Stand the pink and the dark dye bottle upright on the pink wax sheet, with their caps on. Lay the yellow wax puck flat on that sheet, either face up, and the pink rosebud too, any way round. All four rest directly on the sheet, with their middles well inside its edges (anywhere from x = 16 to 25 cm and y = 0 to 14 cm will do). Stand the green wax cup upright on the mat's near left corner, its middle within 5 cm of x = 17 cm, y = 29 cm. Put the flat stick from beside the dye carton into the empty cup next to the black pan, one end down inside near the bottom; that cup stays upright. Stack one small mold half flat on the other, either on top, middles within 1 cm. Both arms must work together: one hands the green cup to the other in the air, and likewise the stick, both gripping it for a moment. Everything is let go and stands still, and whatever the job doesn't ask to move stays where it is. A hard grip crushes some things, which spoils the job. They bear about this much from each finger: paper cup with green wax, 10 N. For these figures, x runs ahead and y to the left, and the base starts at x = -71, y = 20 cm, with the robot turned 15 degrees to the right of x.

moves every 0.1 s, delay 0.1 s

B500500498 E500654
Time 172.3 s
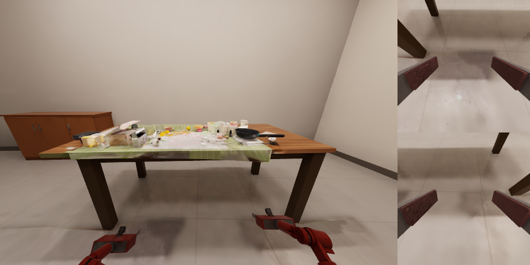C517 R603679382500567575600501500094e607640258 L401692367499566575600499502094e398642242 E500521

R502503499 E500654
R502503498 E500608
R502502499 E500537
R502502499 E500505
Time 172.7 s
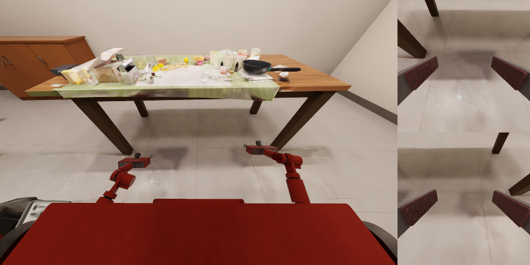C547 R597675377500567575600501500094e602636253 L395689363499566575600499502094e393638237 E500547

R501502499
hold
R501493500e500493500 L500492500e500493500
R501486500e500486500 L500486500e500486500
R500483499e500482500 L500483500e500482500
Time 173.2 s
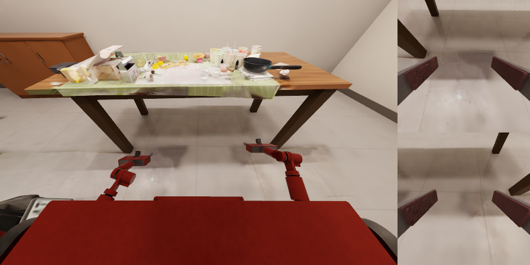C548 R598674377500567574600501499094e602635253 L395687362499566575600499502094e392637237 E500548

R500483500e500482500 L500482500e500482500
R500483500e500483500 L500482500e500483500
R500483500e500483500 L500482500e500483500
R500483500e500482500 L500483500e500482500
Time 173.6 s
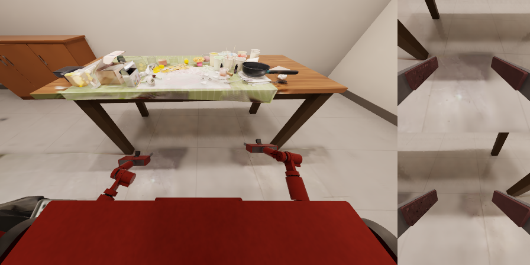C548 R602671376500567574600501499094e606632252 L400685362499566575600499502094e397635236 E500548

R500482500e500482500 L500483500e500482500
R500482500e500483500 L500482500e500483500
R500483500e500483500 L500482500e500483500
R500483500e500483500 L500483500e500482500
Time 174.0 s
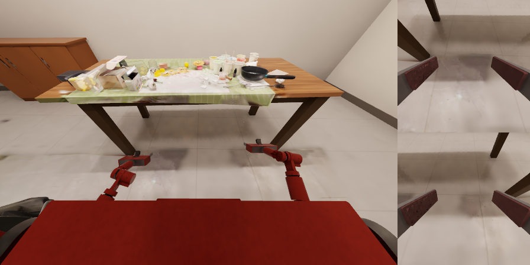C547 R596669380500567574600501500094e601630257 L394683366499566575600499502094e392632240 E500548

R500483500e500482500 L501483500e500482500
R500483500e500483499 L500482500e500482500
R500483500e500483500 L500482500e500483500
R500483499e500483499 L500483500e500483500
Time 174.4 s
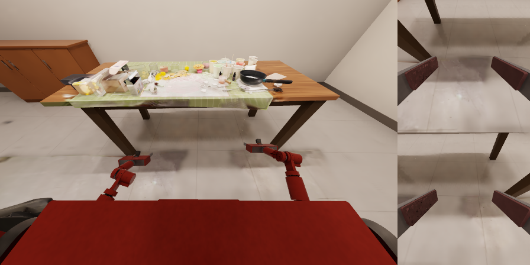C548 R603673376500567574600501500094e608634252 L401686361499566575600499503094e399636235 E500548

R500483500e500482500 L500483500e500482500
R500483500e500482500 L500482500e500482500
R501483500e500483500 L500482500e500483500
R500483500e500483500 L500483500e500483500
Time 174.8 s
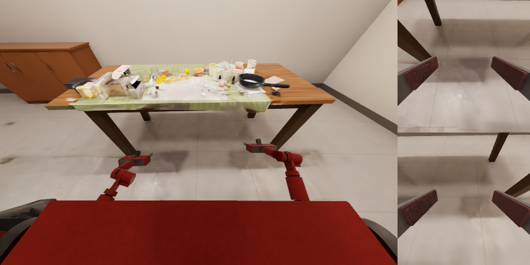C548 R596673377500567574600501500094e601634253 L395686361499566575600499503094e392636236 E500548

R500483500e500482500 L500483500e500482500
R500483500e500482500 L500482500e500482500
R500483500e500483500 L500482500e500483500
R500483500e500483500 L500483500e500483500
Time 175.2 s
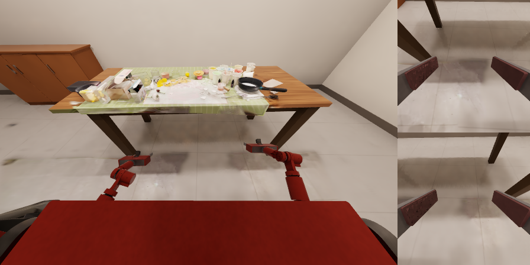C548 R598672378500567574600501500094e602633254 L396686363499566575600499502094e393635237 E500548

R500483500e500482500 L500483500e500482500
R500483499e500482499 L500482500e500482500
R500482499e500483500 L500482500e500483500
R500482500e500483500 L500483500e500483500
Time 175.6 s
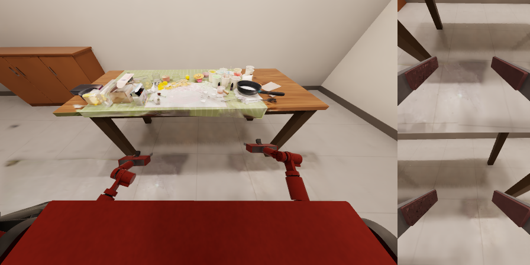C549 R600674376500567575600501499094e604635252 L398687362499566575600499502094e395637236 E500548

R500483500e500482500 L500483500e500482500
R500483500e500482500 L501482500e500482500
R501483500e500483500 L500482500e500483500
R500483500e500483500 L500483500e500483500
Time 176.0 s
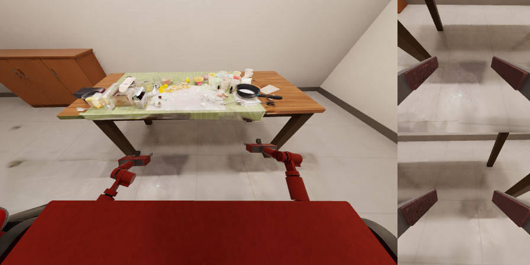C548 R600676377499567575600501501094e606637253 L398689361499566575600499503094e397639235 E500548

R500483500e500482500 L500483500e500482500
R500483500e500482500 L500482500e500482500
R500482500e500483500 L500482500e500483500
R500483500e500483500 L500483500e500483500
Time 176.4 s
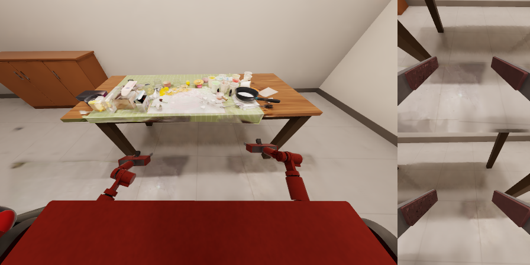C548 R600671380500567575600501499094e604632256 L398685366499566575600499502094e394635240 E500548

R500483500e500483500 L500483500e500482500
R501483500e500482500 L500482500e500482500
R500483500e500483500 L500482500e500482500
R500483500e500483500 L500483500e500483500
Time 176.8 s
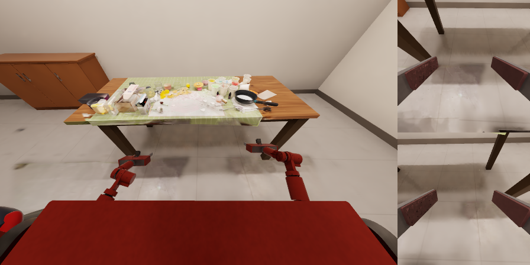C548 R600673379500567575600501500094e605634254 L398686363499566575600499502094e396636237 E500548

R500483500e500483500 L500483500e500483500
R500482500e500482500 L500482500e500482500
R500483500e500482500 L500482500e500482500
R500483500e500483500 L500483500e500483500
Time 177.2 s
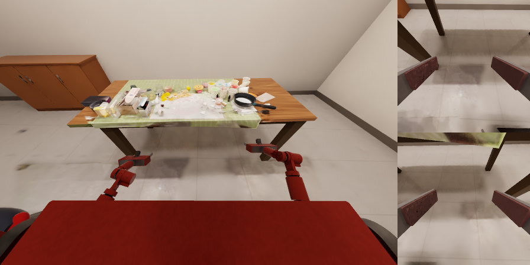C548 R599673379500567575600501500094e604634255 L397686364499566575600499502094e394636238 E500548

R500483500e500484500 L500484500e500484500
R500491500e500490500 L500490500e500490500
R500497500e500497500 L500497500e500496500
Re500499500 Le500499500
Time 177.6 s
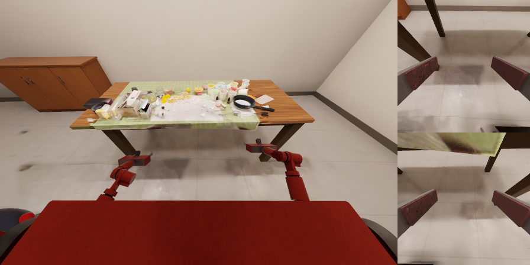C548 R602673378500567575600501499094e607634254 L401686364499566575600498502094e397636238 E500548

Re500499500 Le500499500
Re500499499 Le500499500
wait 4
R498492497499498506460 L504489500497505501468
R495484495497497511460 L507480501494510502468
R492473492495496517463 L509467503490516503484
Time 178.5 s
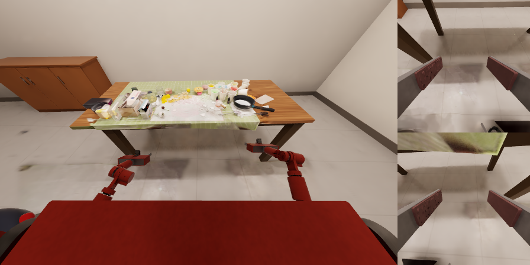C548 R601671377495568573600507501069e609633255 L401684363503569573600499497072e392635241 E500548

R489465490494494523481 L512459503487520504500
R489461490494493524492 L514455505488522505500
R488460490494493525500 L515455505488523505500
R485461489494493525500 L519457506490523504500
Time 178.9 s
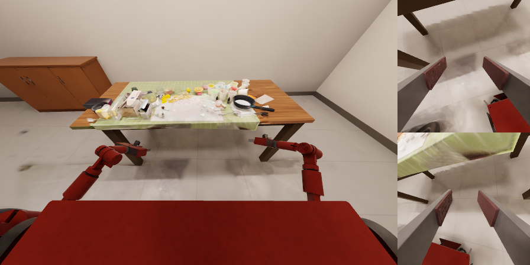C548 R596656373465567565591540508043e616630260 L408667365518581555594502466064e374626261 E500548

R483461488494493525500 L523460507492524504500
R476462485493493525500 L526464508494525504500
R470462484493494525500 L528467509495526504500
R462465482494494524500 L530470509497526504500
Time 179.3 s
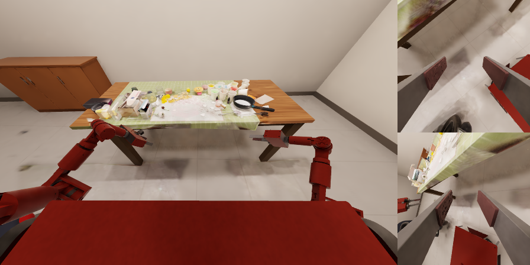C548 R588640366435554554569572511042e618627267 L418651367530589536574502433063e369610284 E500548

R455468480494493523500 L531471510498526503500
R452471479495494521500 L530473508498526503500
R450472479495495519500 L529473508499526502500
R450472478495495519500 L526474507499526502500
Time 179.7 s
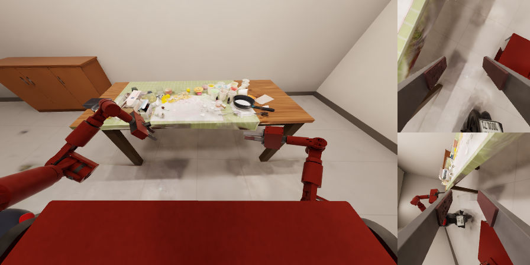C548 R568626358416533543540591508042e610628268 L431640371536591519541502409063e376595301 E500548

R452470478495494520500 L524473506499526503500
R457470479495494519500 L521475506499524503500
R460470480496495518500 L517476506499522502500
R471478486497497513500 L512482504499516502500
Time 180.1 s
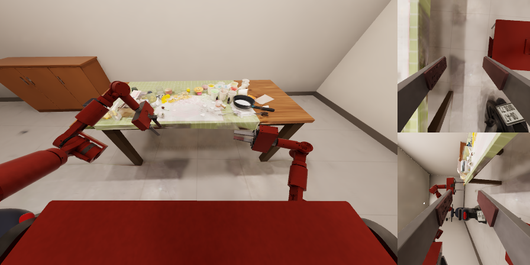C548 R548613349406509534511599503042e597630266 L441630373536593503503502400063e387580312 E500548

R482486491498498508500 L509487503499510501500
R492493495499499504500 L504494502500505500500
R498498499 L501497501
hold
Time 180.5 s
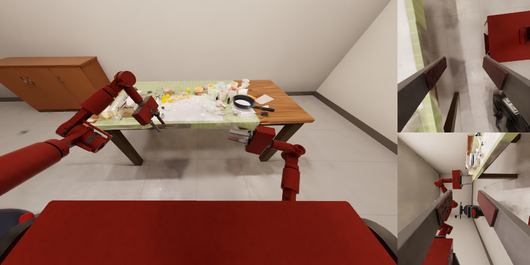C548 R541608345405500531501600501042e590631263 L444626374535594497489501401063e394571316 E500548

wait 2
B505498503
B509496505
B514495507
B516494508
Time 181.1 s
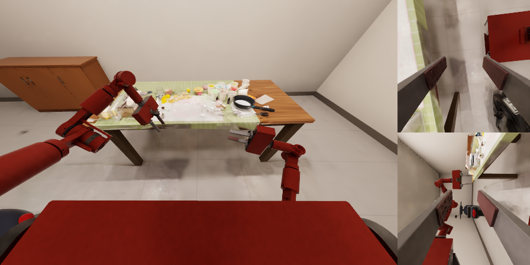C548 R541608345405500531501600501042e590631264 L444626375535594498489501401063e394571317 E500548

B517493509
B517493509
B517493509
B517493509
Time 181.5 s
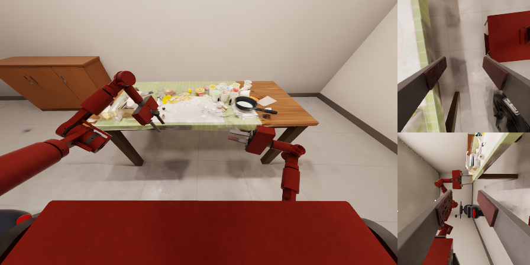C547 R540607345405500531501600501042e589630264 L443625375535594498489501401063e393571317 E500548

B517493509
B517493509
B517493509
B517493509
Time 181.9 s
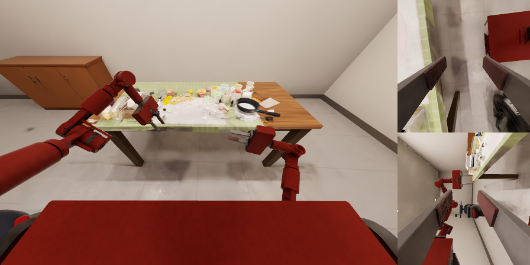C548 R541607345405500531501600501042e589630264 L443625375535594498489501401063e393571317 E500548

B517493509
B517493509
B517493509
B517493510
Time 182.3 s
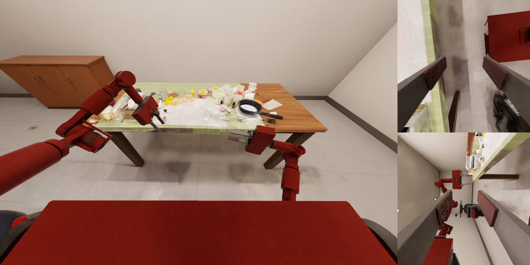C548 R536609345404500529501600501042e586632265 L438626373535594498491501400063e388572314 E500548

B517493509
B517493509
B517493509
B517493509
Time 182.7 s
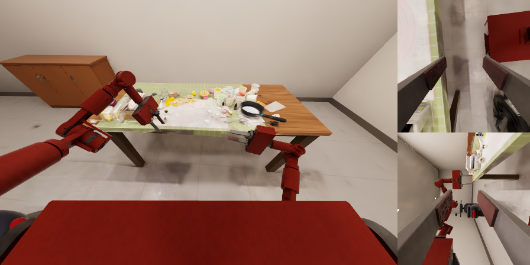C548 R541609343405500531501600501042e590632262 L444626373535594497489501401063e393572315 E500548

B517493510
B517493510
B517494509
B517494509
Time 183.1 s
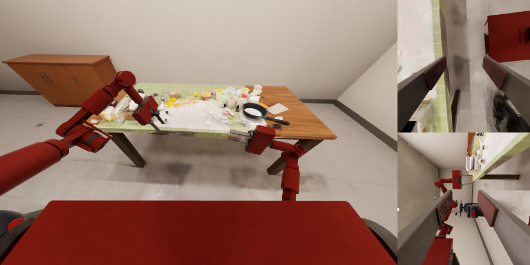C548 R540608345405500530501600501042e589630264 L442625373535594498490501401063e392571315 E500548

B517493509
B517493509
B517493509
B517493509
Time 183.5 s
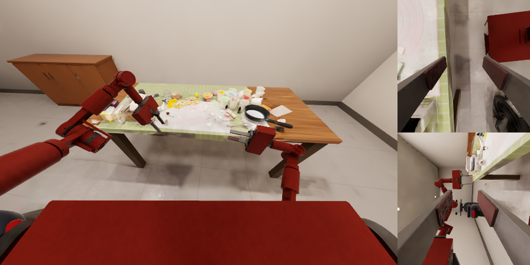C548 R543609343405500530501600501042e593632262 L446627372535594498490501401063e396573314 E500548

B517493509
B517493509
B517493509
B517493509
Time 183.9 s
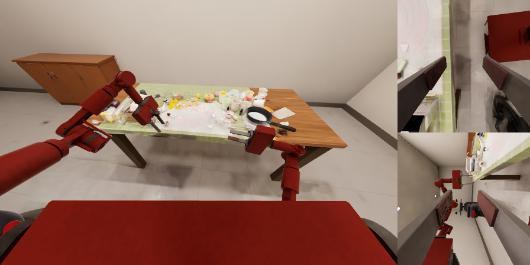C548 R542610342405500530501600501042e592632261 L445627371535594498490501401063e395573313 E500548

B517493509
B517493509
B516493509
B516493509
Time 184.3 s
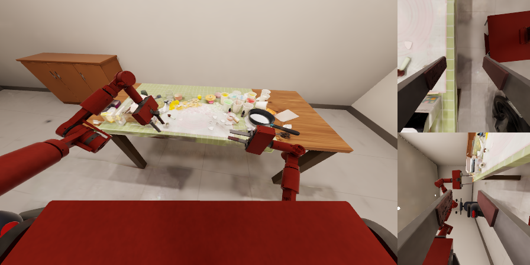C548 R541605351405500530501600501042e590628270 L443622380535594498489501401063e393568322 E500548

B516493509
B517493510
B517493509
B517493509
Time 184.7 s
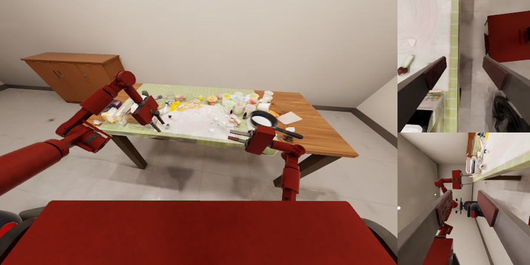C548 R543610345405500531501600501042e592633264 L445627374535594498489501401063e395573316 E500548

B517493510
B517493509
B517493509
B517493509
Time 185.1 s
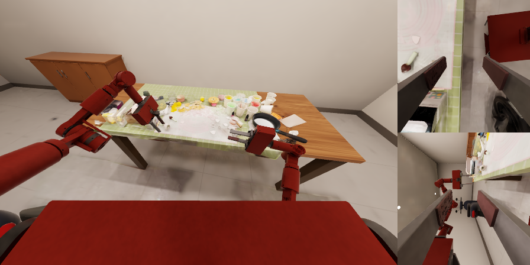C548 R540610344405500530501600501042e590633263 L443627373535594498490501401063e393573315 E500548

B517493509
B517493509
B517493509
B517493509
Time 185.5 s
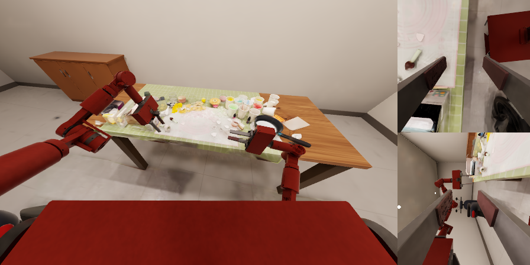C548 R542602345404500529501600501042e592625265 L444620373535594498490501400063e395565315 E500548

B517493509
B517493510
B517493509
B516493509
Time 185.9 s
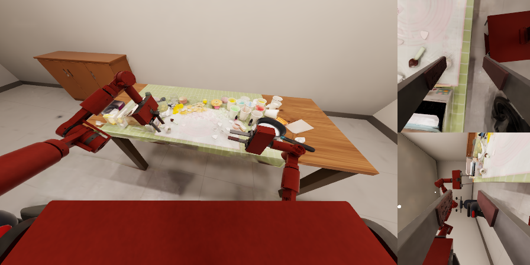C548 R538612343405500531501600501042e587635261 L441630372535594498489501401063e390575314 E500548

B516493510
B516493509
B517493509
B517493509
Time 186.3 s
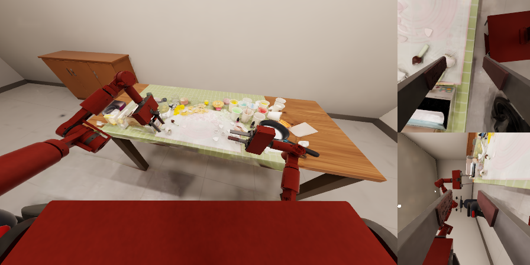C548 R538608344405500531501600501042e587631262 L441626374535594497489501401063e390571316 E500548

B517493509
B517493509
B517493509
B517493510
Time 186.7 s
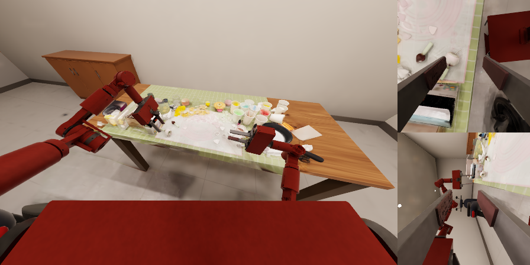C548 R545608345405500532501600501042e592631263 L448625376535594497488501401063e396571318 E500548

B517493510
B517493509
B517493509
B517493509
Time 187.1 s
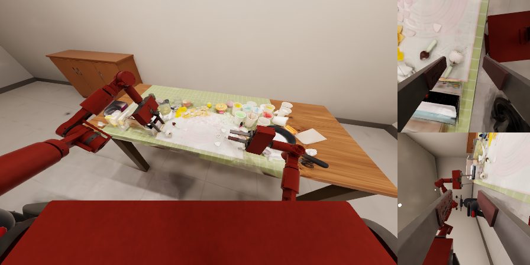C548 R544606346405500530501600501042e593629265 L446624375535594498490501401063e396570317 E500548

B516493509
B516493509
B516493509
B517493509
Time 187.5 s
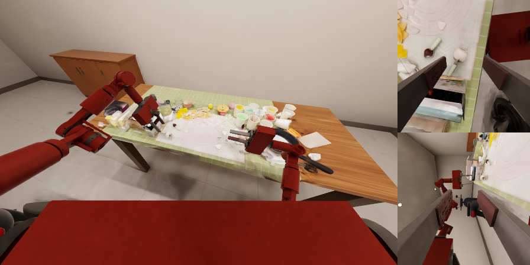C548 R538609345404500529501600501042e588631264 L440626372535594498491501400063e391572314 E500548

B517493509
B517493509
B517493509
B512495507
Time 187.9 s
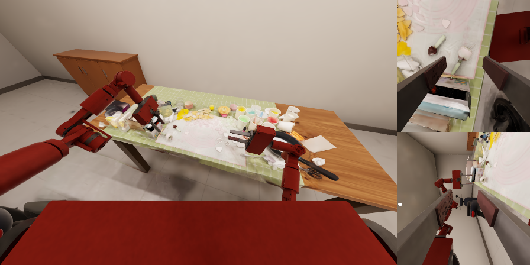C548 R541608346404500530501600501042e591631265 L443626374535594498490501400063e393571315 E500548

B507497504
hold
hold
hold
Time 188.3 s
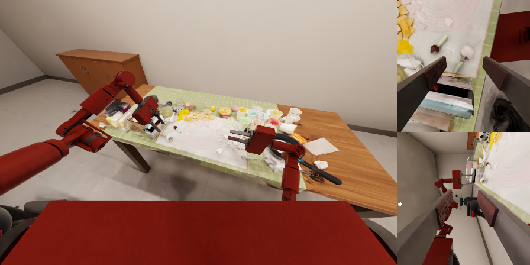C547 R540607346405500531501600501042e589629265 L442624375535594498489501401063e392571317 E500548

hold
L504511497
L507522494
L510533492
L512538492499500501500
L510535494
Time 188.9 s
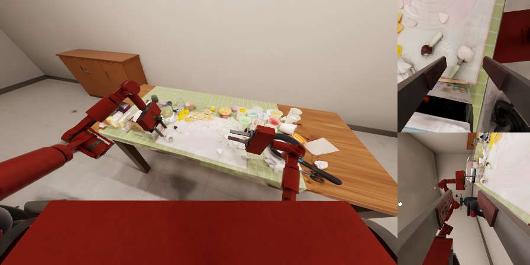C547 R540607346405500531501600501042e589629265 L446635373534594497489501401063e393577316 E500548

L510529497
L509523498
L507518499
L503510499500500500495
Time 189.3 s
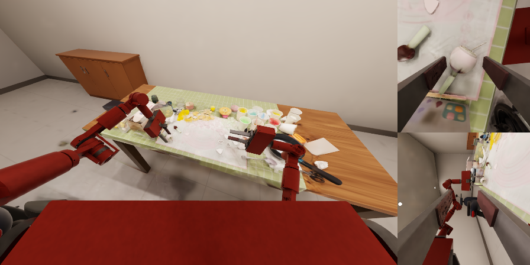C547 R540607346405500531501600501042e589629265 L450646372534594497490500401063e396583314 E500548

L501502499500500500495
L500500500500500500490
L500500500500500500490
L500500500500500500490
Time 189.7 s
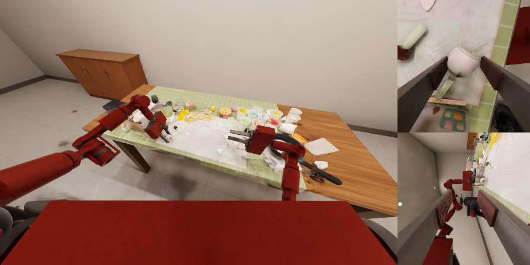C547 R540607346405500531501600501042e589629265 L450648371534594497490500401053e396584314 E500548

L500500500500501500490
L500499500500500500490
L500499500500500500495
L500500500500500500495
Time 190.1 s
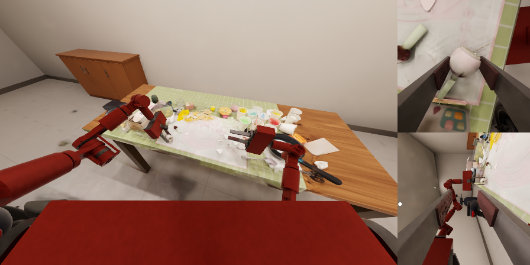C547 R540607346405500531501600501042e589629265 L450648372534594497489500401048e396584314 E500548

L500500500500500500495
L500500500500500500505
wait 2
L504488499
L509477498
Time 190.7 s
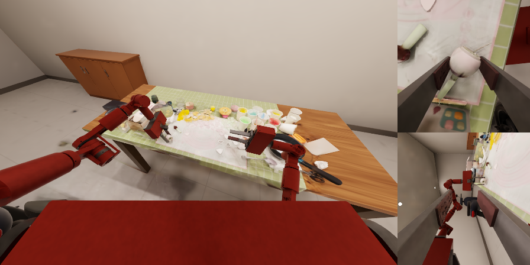C547 R540607346405500531501600501042e589629265 L450648371534594497490500401048e397584314 E500548

L527481497500495499500
L543488497500490499500
L553493496500488500500
L558497495500486500500
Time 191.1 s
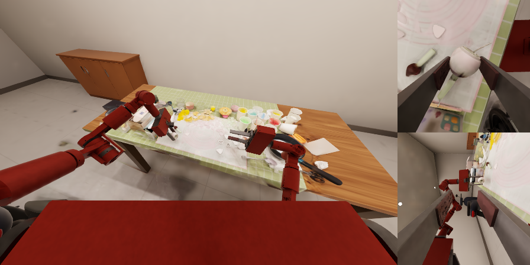C547 R540607346405500531501600501042e589629265 L464641370534594500501500400048e403583314 E500548

L559498496500485500500
L559498496500486500500
L555502496501487500500
L550506496501488500500
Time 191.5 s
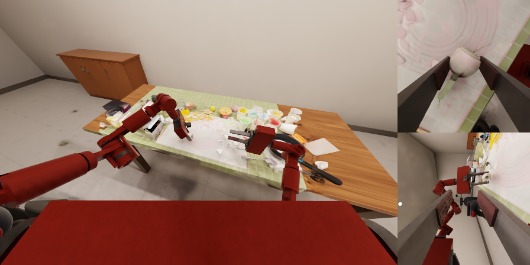C547 R540607346405500531501600501042e589629265 L489640369533594508523500403048e420583313 E500548

L528513497500494500500e516495498
L507520499e499500500
L499516501
L500510500
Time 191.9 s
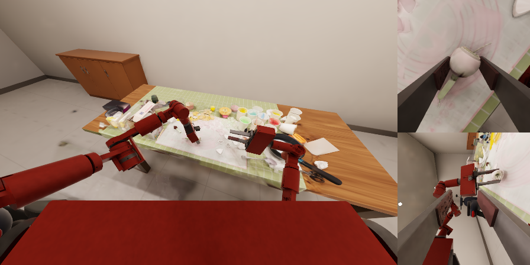C547 R540607346405500531501600501042e589629265 L499647368532594510531500405048e427583312 E500548

L500505500
hold
hold
hold
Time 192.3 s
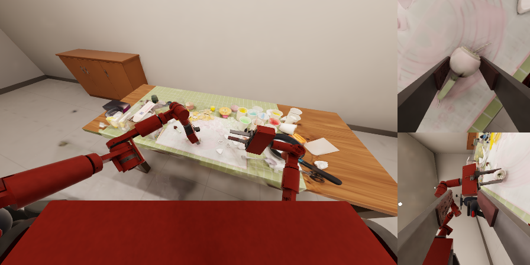C547 R540607346405500531501600501042e588629265 L499648368533594511531500405048e427584312 E500548

R490500507500502500500 L500500499500500500517
R479500515500504500500 L500499500500500500517
R467499523500506500500 L495486499500500500506
R459499530500507500500 L491472497
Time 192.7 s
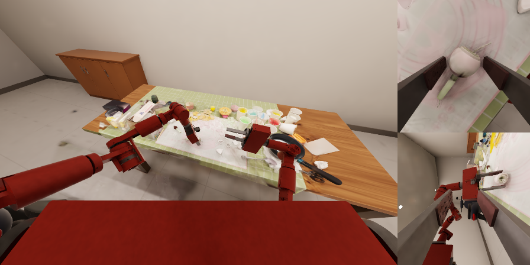C547 R534606351407500536500600500042e584629265 L499647367533594510531500405064e427583312 E500548

R455499533500508501500 L490472497
R453499534500508501500 L491476498
R452499533500508500500e481493504 L484488500502494498495
R453499533500509500500e485493505 L477498503505488495495
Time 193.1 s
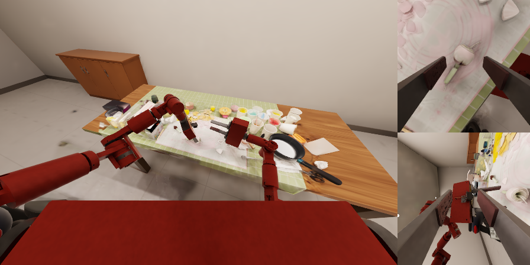C547 R515607366412499547499600500042e571625266 L495636367534593512533501406063e420584313 E500548

R457500531500508500500 L461504504507482493490e449537487
R460499529500507500500 L451502505509477491490e444543478
R470498521500505500500 L444504505510475491490
R480498513500503500500e503498508 L444504505510474491490
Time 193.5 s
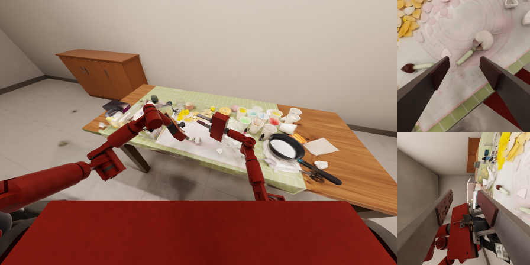C547 R497607379418499557499600500042e564621269 L477636369538586534560505420051e401599306 E500548

R491499507e513504506 L443504505510473490490
L443503505510473490490
L445505504510475491490
L446506504509477491490
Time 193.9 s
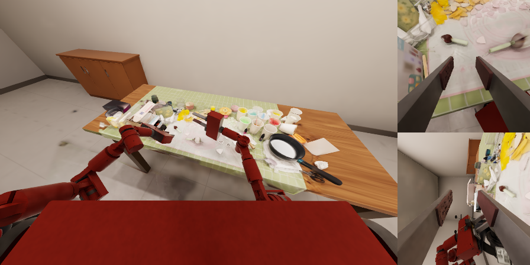C547 R493606382419499558500600501042e565621271 L453637372530573561588504452036e385615289 E500548

Re515505503 L454511505505486495490
Re518506504 L463516505502494498490
L475513504501498499494
L482510503
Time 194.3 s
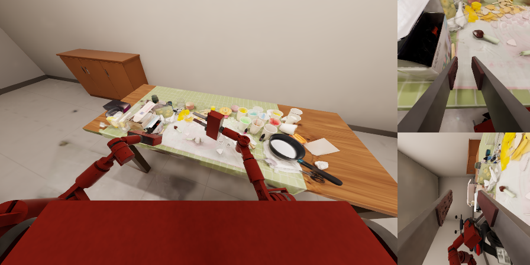C547 R493606382419499559499600500042e569622272 L434641375523566572595500469023e377621275 E500548

L491505501
Re511503502 L498501500
Re510503502
hold
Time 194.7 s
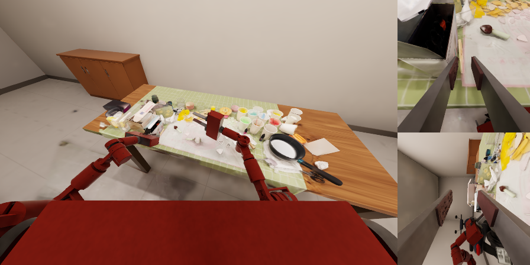C547 R493606382419499558499600501042e570622273 L431643375523566572595500470022e374621273 E500548

hold
hold
L500501500
L500503501
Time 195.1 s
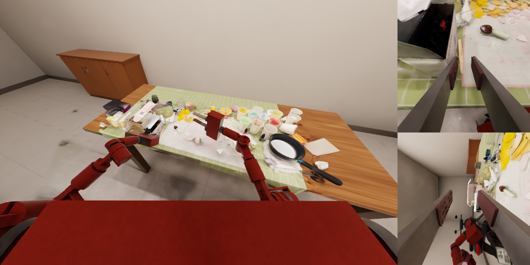C547 R493606382419499558500600500042e571623273 L431643375523566572595500469022e374621273 E500548

L500504501
L500504501
L500503501
L500503501
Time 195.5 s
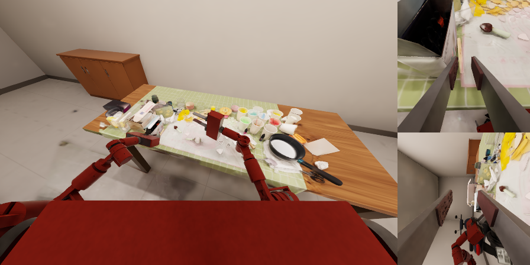C547 R493606382419499558499600500042e571623273 L431645375523566571595500469022e374621273 E500548

L500504501
L500504500
L500504500e495497502
L500503501e495496503
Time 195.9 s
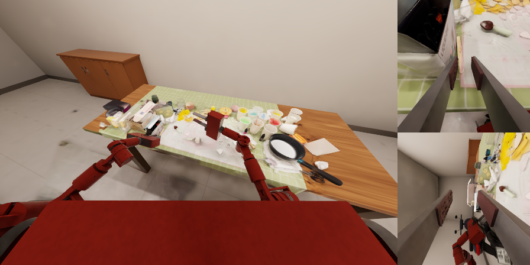C547 R493606382419499558499600500042e571623273 L431646376523566571595500469022e374622272 E500548

L499503501
L499503501
L500504501
L500504501
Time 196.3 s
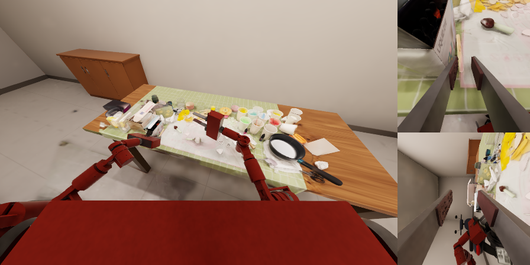C547 R493606382419499558499600500042e571623273 L431648376523566571595500469022e373621272 E500548

L500504500
L500504500
L500502500
L500502500
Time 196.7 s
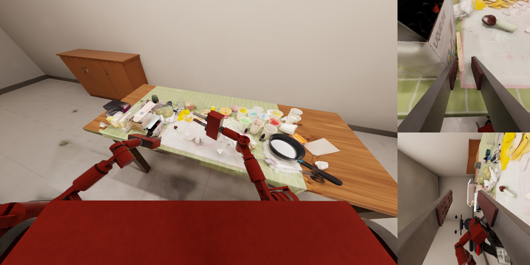C547 R493606382419499558499600500042e571623273 L431650376523566571595500469022e373621272 E500548

L500504500e496497502
L499505500e496497502
L499504500
L500500500
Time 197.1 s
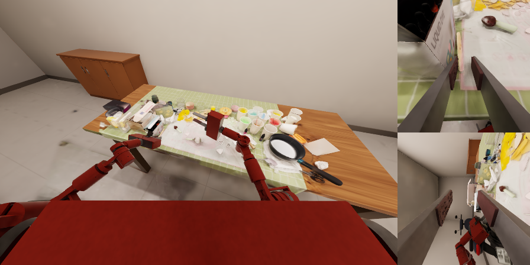C547 R493606382419499558499600500042e571623273 L431650377524565572595500469022e372621272 E500548

L500500500
hold
L500500499
L499499499
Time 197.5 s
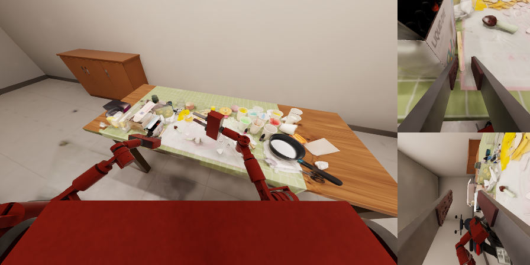C547 R493606382419499558499600500042e571623273 L431650377524565572595500469022e372621272 E500548

hold
hold
hold
L500500500500500500478
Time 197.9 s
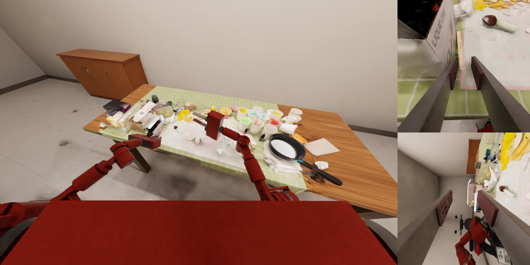C547 R493606382419499558499600500042e571623273 L431650377524565572595500469022e372621272 E500548

L500500499500500500478
L500500499500500500493
L500500500500500500493
L500500500500500500493
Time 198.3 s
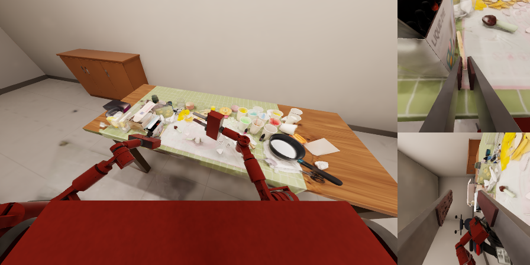C547 R493606382419499558499600500042e571623273 L431650376524565572595500469009e372621272 E500548

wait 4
L502494499
L504488499
L509485499500502500493
L513482499501504500493
L518479500501505500493
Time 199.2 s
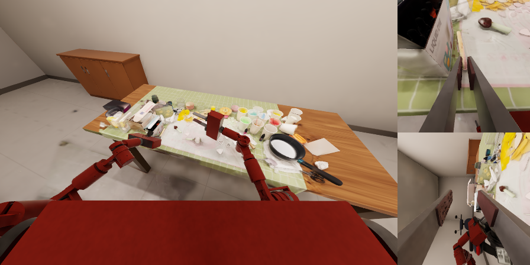C547 R493606382419499558499600500042e571623273 L434647375524566571595500467009e373620274 E500548

L520478500500506500493
L521478500500507499493
L521478500500507499493
L521477500500506500493
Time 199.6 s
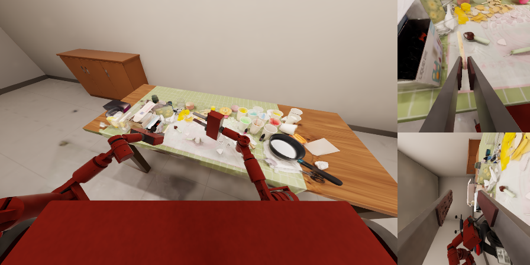C547 R493606382419499558499600500042e571623273 L442638375531566568591499459009e374616281 E500548

L521477500501506500493
L521477500501507500493e500484520
L521477500500507500493e500482521
L520476500500507500493
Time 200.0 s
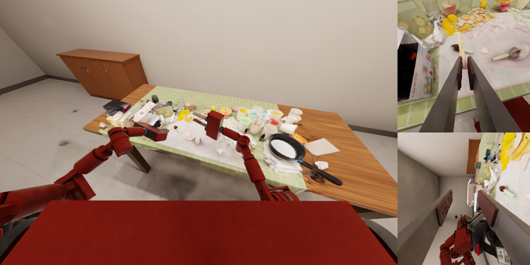C547 R493606382419499558499600500042e571623273 L452628374538566565586500449009e376611289 E500548

L521477499501507500493
L521477500501506500493
L521477500500506500493
L521477500500507500493
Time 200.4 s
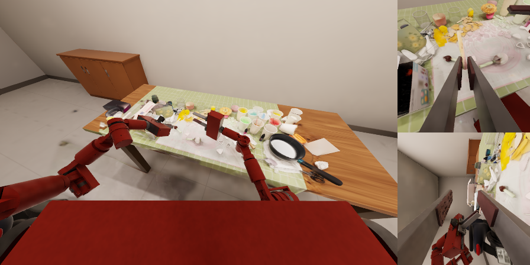C547 R493606382419499558499600500042e571623273 L461619374544566561581500441009e379605297 E500548

L521477499500507499493
L521477499500507499493
L521477499501507500493
L518480500501505500493
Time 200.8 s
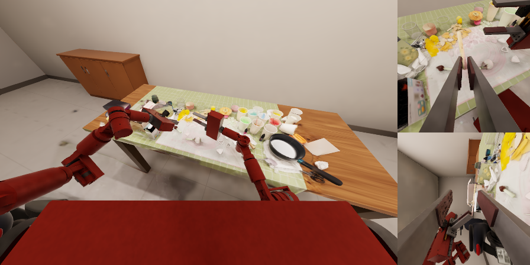C547 R493606382419499558499600500042e571623273 L470610373551566555574499433008e383598303 E500548

L514484500500504500493
L508491500
L502496500
hold
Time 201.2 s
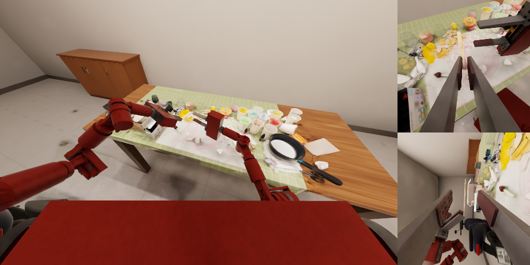C547 R493606382419499558499600500042e571622273 L475604373553566553571500429008e386594307 E500548

hold
R495499509498500499500
R490499518496500497500
R484499523497500496500
R479499524498500497500
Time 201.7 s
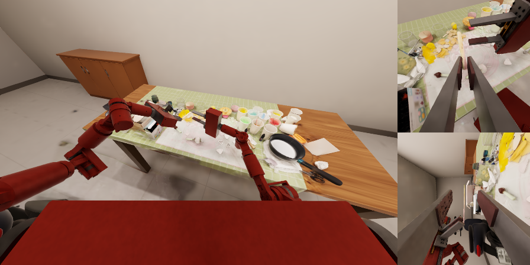C547 R491607387419504559502600496042e571619278 L475604373553566553571500429008e386594307 E500548

R482498517e499485520
R486499510e501490514
R493500505500500500460
R498499501500500500460
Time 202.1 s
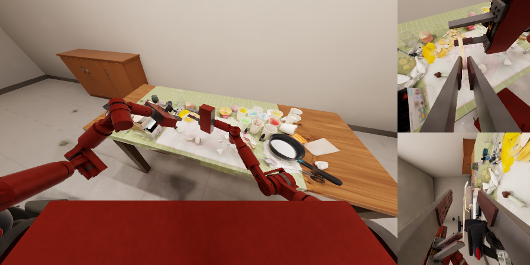C547 R484607394419507558504600494033e569614286 L475604373553566553571500429008e386594307 E500548

R500499500500500500476
hold
hold
hold
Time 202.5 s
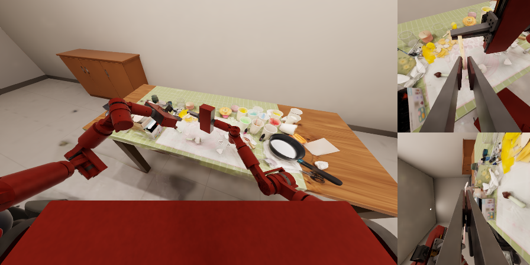C547 R483607394419506559504600494001e569613286 L475604373553566553571500429008e386594307 E500548

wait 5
L500500500500500500540
L500500500500500500540
L500500500500500500535
L500500500500500500515
hold
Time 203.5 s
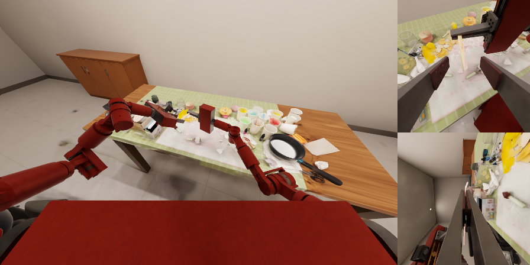C547 R483607394419506559504600494001e569613286 L475604373553566553571500429055e386594307 E500548

hold
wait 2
L495491502
L489482504
R509500493 L488481505
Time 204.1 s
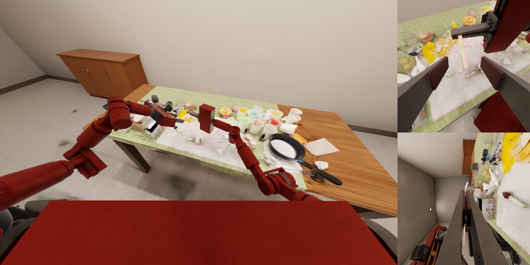C547 R483607394419506559504600494001e570614286 L473603373553566552570500429056e385592308 E500548

R518500486 L491484503
R529502482502500498500e529520487 L495492501
R536502478503499497500e535521485 L498498501
R542500479509498491500
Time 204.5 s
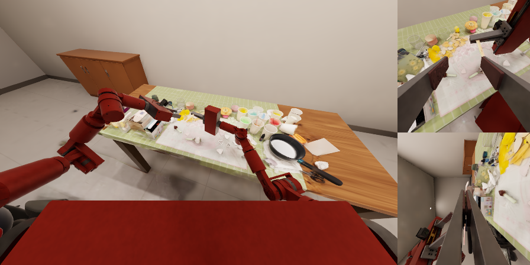C547 R492605387419506558505600497001e577619282 L470597375553566553571500429056e383588309 E500548

R545498481514497487500
R547498482517497485500
R547498483518497484500
R547497484518496483500
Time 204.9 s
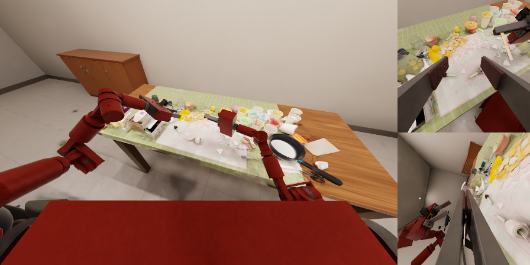C547 R512604379418509557524595519001e594625277 L470597375553566553570500429056e383588309 E500548

R548496484518496483500
R548496483518496484500 Le495495501
R547497483518496484500 Le495495501
R548496484518497483500
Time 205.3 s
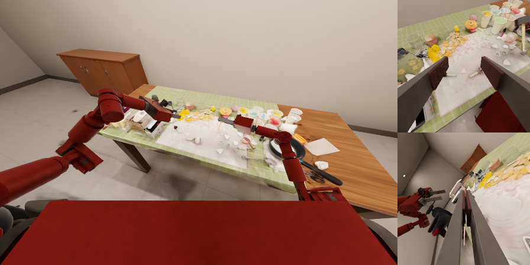C547 R532603371417515554544576547001e612625273 L470597375553566553570500429056e382588309 E500548

R547496484518497483500
R547496483518496484500
R548496483518496484500
R548496484518496484500
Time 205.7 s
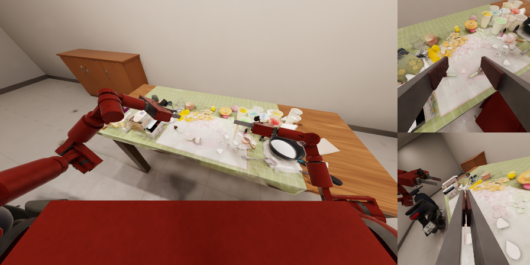C547 R552601363419520555557546568001e629622267 L470597375553566553570500429056e382588309 E500548

R547496483518496484500
R543496484516497485500
R540497486515497486500e519492482
R529497490511498490500e511495487
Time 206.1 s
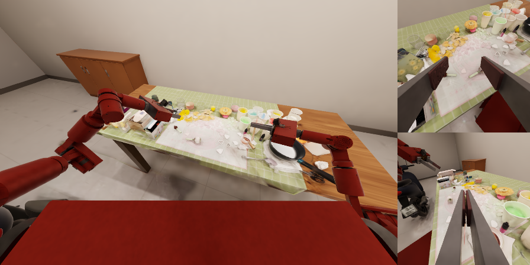C547 R571599356421524556560512579001e642618259 L470597375553566553570500429056e382587309 E500548

R519498493506499494500 Le496496500
R509499497503499497500 Le495496500
hold
hold
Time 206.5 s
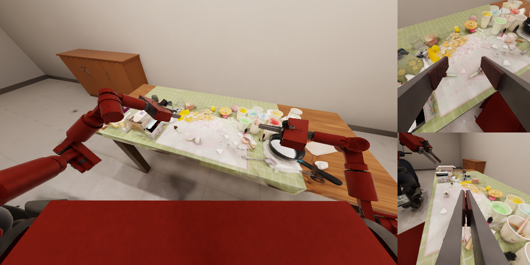C547 R578599354422526557559500581001e645616255 L470597375553566553570500429056e381587310 E500548

hold
B505497496
B509495493
B513493491
B516492488
B516492487
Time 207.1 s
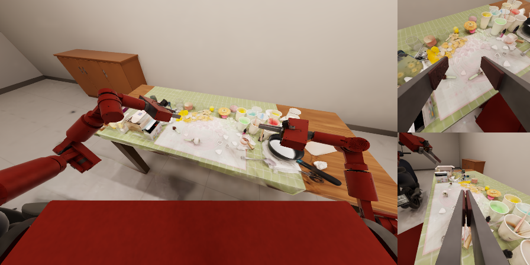C548 R582600351423526558560500580001e647618251 L474599374554566552569500428056e384588310 E500548

B516492487
B516492487
B516492487
B516492487
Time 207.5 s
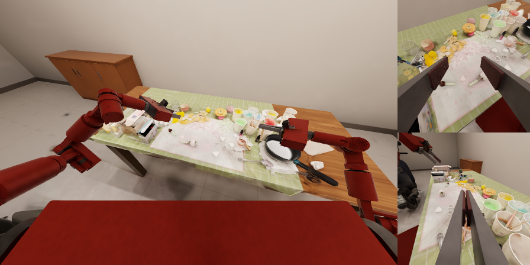C548 R581604356422526557559500581001e648622257 L473603377553566553570500429056e384592311 E500548

B516491487
B515491487
B515491487
B515492487
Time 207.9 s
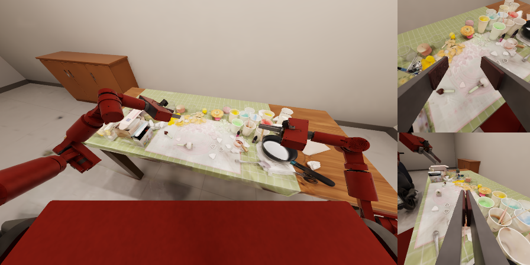C547 R578600352422526556558500581001e645618253 L470599372553566553571500429056e381588306 E500548

B516492487
B516492487
B516492487
B516492487
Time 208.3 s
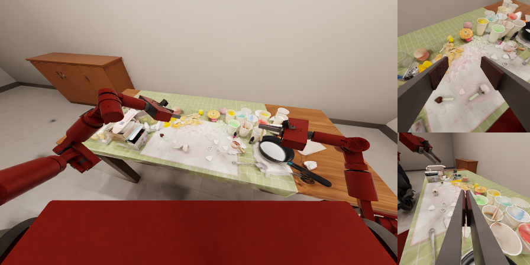C548 R582597349422526557559500581001e648615250 L474596371554566552570500428056e384585306 E500548

B516492487
B516492487
B516492487
B515492487
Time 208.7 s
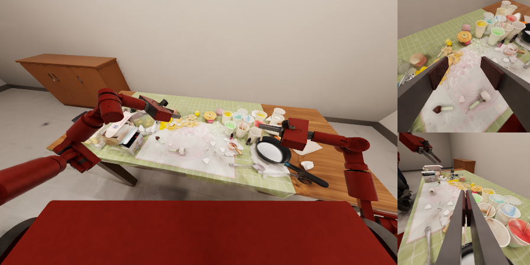C548 R579600353422526557559500581001e645618254 L470599374553566553570500429056e381588308 E500548

B515492487
B515492487
B516491487
B516491487
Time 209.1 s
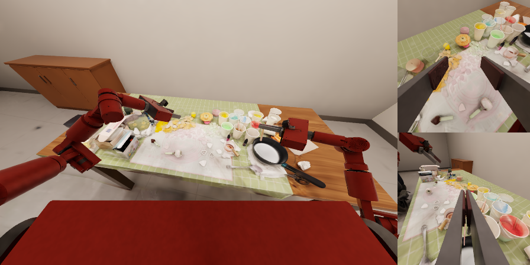C548 R581601349422526557559500581001e647618251 L473599370553566553570500429056e383589305 E500548

B516491487
B516492487
B511494491
B507496495
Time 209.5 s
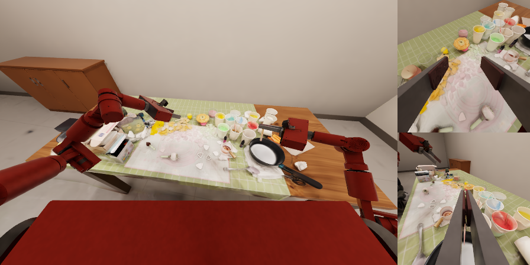C548 R578600351422526557559500581001e644617252 L470598372553566553570500429056e380588306 E500548

hold
hold
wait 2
R496501511 L491507506498495501500
R493501522 L482513512496489501500
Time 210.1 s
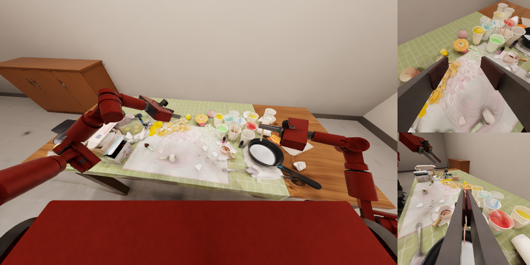C547 R578601353423526558560500580001e643618254 L470600375553566553570500429056e380589310 E500548

R489503535 L471521518494483502500
R486506545 L463528523491478503500
R489519531 L460531526490476504500
R494532515 L460531526491476504500
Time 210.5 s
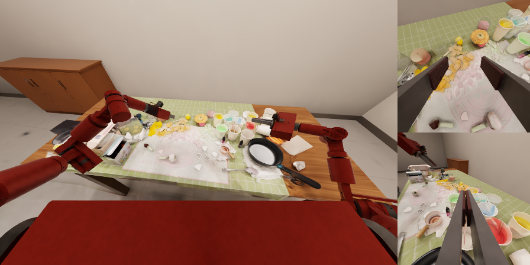C547 R574604368423525558560500580001e637619265 L456610384535574557588496452056e382590310 E500548

R497538506 L460530526491476503500
R499538501 L459530526491475503500
R500534499 L461528524491477504500
R499527499 L465526522492479503500
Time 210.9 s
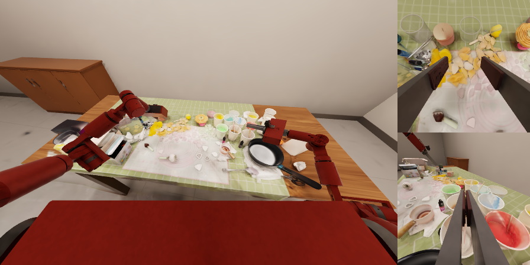C547 R574619371423526558560499580001e632622264 L438625396509584554599497489056e387589312 E500548

R499520500 L476518516494485502500
R500515500 L484511511496490502500
R500507500 L493504506499495501500
Re495502499
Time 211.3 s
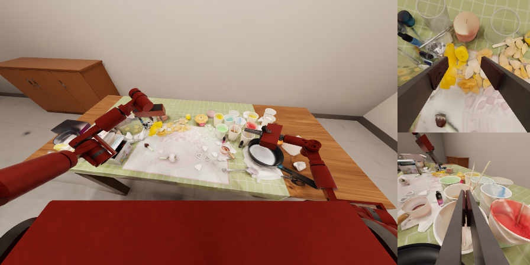C547 R574627371423526558560500580001e630625262 L428632402495588547600500510056e393586315 E500548

Re495502499
hold
hold
hold
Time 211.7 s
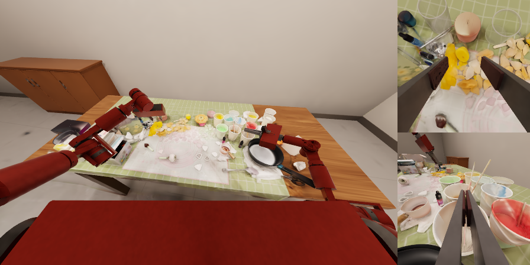C547 R573628371423526558560500580001e629625262 L428632402495588547599500510056e394586315 E500548

R500500500500500500524 L498509504
R500500500500500500524 L496519508
R500489499500501500512 L496527511
R500477499 L496531515
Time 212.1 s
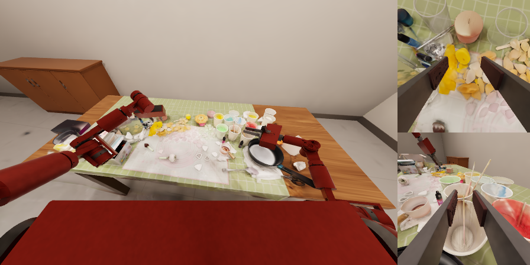C547 R573627371423526558560500580025e629625261 L427637405495588548599500511056e394586315 E500548

R498482495495511499514 L497528514
R495490490490522499514 L498523512
R494502486489526498500 L500518509
R494507486488527497500 L500514507
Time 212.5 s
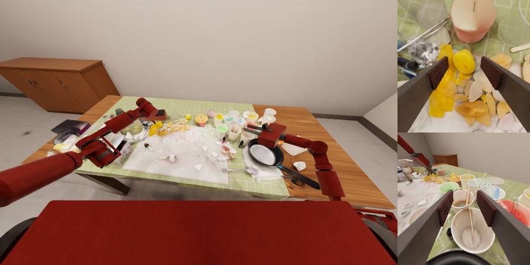C547 R572621368438533571577508564039e630626256 L426649411495588547599500511056e398587315 E500548

R495508486488527497500 L500507504500500499495
R495506486489528497500 L500501501500500499495
R493507486487528498500 L500499500500500500490
R493506486487528498500 L500499500500500500490
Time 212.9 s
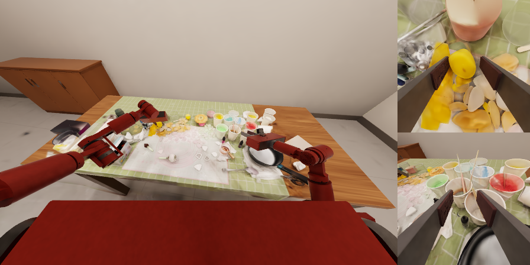C547 R570625362473550582596514523039e616631256 L426652412496588547599499511050e400587315 E500548

R491504486488527498500 L500500500500500500490
R490504485488527498500 L500500500500500500490
R491505484487528499500 L500500500500500500490
R491504484488528499500 L500500500500500500495
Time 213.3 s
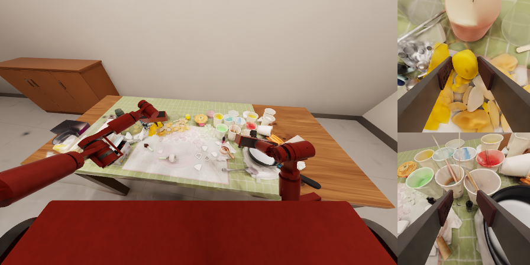C547 R567629355509567574597512477039e588630268 L426652412496588547599499511041e400587315 E500548

R492503486489526498500 L500500500500500500495
R491503487489523498500 L500500500500500500495
R494502490493516499500e485481522 L500499500500500500505
R496500494496510500500e498486520
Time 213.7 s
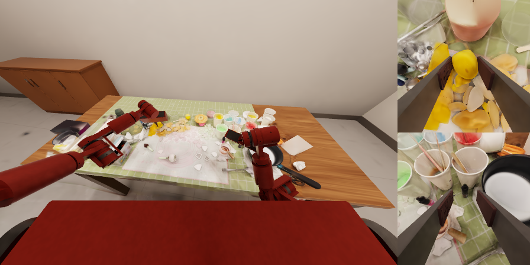C547 R564631349534577553582503442039e569622277 L426652412496588547599499511041e400587315 E500548

R499499498498505500500
hold
hold
hold
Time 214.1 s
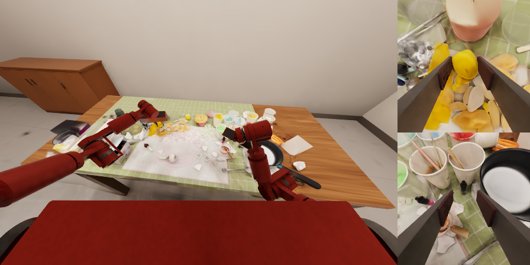C547 R563631348538579549578502437039e568619281 L426652412496588547599499511041e400587315 E500548

L502488498
L503476496
L509476483
L515480468
L519490457
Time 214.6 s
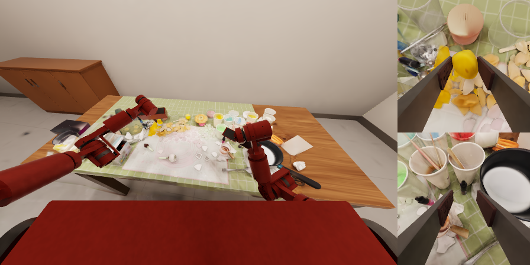C547 R563631348538579549578502437039e568619281 L430642407496588548599499510041e397588314 E500548

L521499450
L522502447
L523500447e508530483
L523500448e516531482
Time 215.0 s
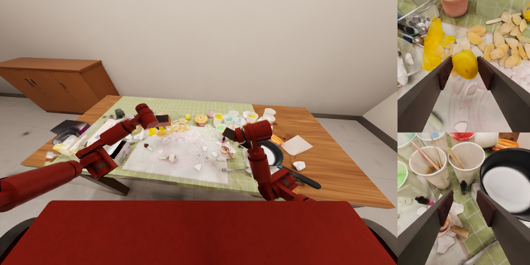C547 R563631348538579549578502437039e568619281 L439641385496588548599499510041e394598308 E500548

L524501448
L524500448
L524500447
L519510457e526528474
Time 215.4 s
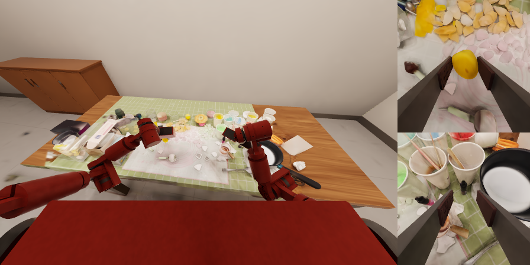C547 R563631348538579549578502437039e568619281 L448640362496588548599499511041e401609301 E500548

L515519466e524531469
L508522481
L503522495
L499516500e505512485
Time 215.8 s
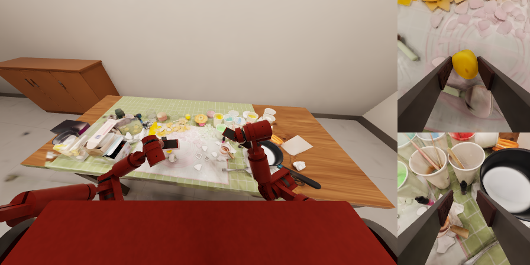C547 R563631348538579549578502437039e568619281 L454648350496588548599499510041e408619291 E500548

L499510499e509511484
L500505499
hold
hold
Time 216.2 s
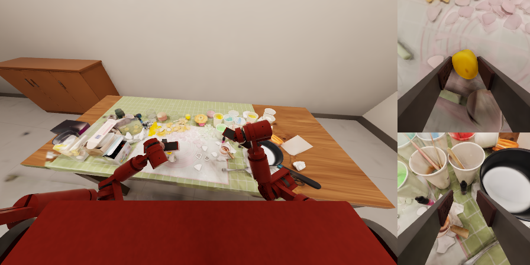C547 R563631348538579549578502437039e568619281 L453652350496588547599499511041e409622287 E500548

hold
R503510504 L500499500500500500514
R505520508499500499500 L500499500500500500514
R508528511 L500487500500500500505
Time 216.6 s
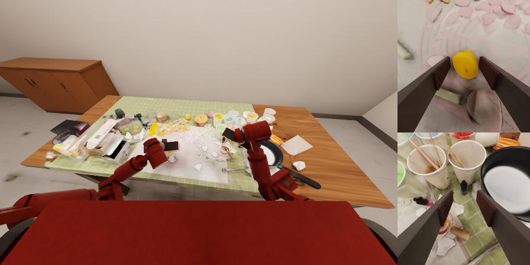C547 R564634349538579549578501437039e570620280 L453652350496588547599499511052e409622288 E500548

R510533515e521508498 L501475500e516494505
R511529514e522506501 L499467506500508500500e508491510
R511523513 L497465511500515500500
R509518510 L495472516501520500500
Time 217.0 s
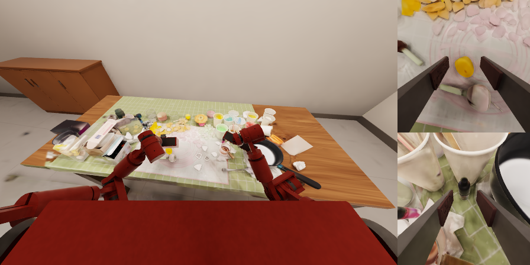C547 R568646355539579548577500437039e576623279 L453641351500588547600499502054e411619291 E500548

R507514508 L494480517501524499500
R504507504500500500495 L492483514501525499500
R501503500500500500495e507499505 L491484512501526500500
R500504497498500500490e507499505 L493486507501526499500
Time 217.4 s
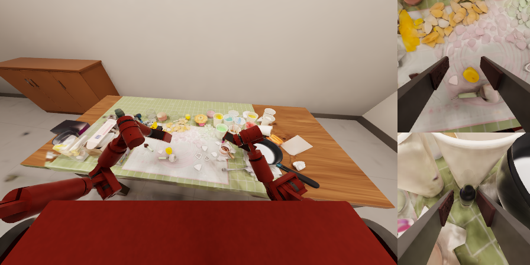C547 R570649359539577550578501438037e578624278 L451633358517588545594499465054e399614297 E500548

R501500499499501500490 L493487503501525498500e472491502
R499503498499500501490 L494490500501526498523e474491501
R499501499500500501490 L495491498501526498523
R499501499500500500490 L495493496501525497508
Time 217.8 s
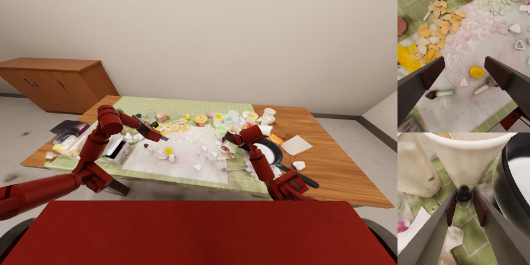C547 R571649358540578549578500437025e580624280 L448628359537586536571499430074e387609299 E500548

R498501499500500500490e506498505 L497495494501525497500
R499502500500500501490e507498506 L498497491501525497500
R500502500499500501495 L499497489501526496500
R498501499499500501495 L497498487501526495500
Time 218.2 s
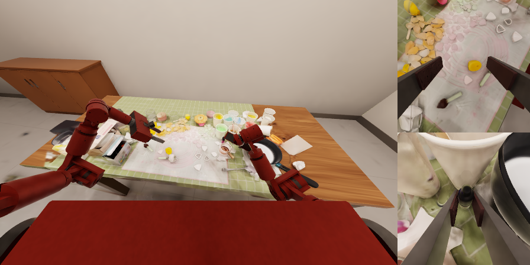C547 R571649358540578549577500437020e582623281 L447626356551583519538498407078e378605299 E500548

R499501499500500500495 L496498484500525495500
R499502499500500500505 L492498482500525496500
R499502499 L488498481501525496500
L486498481501523496500
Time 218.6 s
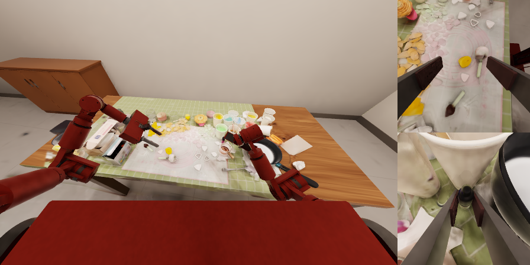C547 R571649358540578549578500437020e582623281 L444626349561579498498498400077e373600300 E500548

L486498482500522496500
Re505498504 L489499488500516497500
Re505498505 L492499493500510499500
L496499496500505500500
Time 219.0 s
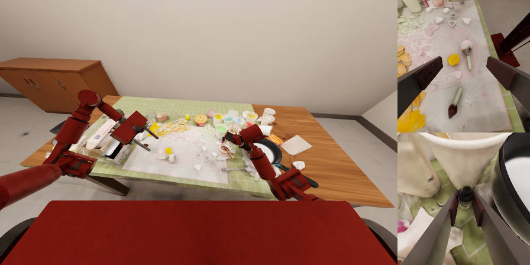C547 R571649358540578549578500437020e583623281 L439625342561577481470500405077e371597301 E500548

hold
hold
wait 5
R495491494
R490481489
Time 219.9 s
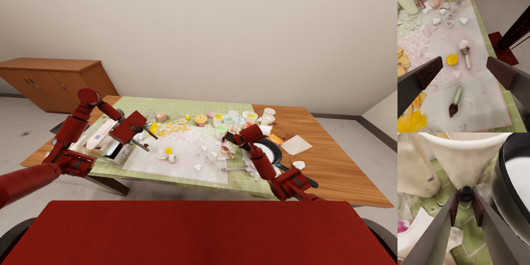C547 R570649358540578548578500437020e582622282 L438625342561577479468500405077e371596302 E500548

R484474487
R481470487
R468470489500497500500
R457470491500495500500
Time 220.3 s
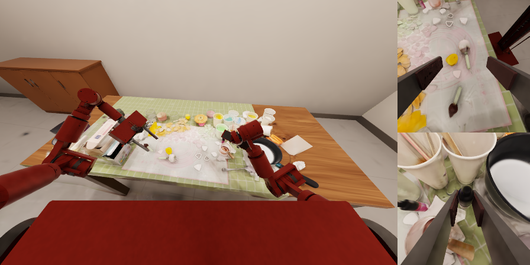C547 R562639352539579548578500437020e577619285 L438625342561577479468500405077e371596302 E500548

R447483496500485500500e480486507
R442497500500476500500e490495501
R441503500500474500500
R441504500501474501500
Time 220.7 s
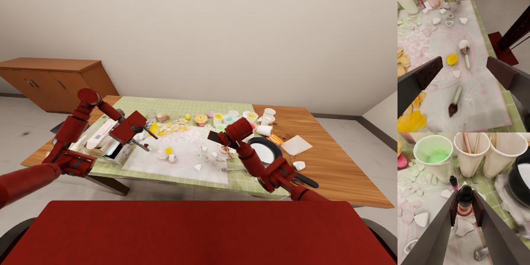C547 R540633351525579556591500459020e568614287 L438625342561577479468500405077e371596302 E500548

R441505499500474501500
R442504499500474500500
R441504500500473500500e497493506
R441504500500473500500e498492508
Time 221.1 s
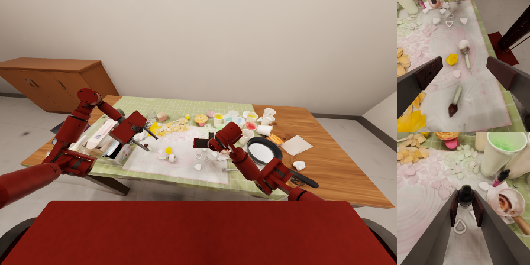C547 R513635351500579562600500499020e564614286 L438625342561577479468500405077e371596302 E500548

R442503499501474500500
R441504499501474500500
R441504499500474500500
R441503499500474501500
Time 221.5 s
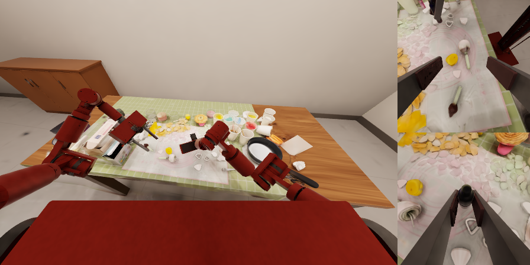C547 R487637351476578557592500539020e562610288 L438625342561577479468500405077e371596302 E500548

R451512499500478501500
R462520500500483500500
R481522499500492500500
R495521499
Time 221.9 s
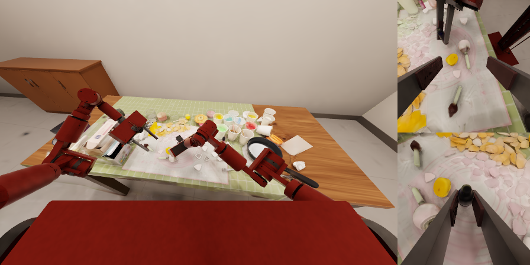C547 R468643352460578548576500565020e558606290 L438625342561577479468500405077e371596302 E500548

R499516500
R500511500
R500505500
hold
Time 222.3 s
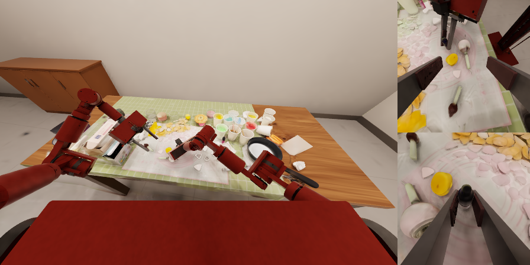C547 R467649351459578548576500565020e558608288 L438625342561577479468500405077e371596302 E500548

hold
hold
R501500500500500500514
R501500500500500500513
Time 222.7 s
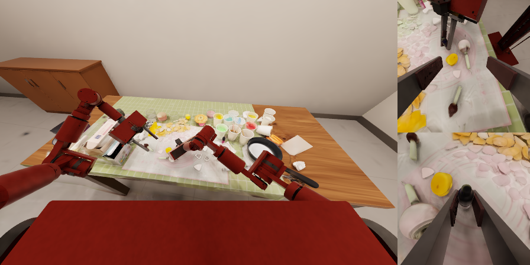C547 R467649351459578548576500565025e558608288 L438625342561577479468500405077e371596302 E500548

hold
hold
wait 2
R505491494
R509482489
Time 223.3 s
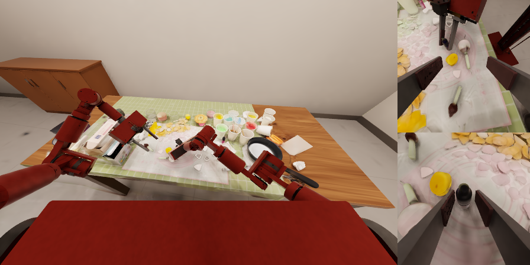C547 R468648351459578548576500565034e559608288 L438625342561577479468500405077e371596302 E500548

R514474485
R519469482
R533476492499503500505
R546485502499507499505
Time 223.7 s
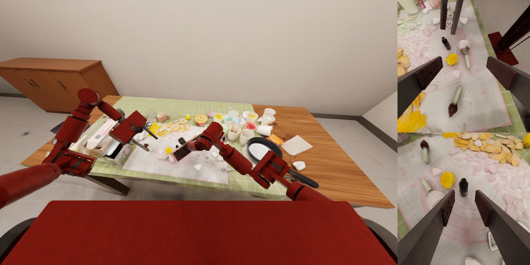C547 R475637344459578548576499565035e563609290 L438625342561577479468500405077e371596302 E500548

R553491507498509499500
R555494510498509499500
R556496511499509499500
R555495511499509499500
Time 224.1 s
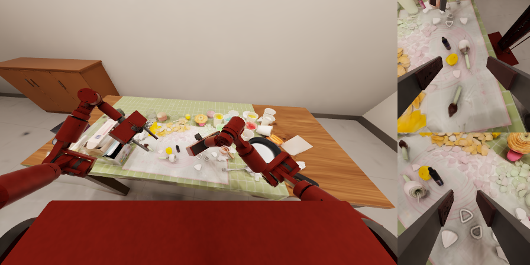C547 R498633347467579551584500555038e574612292 L438625342561577479468500405077e371596302 E500548

R556495511498510499500
R555495510498510499500
R555495510498509499500
R556494511498509499500
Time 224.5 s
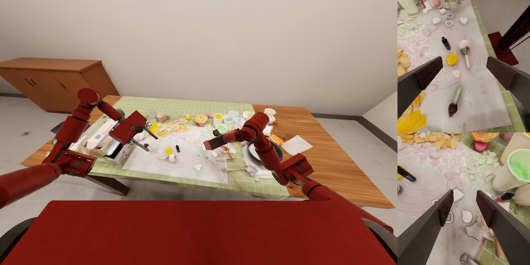C547 R522631351475581553591500542038e586614293 L438625342561577479468500405077e371596302 E500548

R552495510499509499500e519504496
R547495509499508500500e516505495
R533497506499506500500
R522498504499504499500
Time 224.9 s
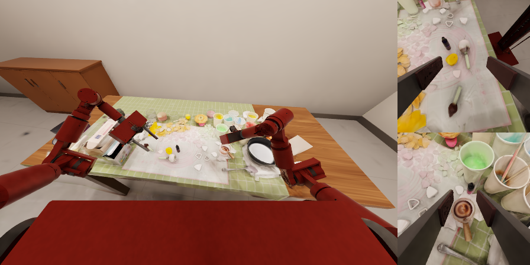C547 R543629355483582554595500530038e595615292 L438625342561577479468500405077e371596302 E500548

R510499501
R503500500
hold
hold
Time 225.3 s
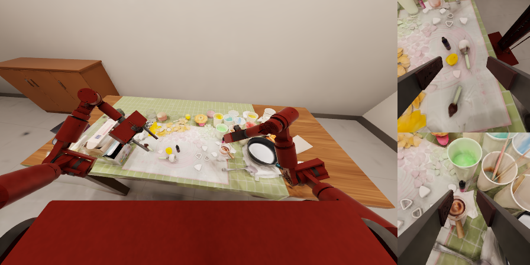C547 R547629355485583553596500528038e597615292 L438625342561577479468500405078e371596302 E500548

R497510505
R494520510
R492529513
R490534516501500501500
R492531515
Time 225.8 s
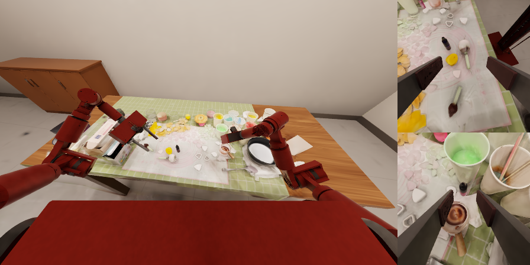C547 R544637360484583554596501528038e597618290 L438625342561577479468500405078e371596302 E500548

R494525514
R496519512
R497515509
R498508505500500500495
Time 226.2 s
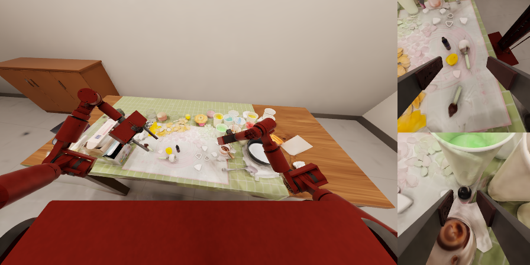C547 R542648366484582554596501528038e597620287 L438625342561577479468500405078e371596302 E500548

R500502501500500500495
R500500500500500500490
R500500500500500500490
R500500500500500500490
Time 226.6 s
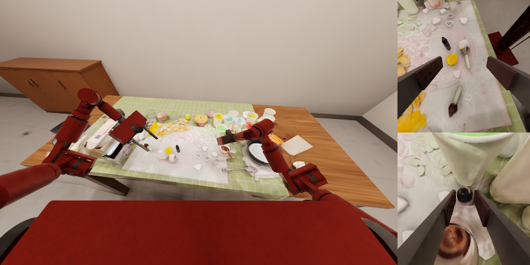C547 R542649367484582554596501528028e597620286 L438625342561577479468500405078e371596302 E500548

R500500500500500500490
R500500500500500500490
R500500500500500500490
R500500500500500500495
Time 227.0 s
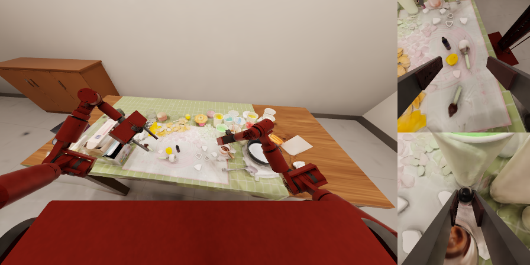C547 R542649367484582554596501528020e597620286 L438625342561577479468500405078e371596302 E500548

R500500500500500500495
R500500500500500500495
R500500500500500500505
hold
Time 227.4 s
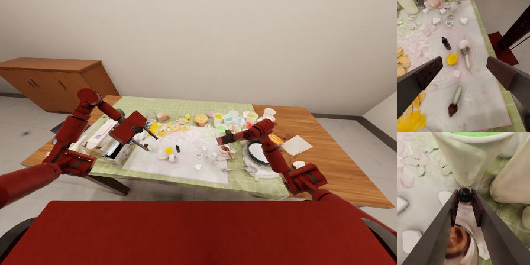C547 R542649367484582554596501528020e597620287 L438625342561577479468500405078e371596302 E500548

hold
R500488498
R501476495
R488468493
R475464492
R458473490500494500500
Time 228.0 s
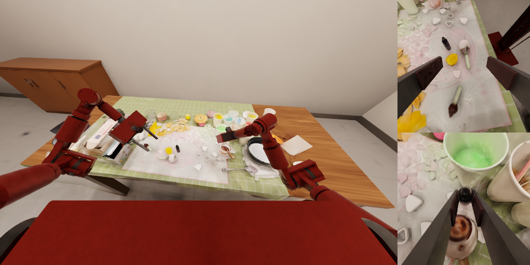C547 R539639364484583554596500528020e593617290 L438625342561577479468500405078e371596302 E500548

R447484488500489500500
R444495486500484500500
R442503485500479500500e475498496
R443506484500479500500e475498495
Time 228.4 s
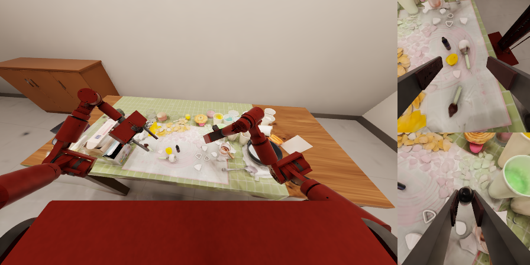C547 R517634360474583550589500546020e581612294 L438625342561577479468500405078e371596302 E500548

R442506483500479501500
R443506484500479501500
R443506485500479500500
R452514487500482500500
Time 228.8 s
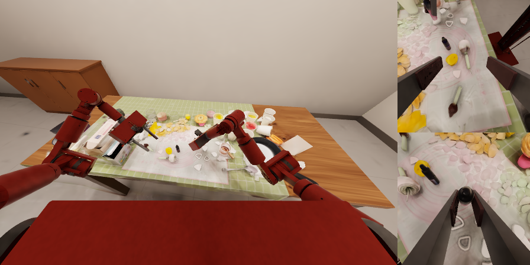C547 R492637353459583539569500572020e572610293 L438625342561577479468500405078e371596302 E500548

R461521489500486500500
R480523494499493500500
R495522498
R500516499
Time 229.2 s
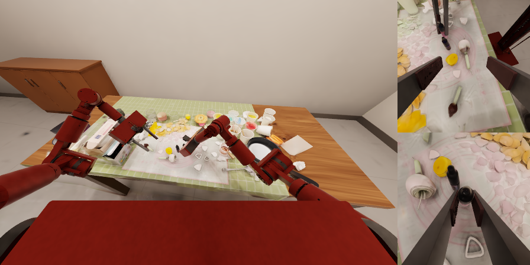C547 R478645349453583531555501583020e566608292 L438625342561577479468500405078e371596302 E500548

R500510500
R500505500
hold
hold
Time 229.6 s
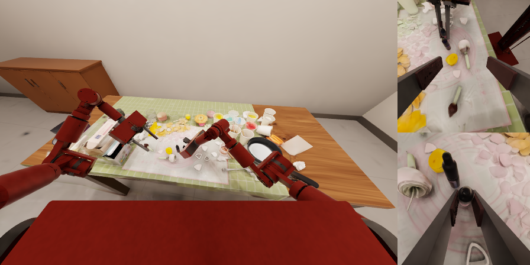C547 R478649349453583530556501583020e566610291 L438625342561577479468500405078e371596302 E500548

hold
R500500500500500500514
R500500500500500500513
hold
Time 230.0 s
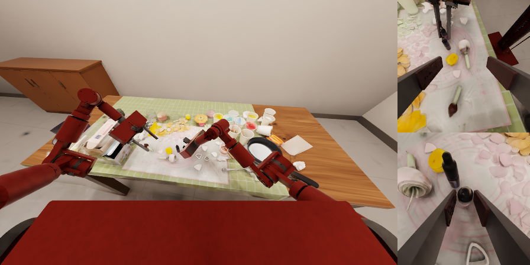C547 R478649349453583530556501583031e566610291 L438625342561577479468500405078e371596302 E500548

hold
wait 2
R507489496
R513479492
R519471489
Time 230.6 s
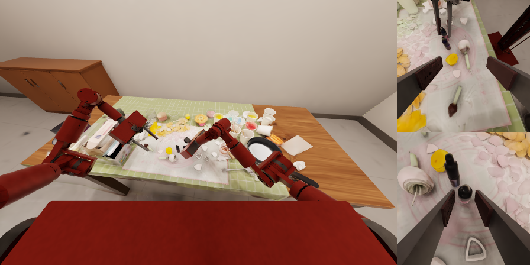C547 R480646348453583531555500583033e568610291 L438625342561577479468500405078e371596302 E500548

R524466488499501499500
R540478491496502494516
R554490495493503489516
R559496497491504486500
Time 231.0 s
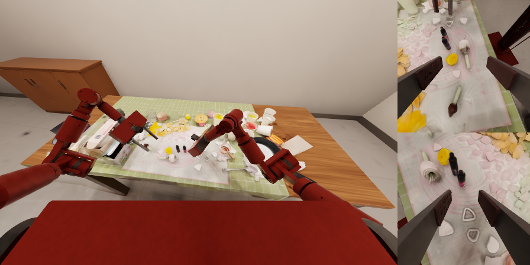C547 R494636343459587528557501582047e573608295 L438625342561577479468500405078e371596302 E500548

R560498497490503486500
R557499497491503487500
R554499497492503488500
R539499498494502491500
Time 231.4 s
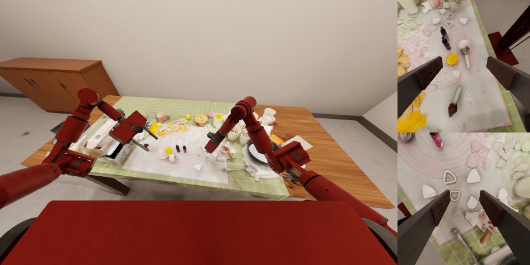C547 R520635341479596516561500579049e579603301 L438625342561577479468500405078e371596302 E500548

R525499499496502494500e499499500
R512499500498501497500e496502497
hold
hold
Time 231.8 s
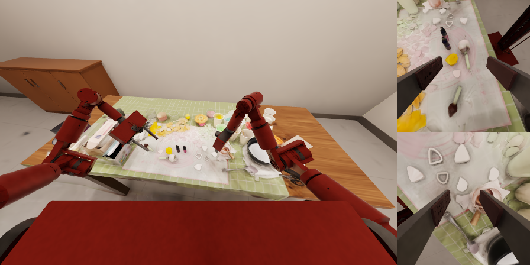C547 R530635341487599511564499577049e581602302 L438625342561577479468500405078e371596302 E500548

hold
R496512500
R492524501
R491533502
R491537503
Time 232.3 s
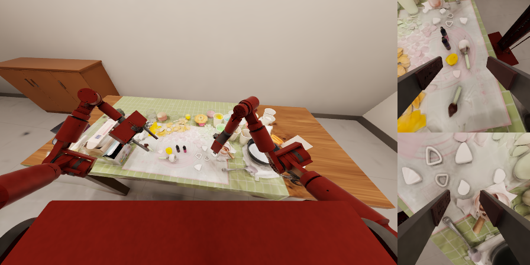C547 R527642342486598511563500577049e580605300 L438625342561577479468500405078e371596302 E500548

R494529502
R496521501e496511490
R498511500500500500495e496507493
R499503499500500500495
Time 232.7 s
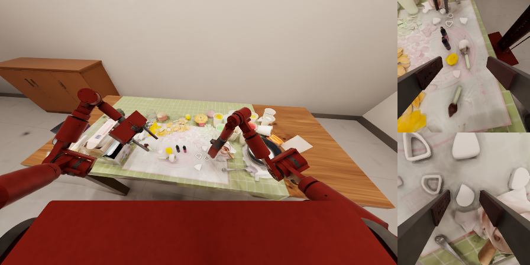C547 R525653342487599511563499578048e579609296 L438625342561577479468500405078e371596302 E500548

R500500500500500501490
R500499500500500501490
R500499500500500500490
R500500500500500500490
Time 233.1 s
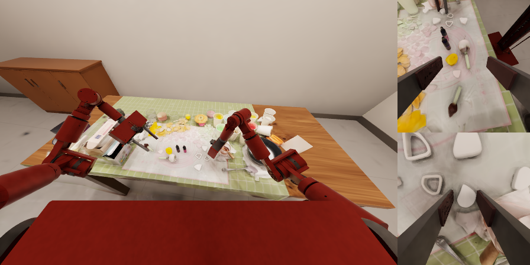C547 R525653342487598511563500578036e579610296 L438625342561577479468500405078e371596302 E500548

R500500500500500500490
R500500500500500500490
R500500500500500500490
R500500500500500500495
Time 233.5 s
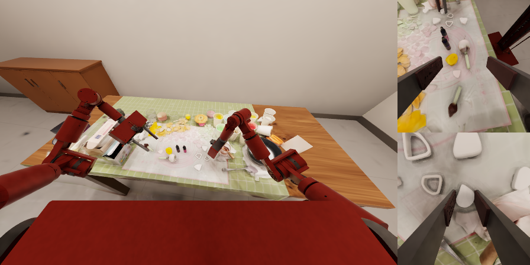C547 R525653342487598511563500578030e579610296 L438625342561577479468500405078e371596302 E500548

R500500500500500500495
R500500500500500500495
R500500500500500500505
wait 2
R500488501
R501477502
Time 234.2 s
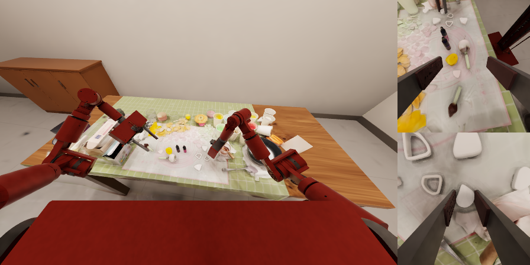C547 R525653342487598511563500578030e579609296 L438625342561577479468500405078e371596302 E500548

R506482518500508500500
R511491533500516500500
R513496539500518500500
R514499541500518500500
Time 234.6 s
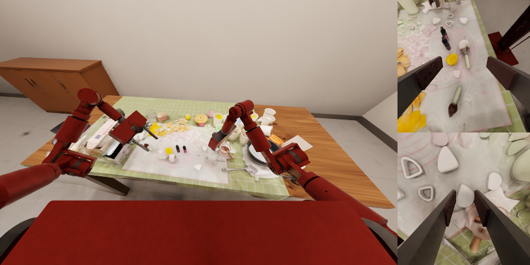C547 R528647351489599512574500567030e578604300 L438625342561577479468500405078e371596302 E500548

R511505532500514500500
R508510522501509500500e494496501
R504511510500505500500e494502496
R500510501
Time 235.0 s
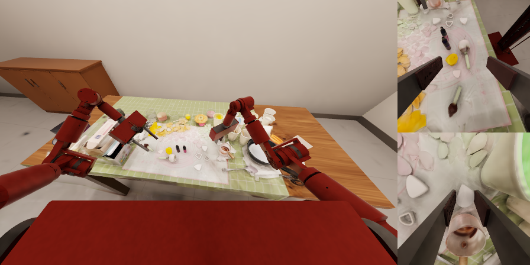C547 R533649364491598515586500552030e577599303 L438625342561577479468500405078e371596302 E500548

R499505500
hold
hold
hold
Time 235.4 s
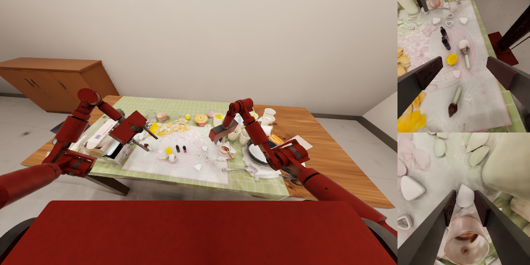C547 R533651364491599515586500551030e576600303 L438625342561577479468500405078e371596302 E500548

R500500500500499500514
R500500500500499500513
hold
hold
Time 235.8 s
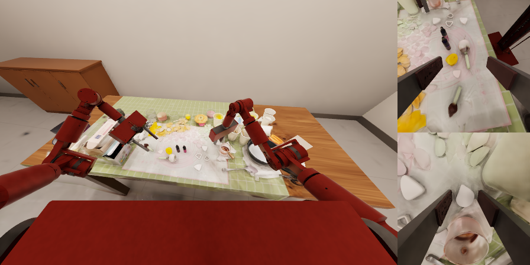C547 R533651364491599515586500552043e576599303 L438625342561577479468500405078e371596302 E500548

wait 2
R500486500
R500473500
R500462500
R500455500
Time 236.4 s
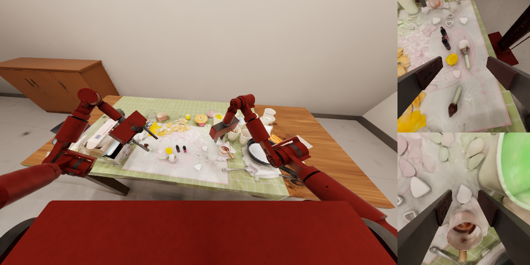C547 R533644364491599515585500552043e576597304 L438625342561577479468500405078e371596302 E500548

R501452503506498504540
R503451504511496507540
R519470514516494512529e525525491
R532486524522491516510e539544480
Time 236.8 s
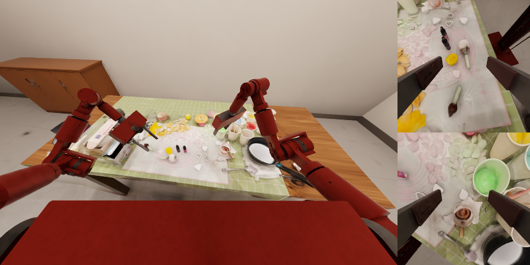C547 R534623366482595526582500557083e580594306 L438625342561577479468500405078e371596302 E500548

R530496518516494512500
R520498512510497508500
R509499506505498504500
R503501501
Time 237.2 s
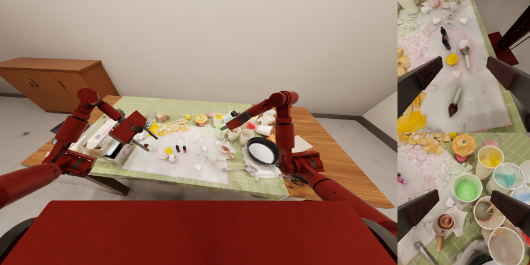C547 R544621373465583543578500563088e592606300 L438625342561577479468500405078e371596302 E500548

R499499500
hold
R500500500
hold
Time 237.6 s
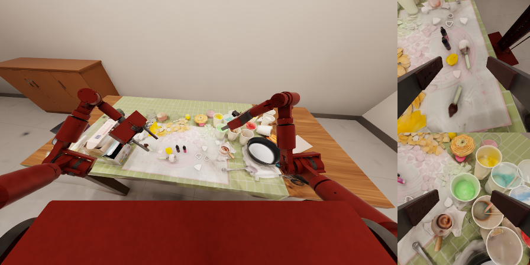C547 R545621373464583543577500563088e592607299 L438625342561577479468500405078e371596302 E500548

hold
R496510505
R492519511
R489526514
R488528515
R490522511
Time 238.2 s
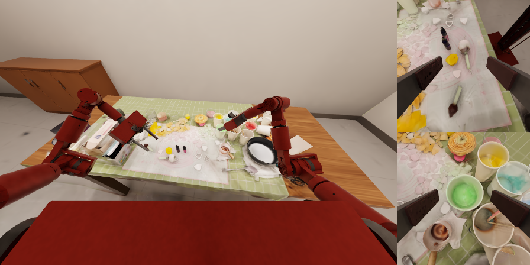C547 R541629378464582544577500563088e591608298 L438625342561577479468500405078e371596302 E500548

R492516508
R496508504500500500495e492502497
R499502501500500500495e494501498
R500501500500500500490
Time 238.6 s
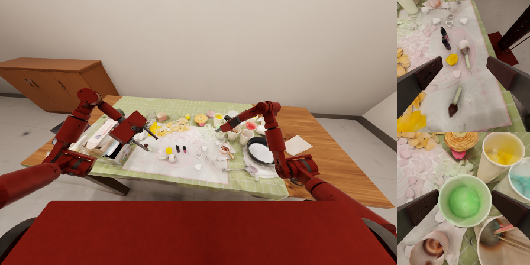C547 R538635381464582544577500563086e588609297 L438625342561577479468500405078e371596302 E500548

R500500500500500500490
R500500500500500500495
hold
hold
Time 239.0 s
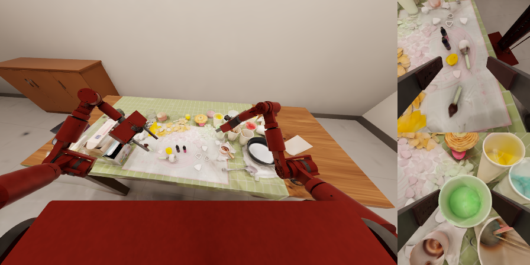C547 R538635381464582544577500564077e588609297 L438625342561577479468500405078e371596302 E500548

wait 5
R500489500 L510502498
R500478500 L519503496
R497473497 L523503495
R494472495 L525503494
R483475486 L526503494
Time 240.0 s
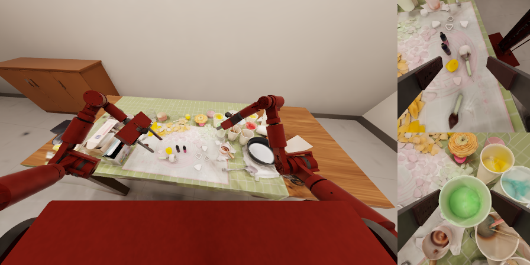C547 R538627380465583543577500564077e586606300 L446626340561577479468500405078e375598303 E500548

R474477477 L525504494
R468482472500497500500e475498496 L521503495501500499500
R465487471500495500500e475499494 L518502496
R461492469500492501500 L510502498
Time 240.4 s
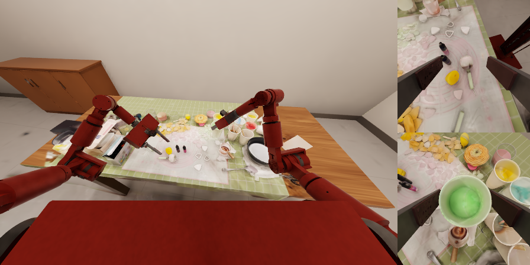C547 R527618370464583542576500566077e579604300 L456627338561577480468501405078e379601303 E500548

R460496469500489500500 L502500499
R459497468500488500500 L500500500
R459497468500488500500
R459498469500487500500
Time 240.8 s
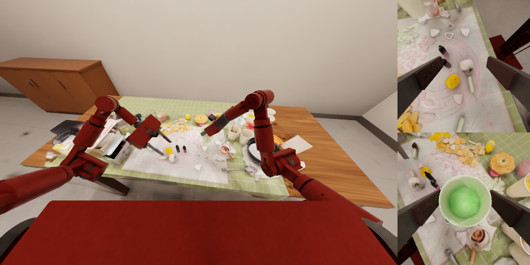C547 R509616357457583536565500576077e570603297 L458627337561576480467501406078e381601303 E500548

R459498468500487500500
R459498468500488500500e488496498
R459498468500487501500e489494499
R461498470501488500500
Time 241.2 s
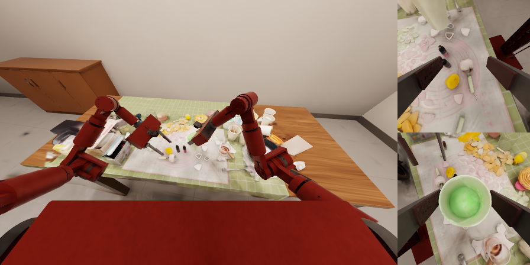C547 R491616343451583527548500588077e563602295 L458627337561576480467501406078e381601303 E500548

R461498470500488500500
R471498477500491500500
R480498484500494500500
R490499492500497500500e501496503
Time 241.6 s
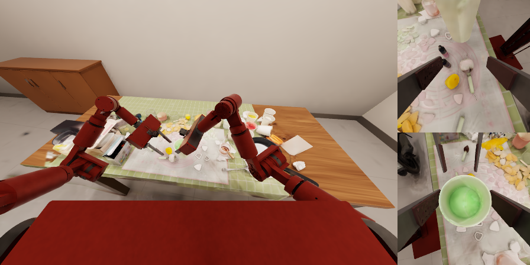C547 R477615332448583519534500594077e556600293 L458627337561576480467501406078e381601303 E500548

R498499499
hold
hold
hold
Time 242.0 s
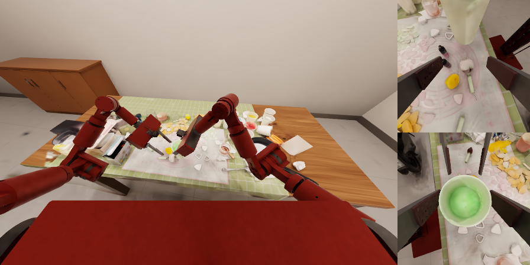C547 R475615331448583518532499595077e556599294 L458627337561576480467501406078e381602303 E500548

L510500497
L520500493
L526500491
L527501491
L528501491499500500500
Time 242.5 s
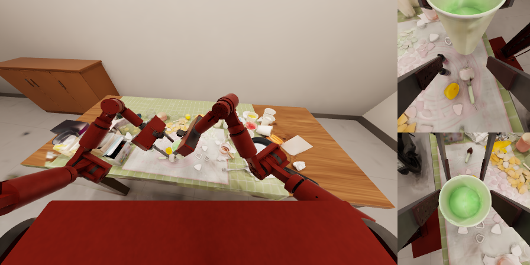C547 R475615331448583518532499595077e556599294 L466628334561577480468501405078e386603303 E500548

L528501491
L524500492
L519500493
L509500497
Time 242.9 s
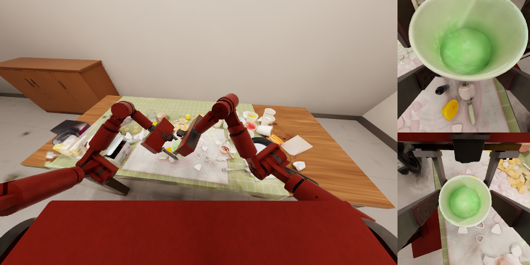C547 R475615331448583518532499595077e556599294 L477628331561576480468500405078e392605304 E500548

hold
hold
hold
L500500500500500500495
L500500500500500500495
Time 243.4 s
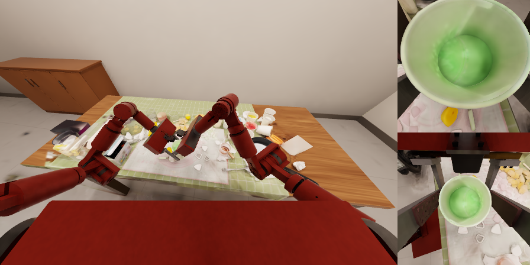C547 R475615331448583518532499595077e556599294 L479628330561576479467500405076e394605304 E500548

L500500500500500501490
L500500500500500501490
L500500500500500500493
hold
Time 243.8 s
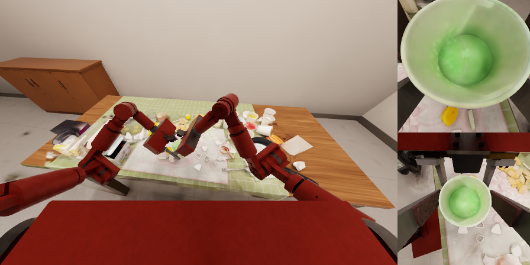C547 R475615331448583518532499595077e556599294 L479628330561576479468500405065e394605304 E500548

hold
hold
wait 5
R500500500500500500518
R500500500500500500518
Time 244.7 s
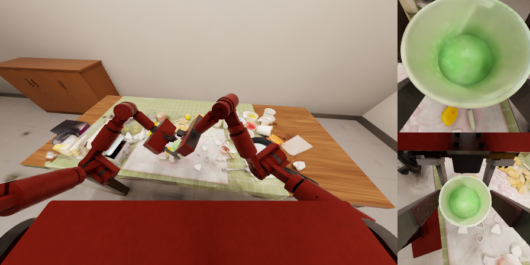C547 R475615331448583518532499595083e556599294 L478628330561577479468500405065e394605304 E500548

R500500500500500500505
hold
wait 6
R506491498
R512481496
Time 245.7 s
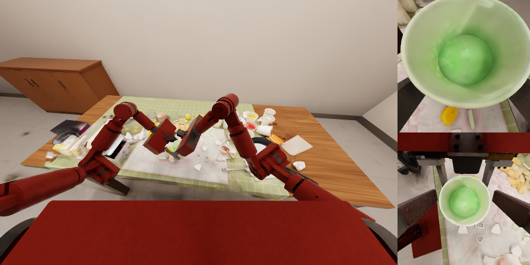C547 R475614331447583518532500595095e557598295 L478629330561577479468500405065e393605304 E500548

R522475494 L489499504
R530472493 L478499507
R541477493 L470501508
R549482492e526500513 L466502508
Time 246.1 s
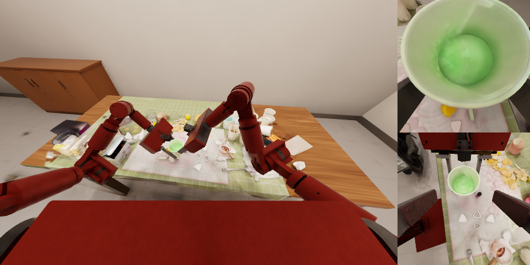C547 R486603328447583519532499595095e560596298 L472629332561577479468500405065e390604303 E500548

R547486492e526500512 L464504504500498500500
R544488493 L463506500500497500500
R532492496 L462508496500497500500
R520495497 L461509494500496500500
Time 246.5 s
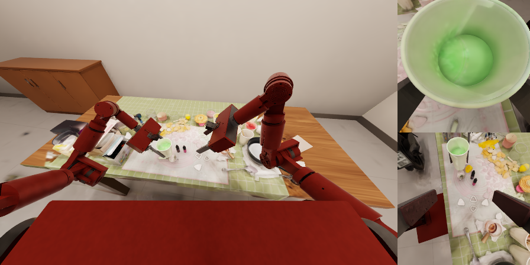C547 R505597324447583518532500595095e569595302 L456630334561577481471500404065e379605299 E500548

R509497498 L461510494499496500500
R502499500 L461510494499497500500
L462509493500497500500
Re507499503 L462510493500496500500
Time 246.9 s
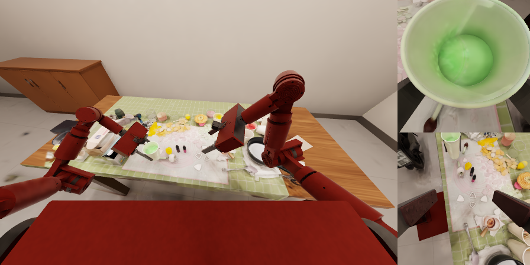C547 R509597323448583518532500595095e571595303 L439634331562577484476500403065e367607290 E500548

Re507499503 L461510493500496500500
L461509493500497501500
L471517495499497501500
L480524496
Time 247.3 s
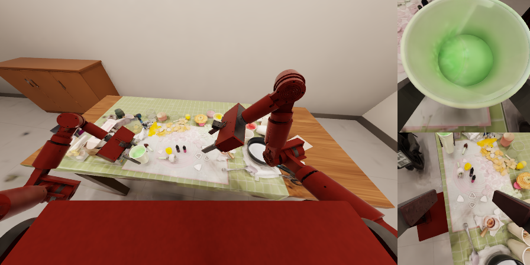C547 R509596324447583519533500594095e572595304 L423639329563577488481501402065e358608281 E500548

L490522497
L498518499
L500512500
L500508500
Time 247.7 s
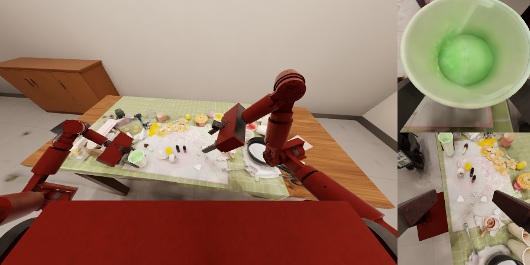C547 R509596323447583518533500595095e572595304 L419647328563577488482500402065e356611276 E500548

L500505500
hold
hold
hold
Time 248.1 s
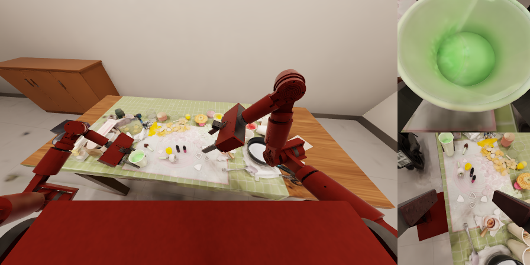C547 R509596323447583518533500595095e572595304 L419649328563577488482500402063e357611276 E500548

L500500500500500500531
L500500500501500500531
L500500499500500500516
hold
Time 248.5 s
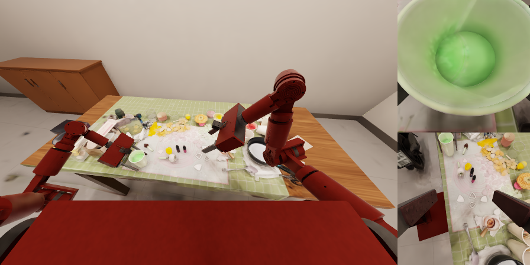C547 R509596323447583518533500595095e572595304 L419649328563577488482500402094e357611276 E500548

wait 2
L500487500
L500475500
L497465501
L494458501
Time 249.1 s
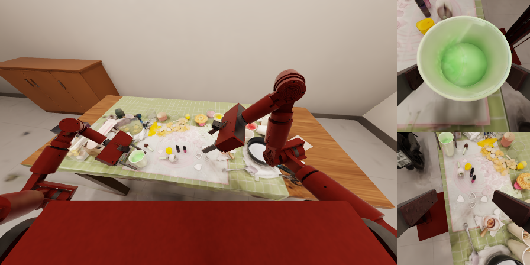C547 R509596323447583518533500595095e572595304 L420642328563577488482499402094e356609278 E500548

L491453502
L489450502
L491462502
L494475502
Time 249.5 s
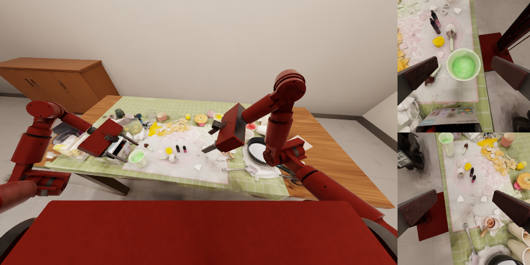C547 R509596323447583518533500595095e572595304 L416622329563577488482500402094e352600284 E500548

L497489501
L499497500
hold
hold
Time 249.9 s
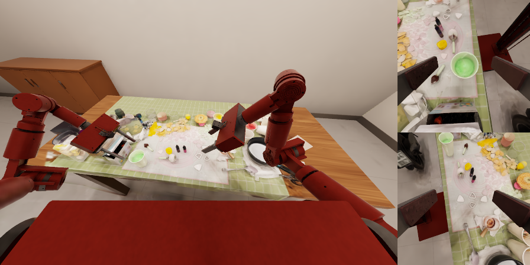C547 R509596323447583518533500595095e572595304 L415618329563577488481501402094e351597286 E500548

hold
hold
hold
hold
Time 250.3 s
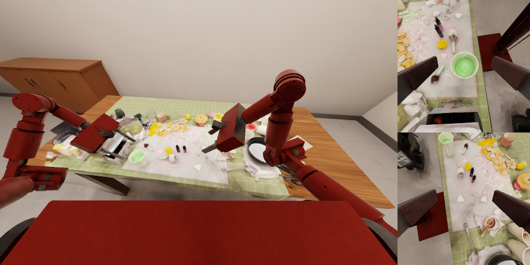C547 R509596323447583518533500595095e572595304 L415618329563577488481500402094e351597286 E500548

hold
hold
hold
hold
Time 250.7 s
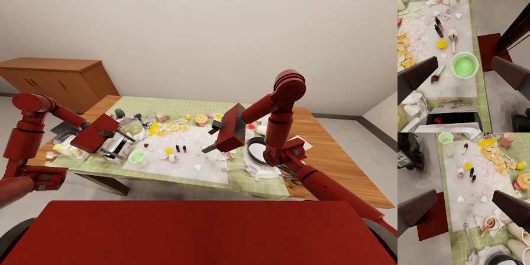C547 R509596323447583518533500595095e572595304 L415618329563577488481500402094e351597286 E500548

hold
hold
hold
hold
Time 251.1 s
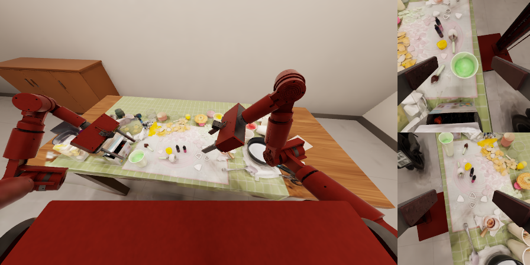C547 R509596323447583518533500595095e572595304 L415618329563577488481500402094e351597286 E500548

done
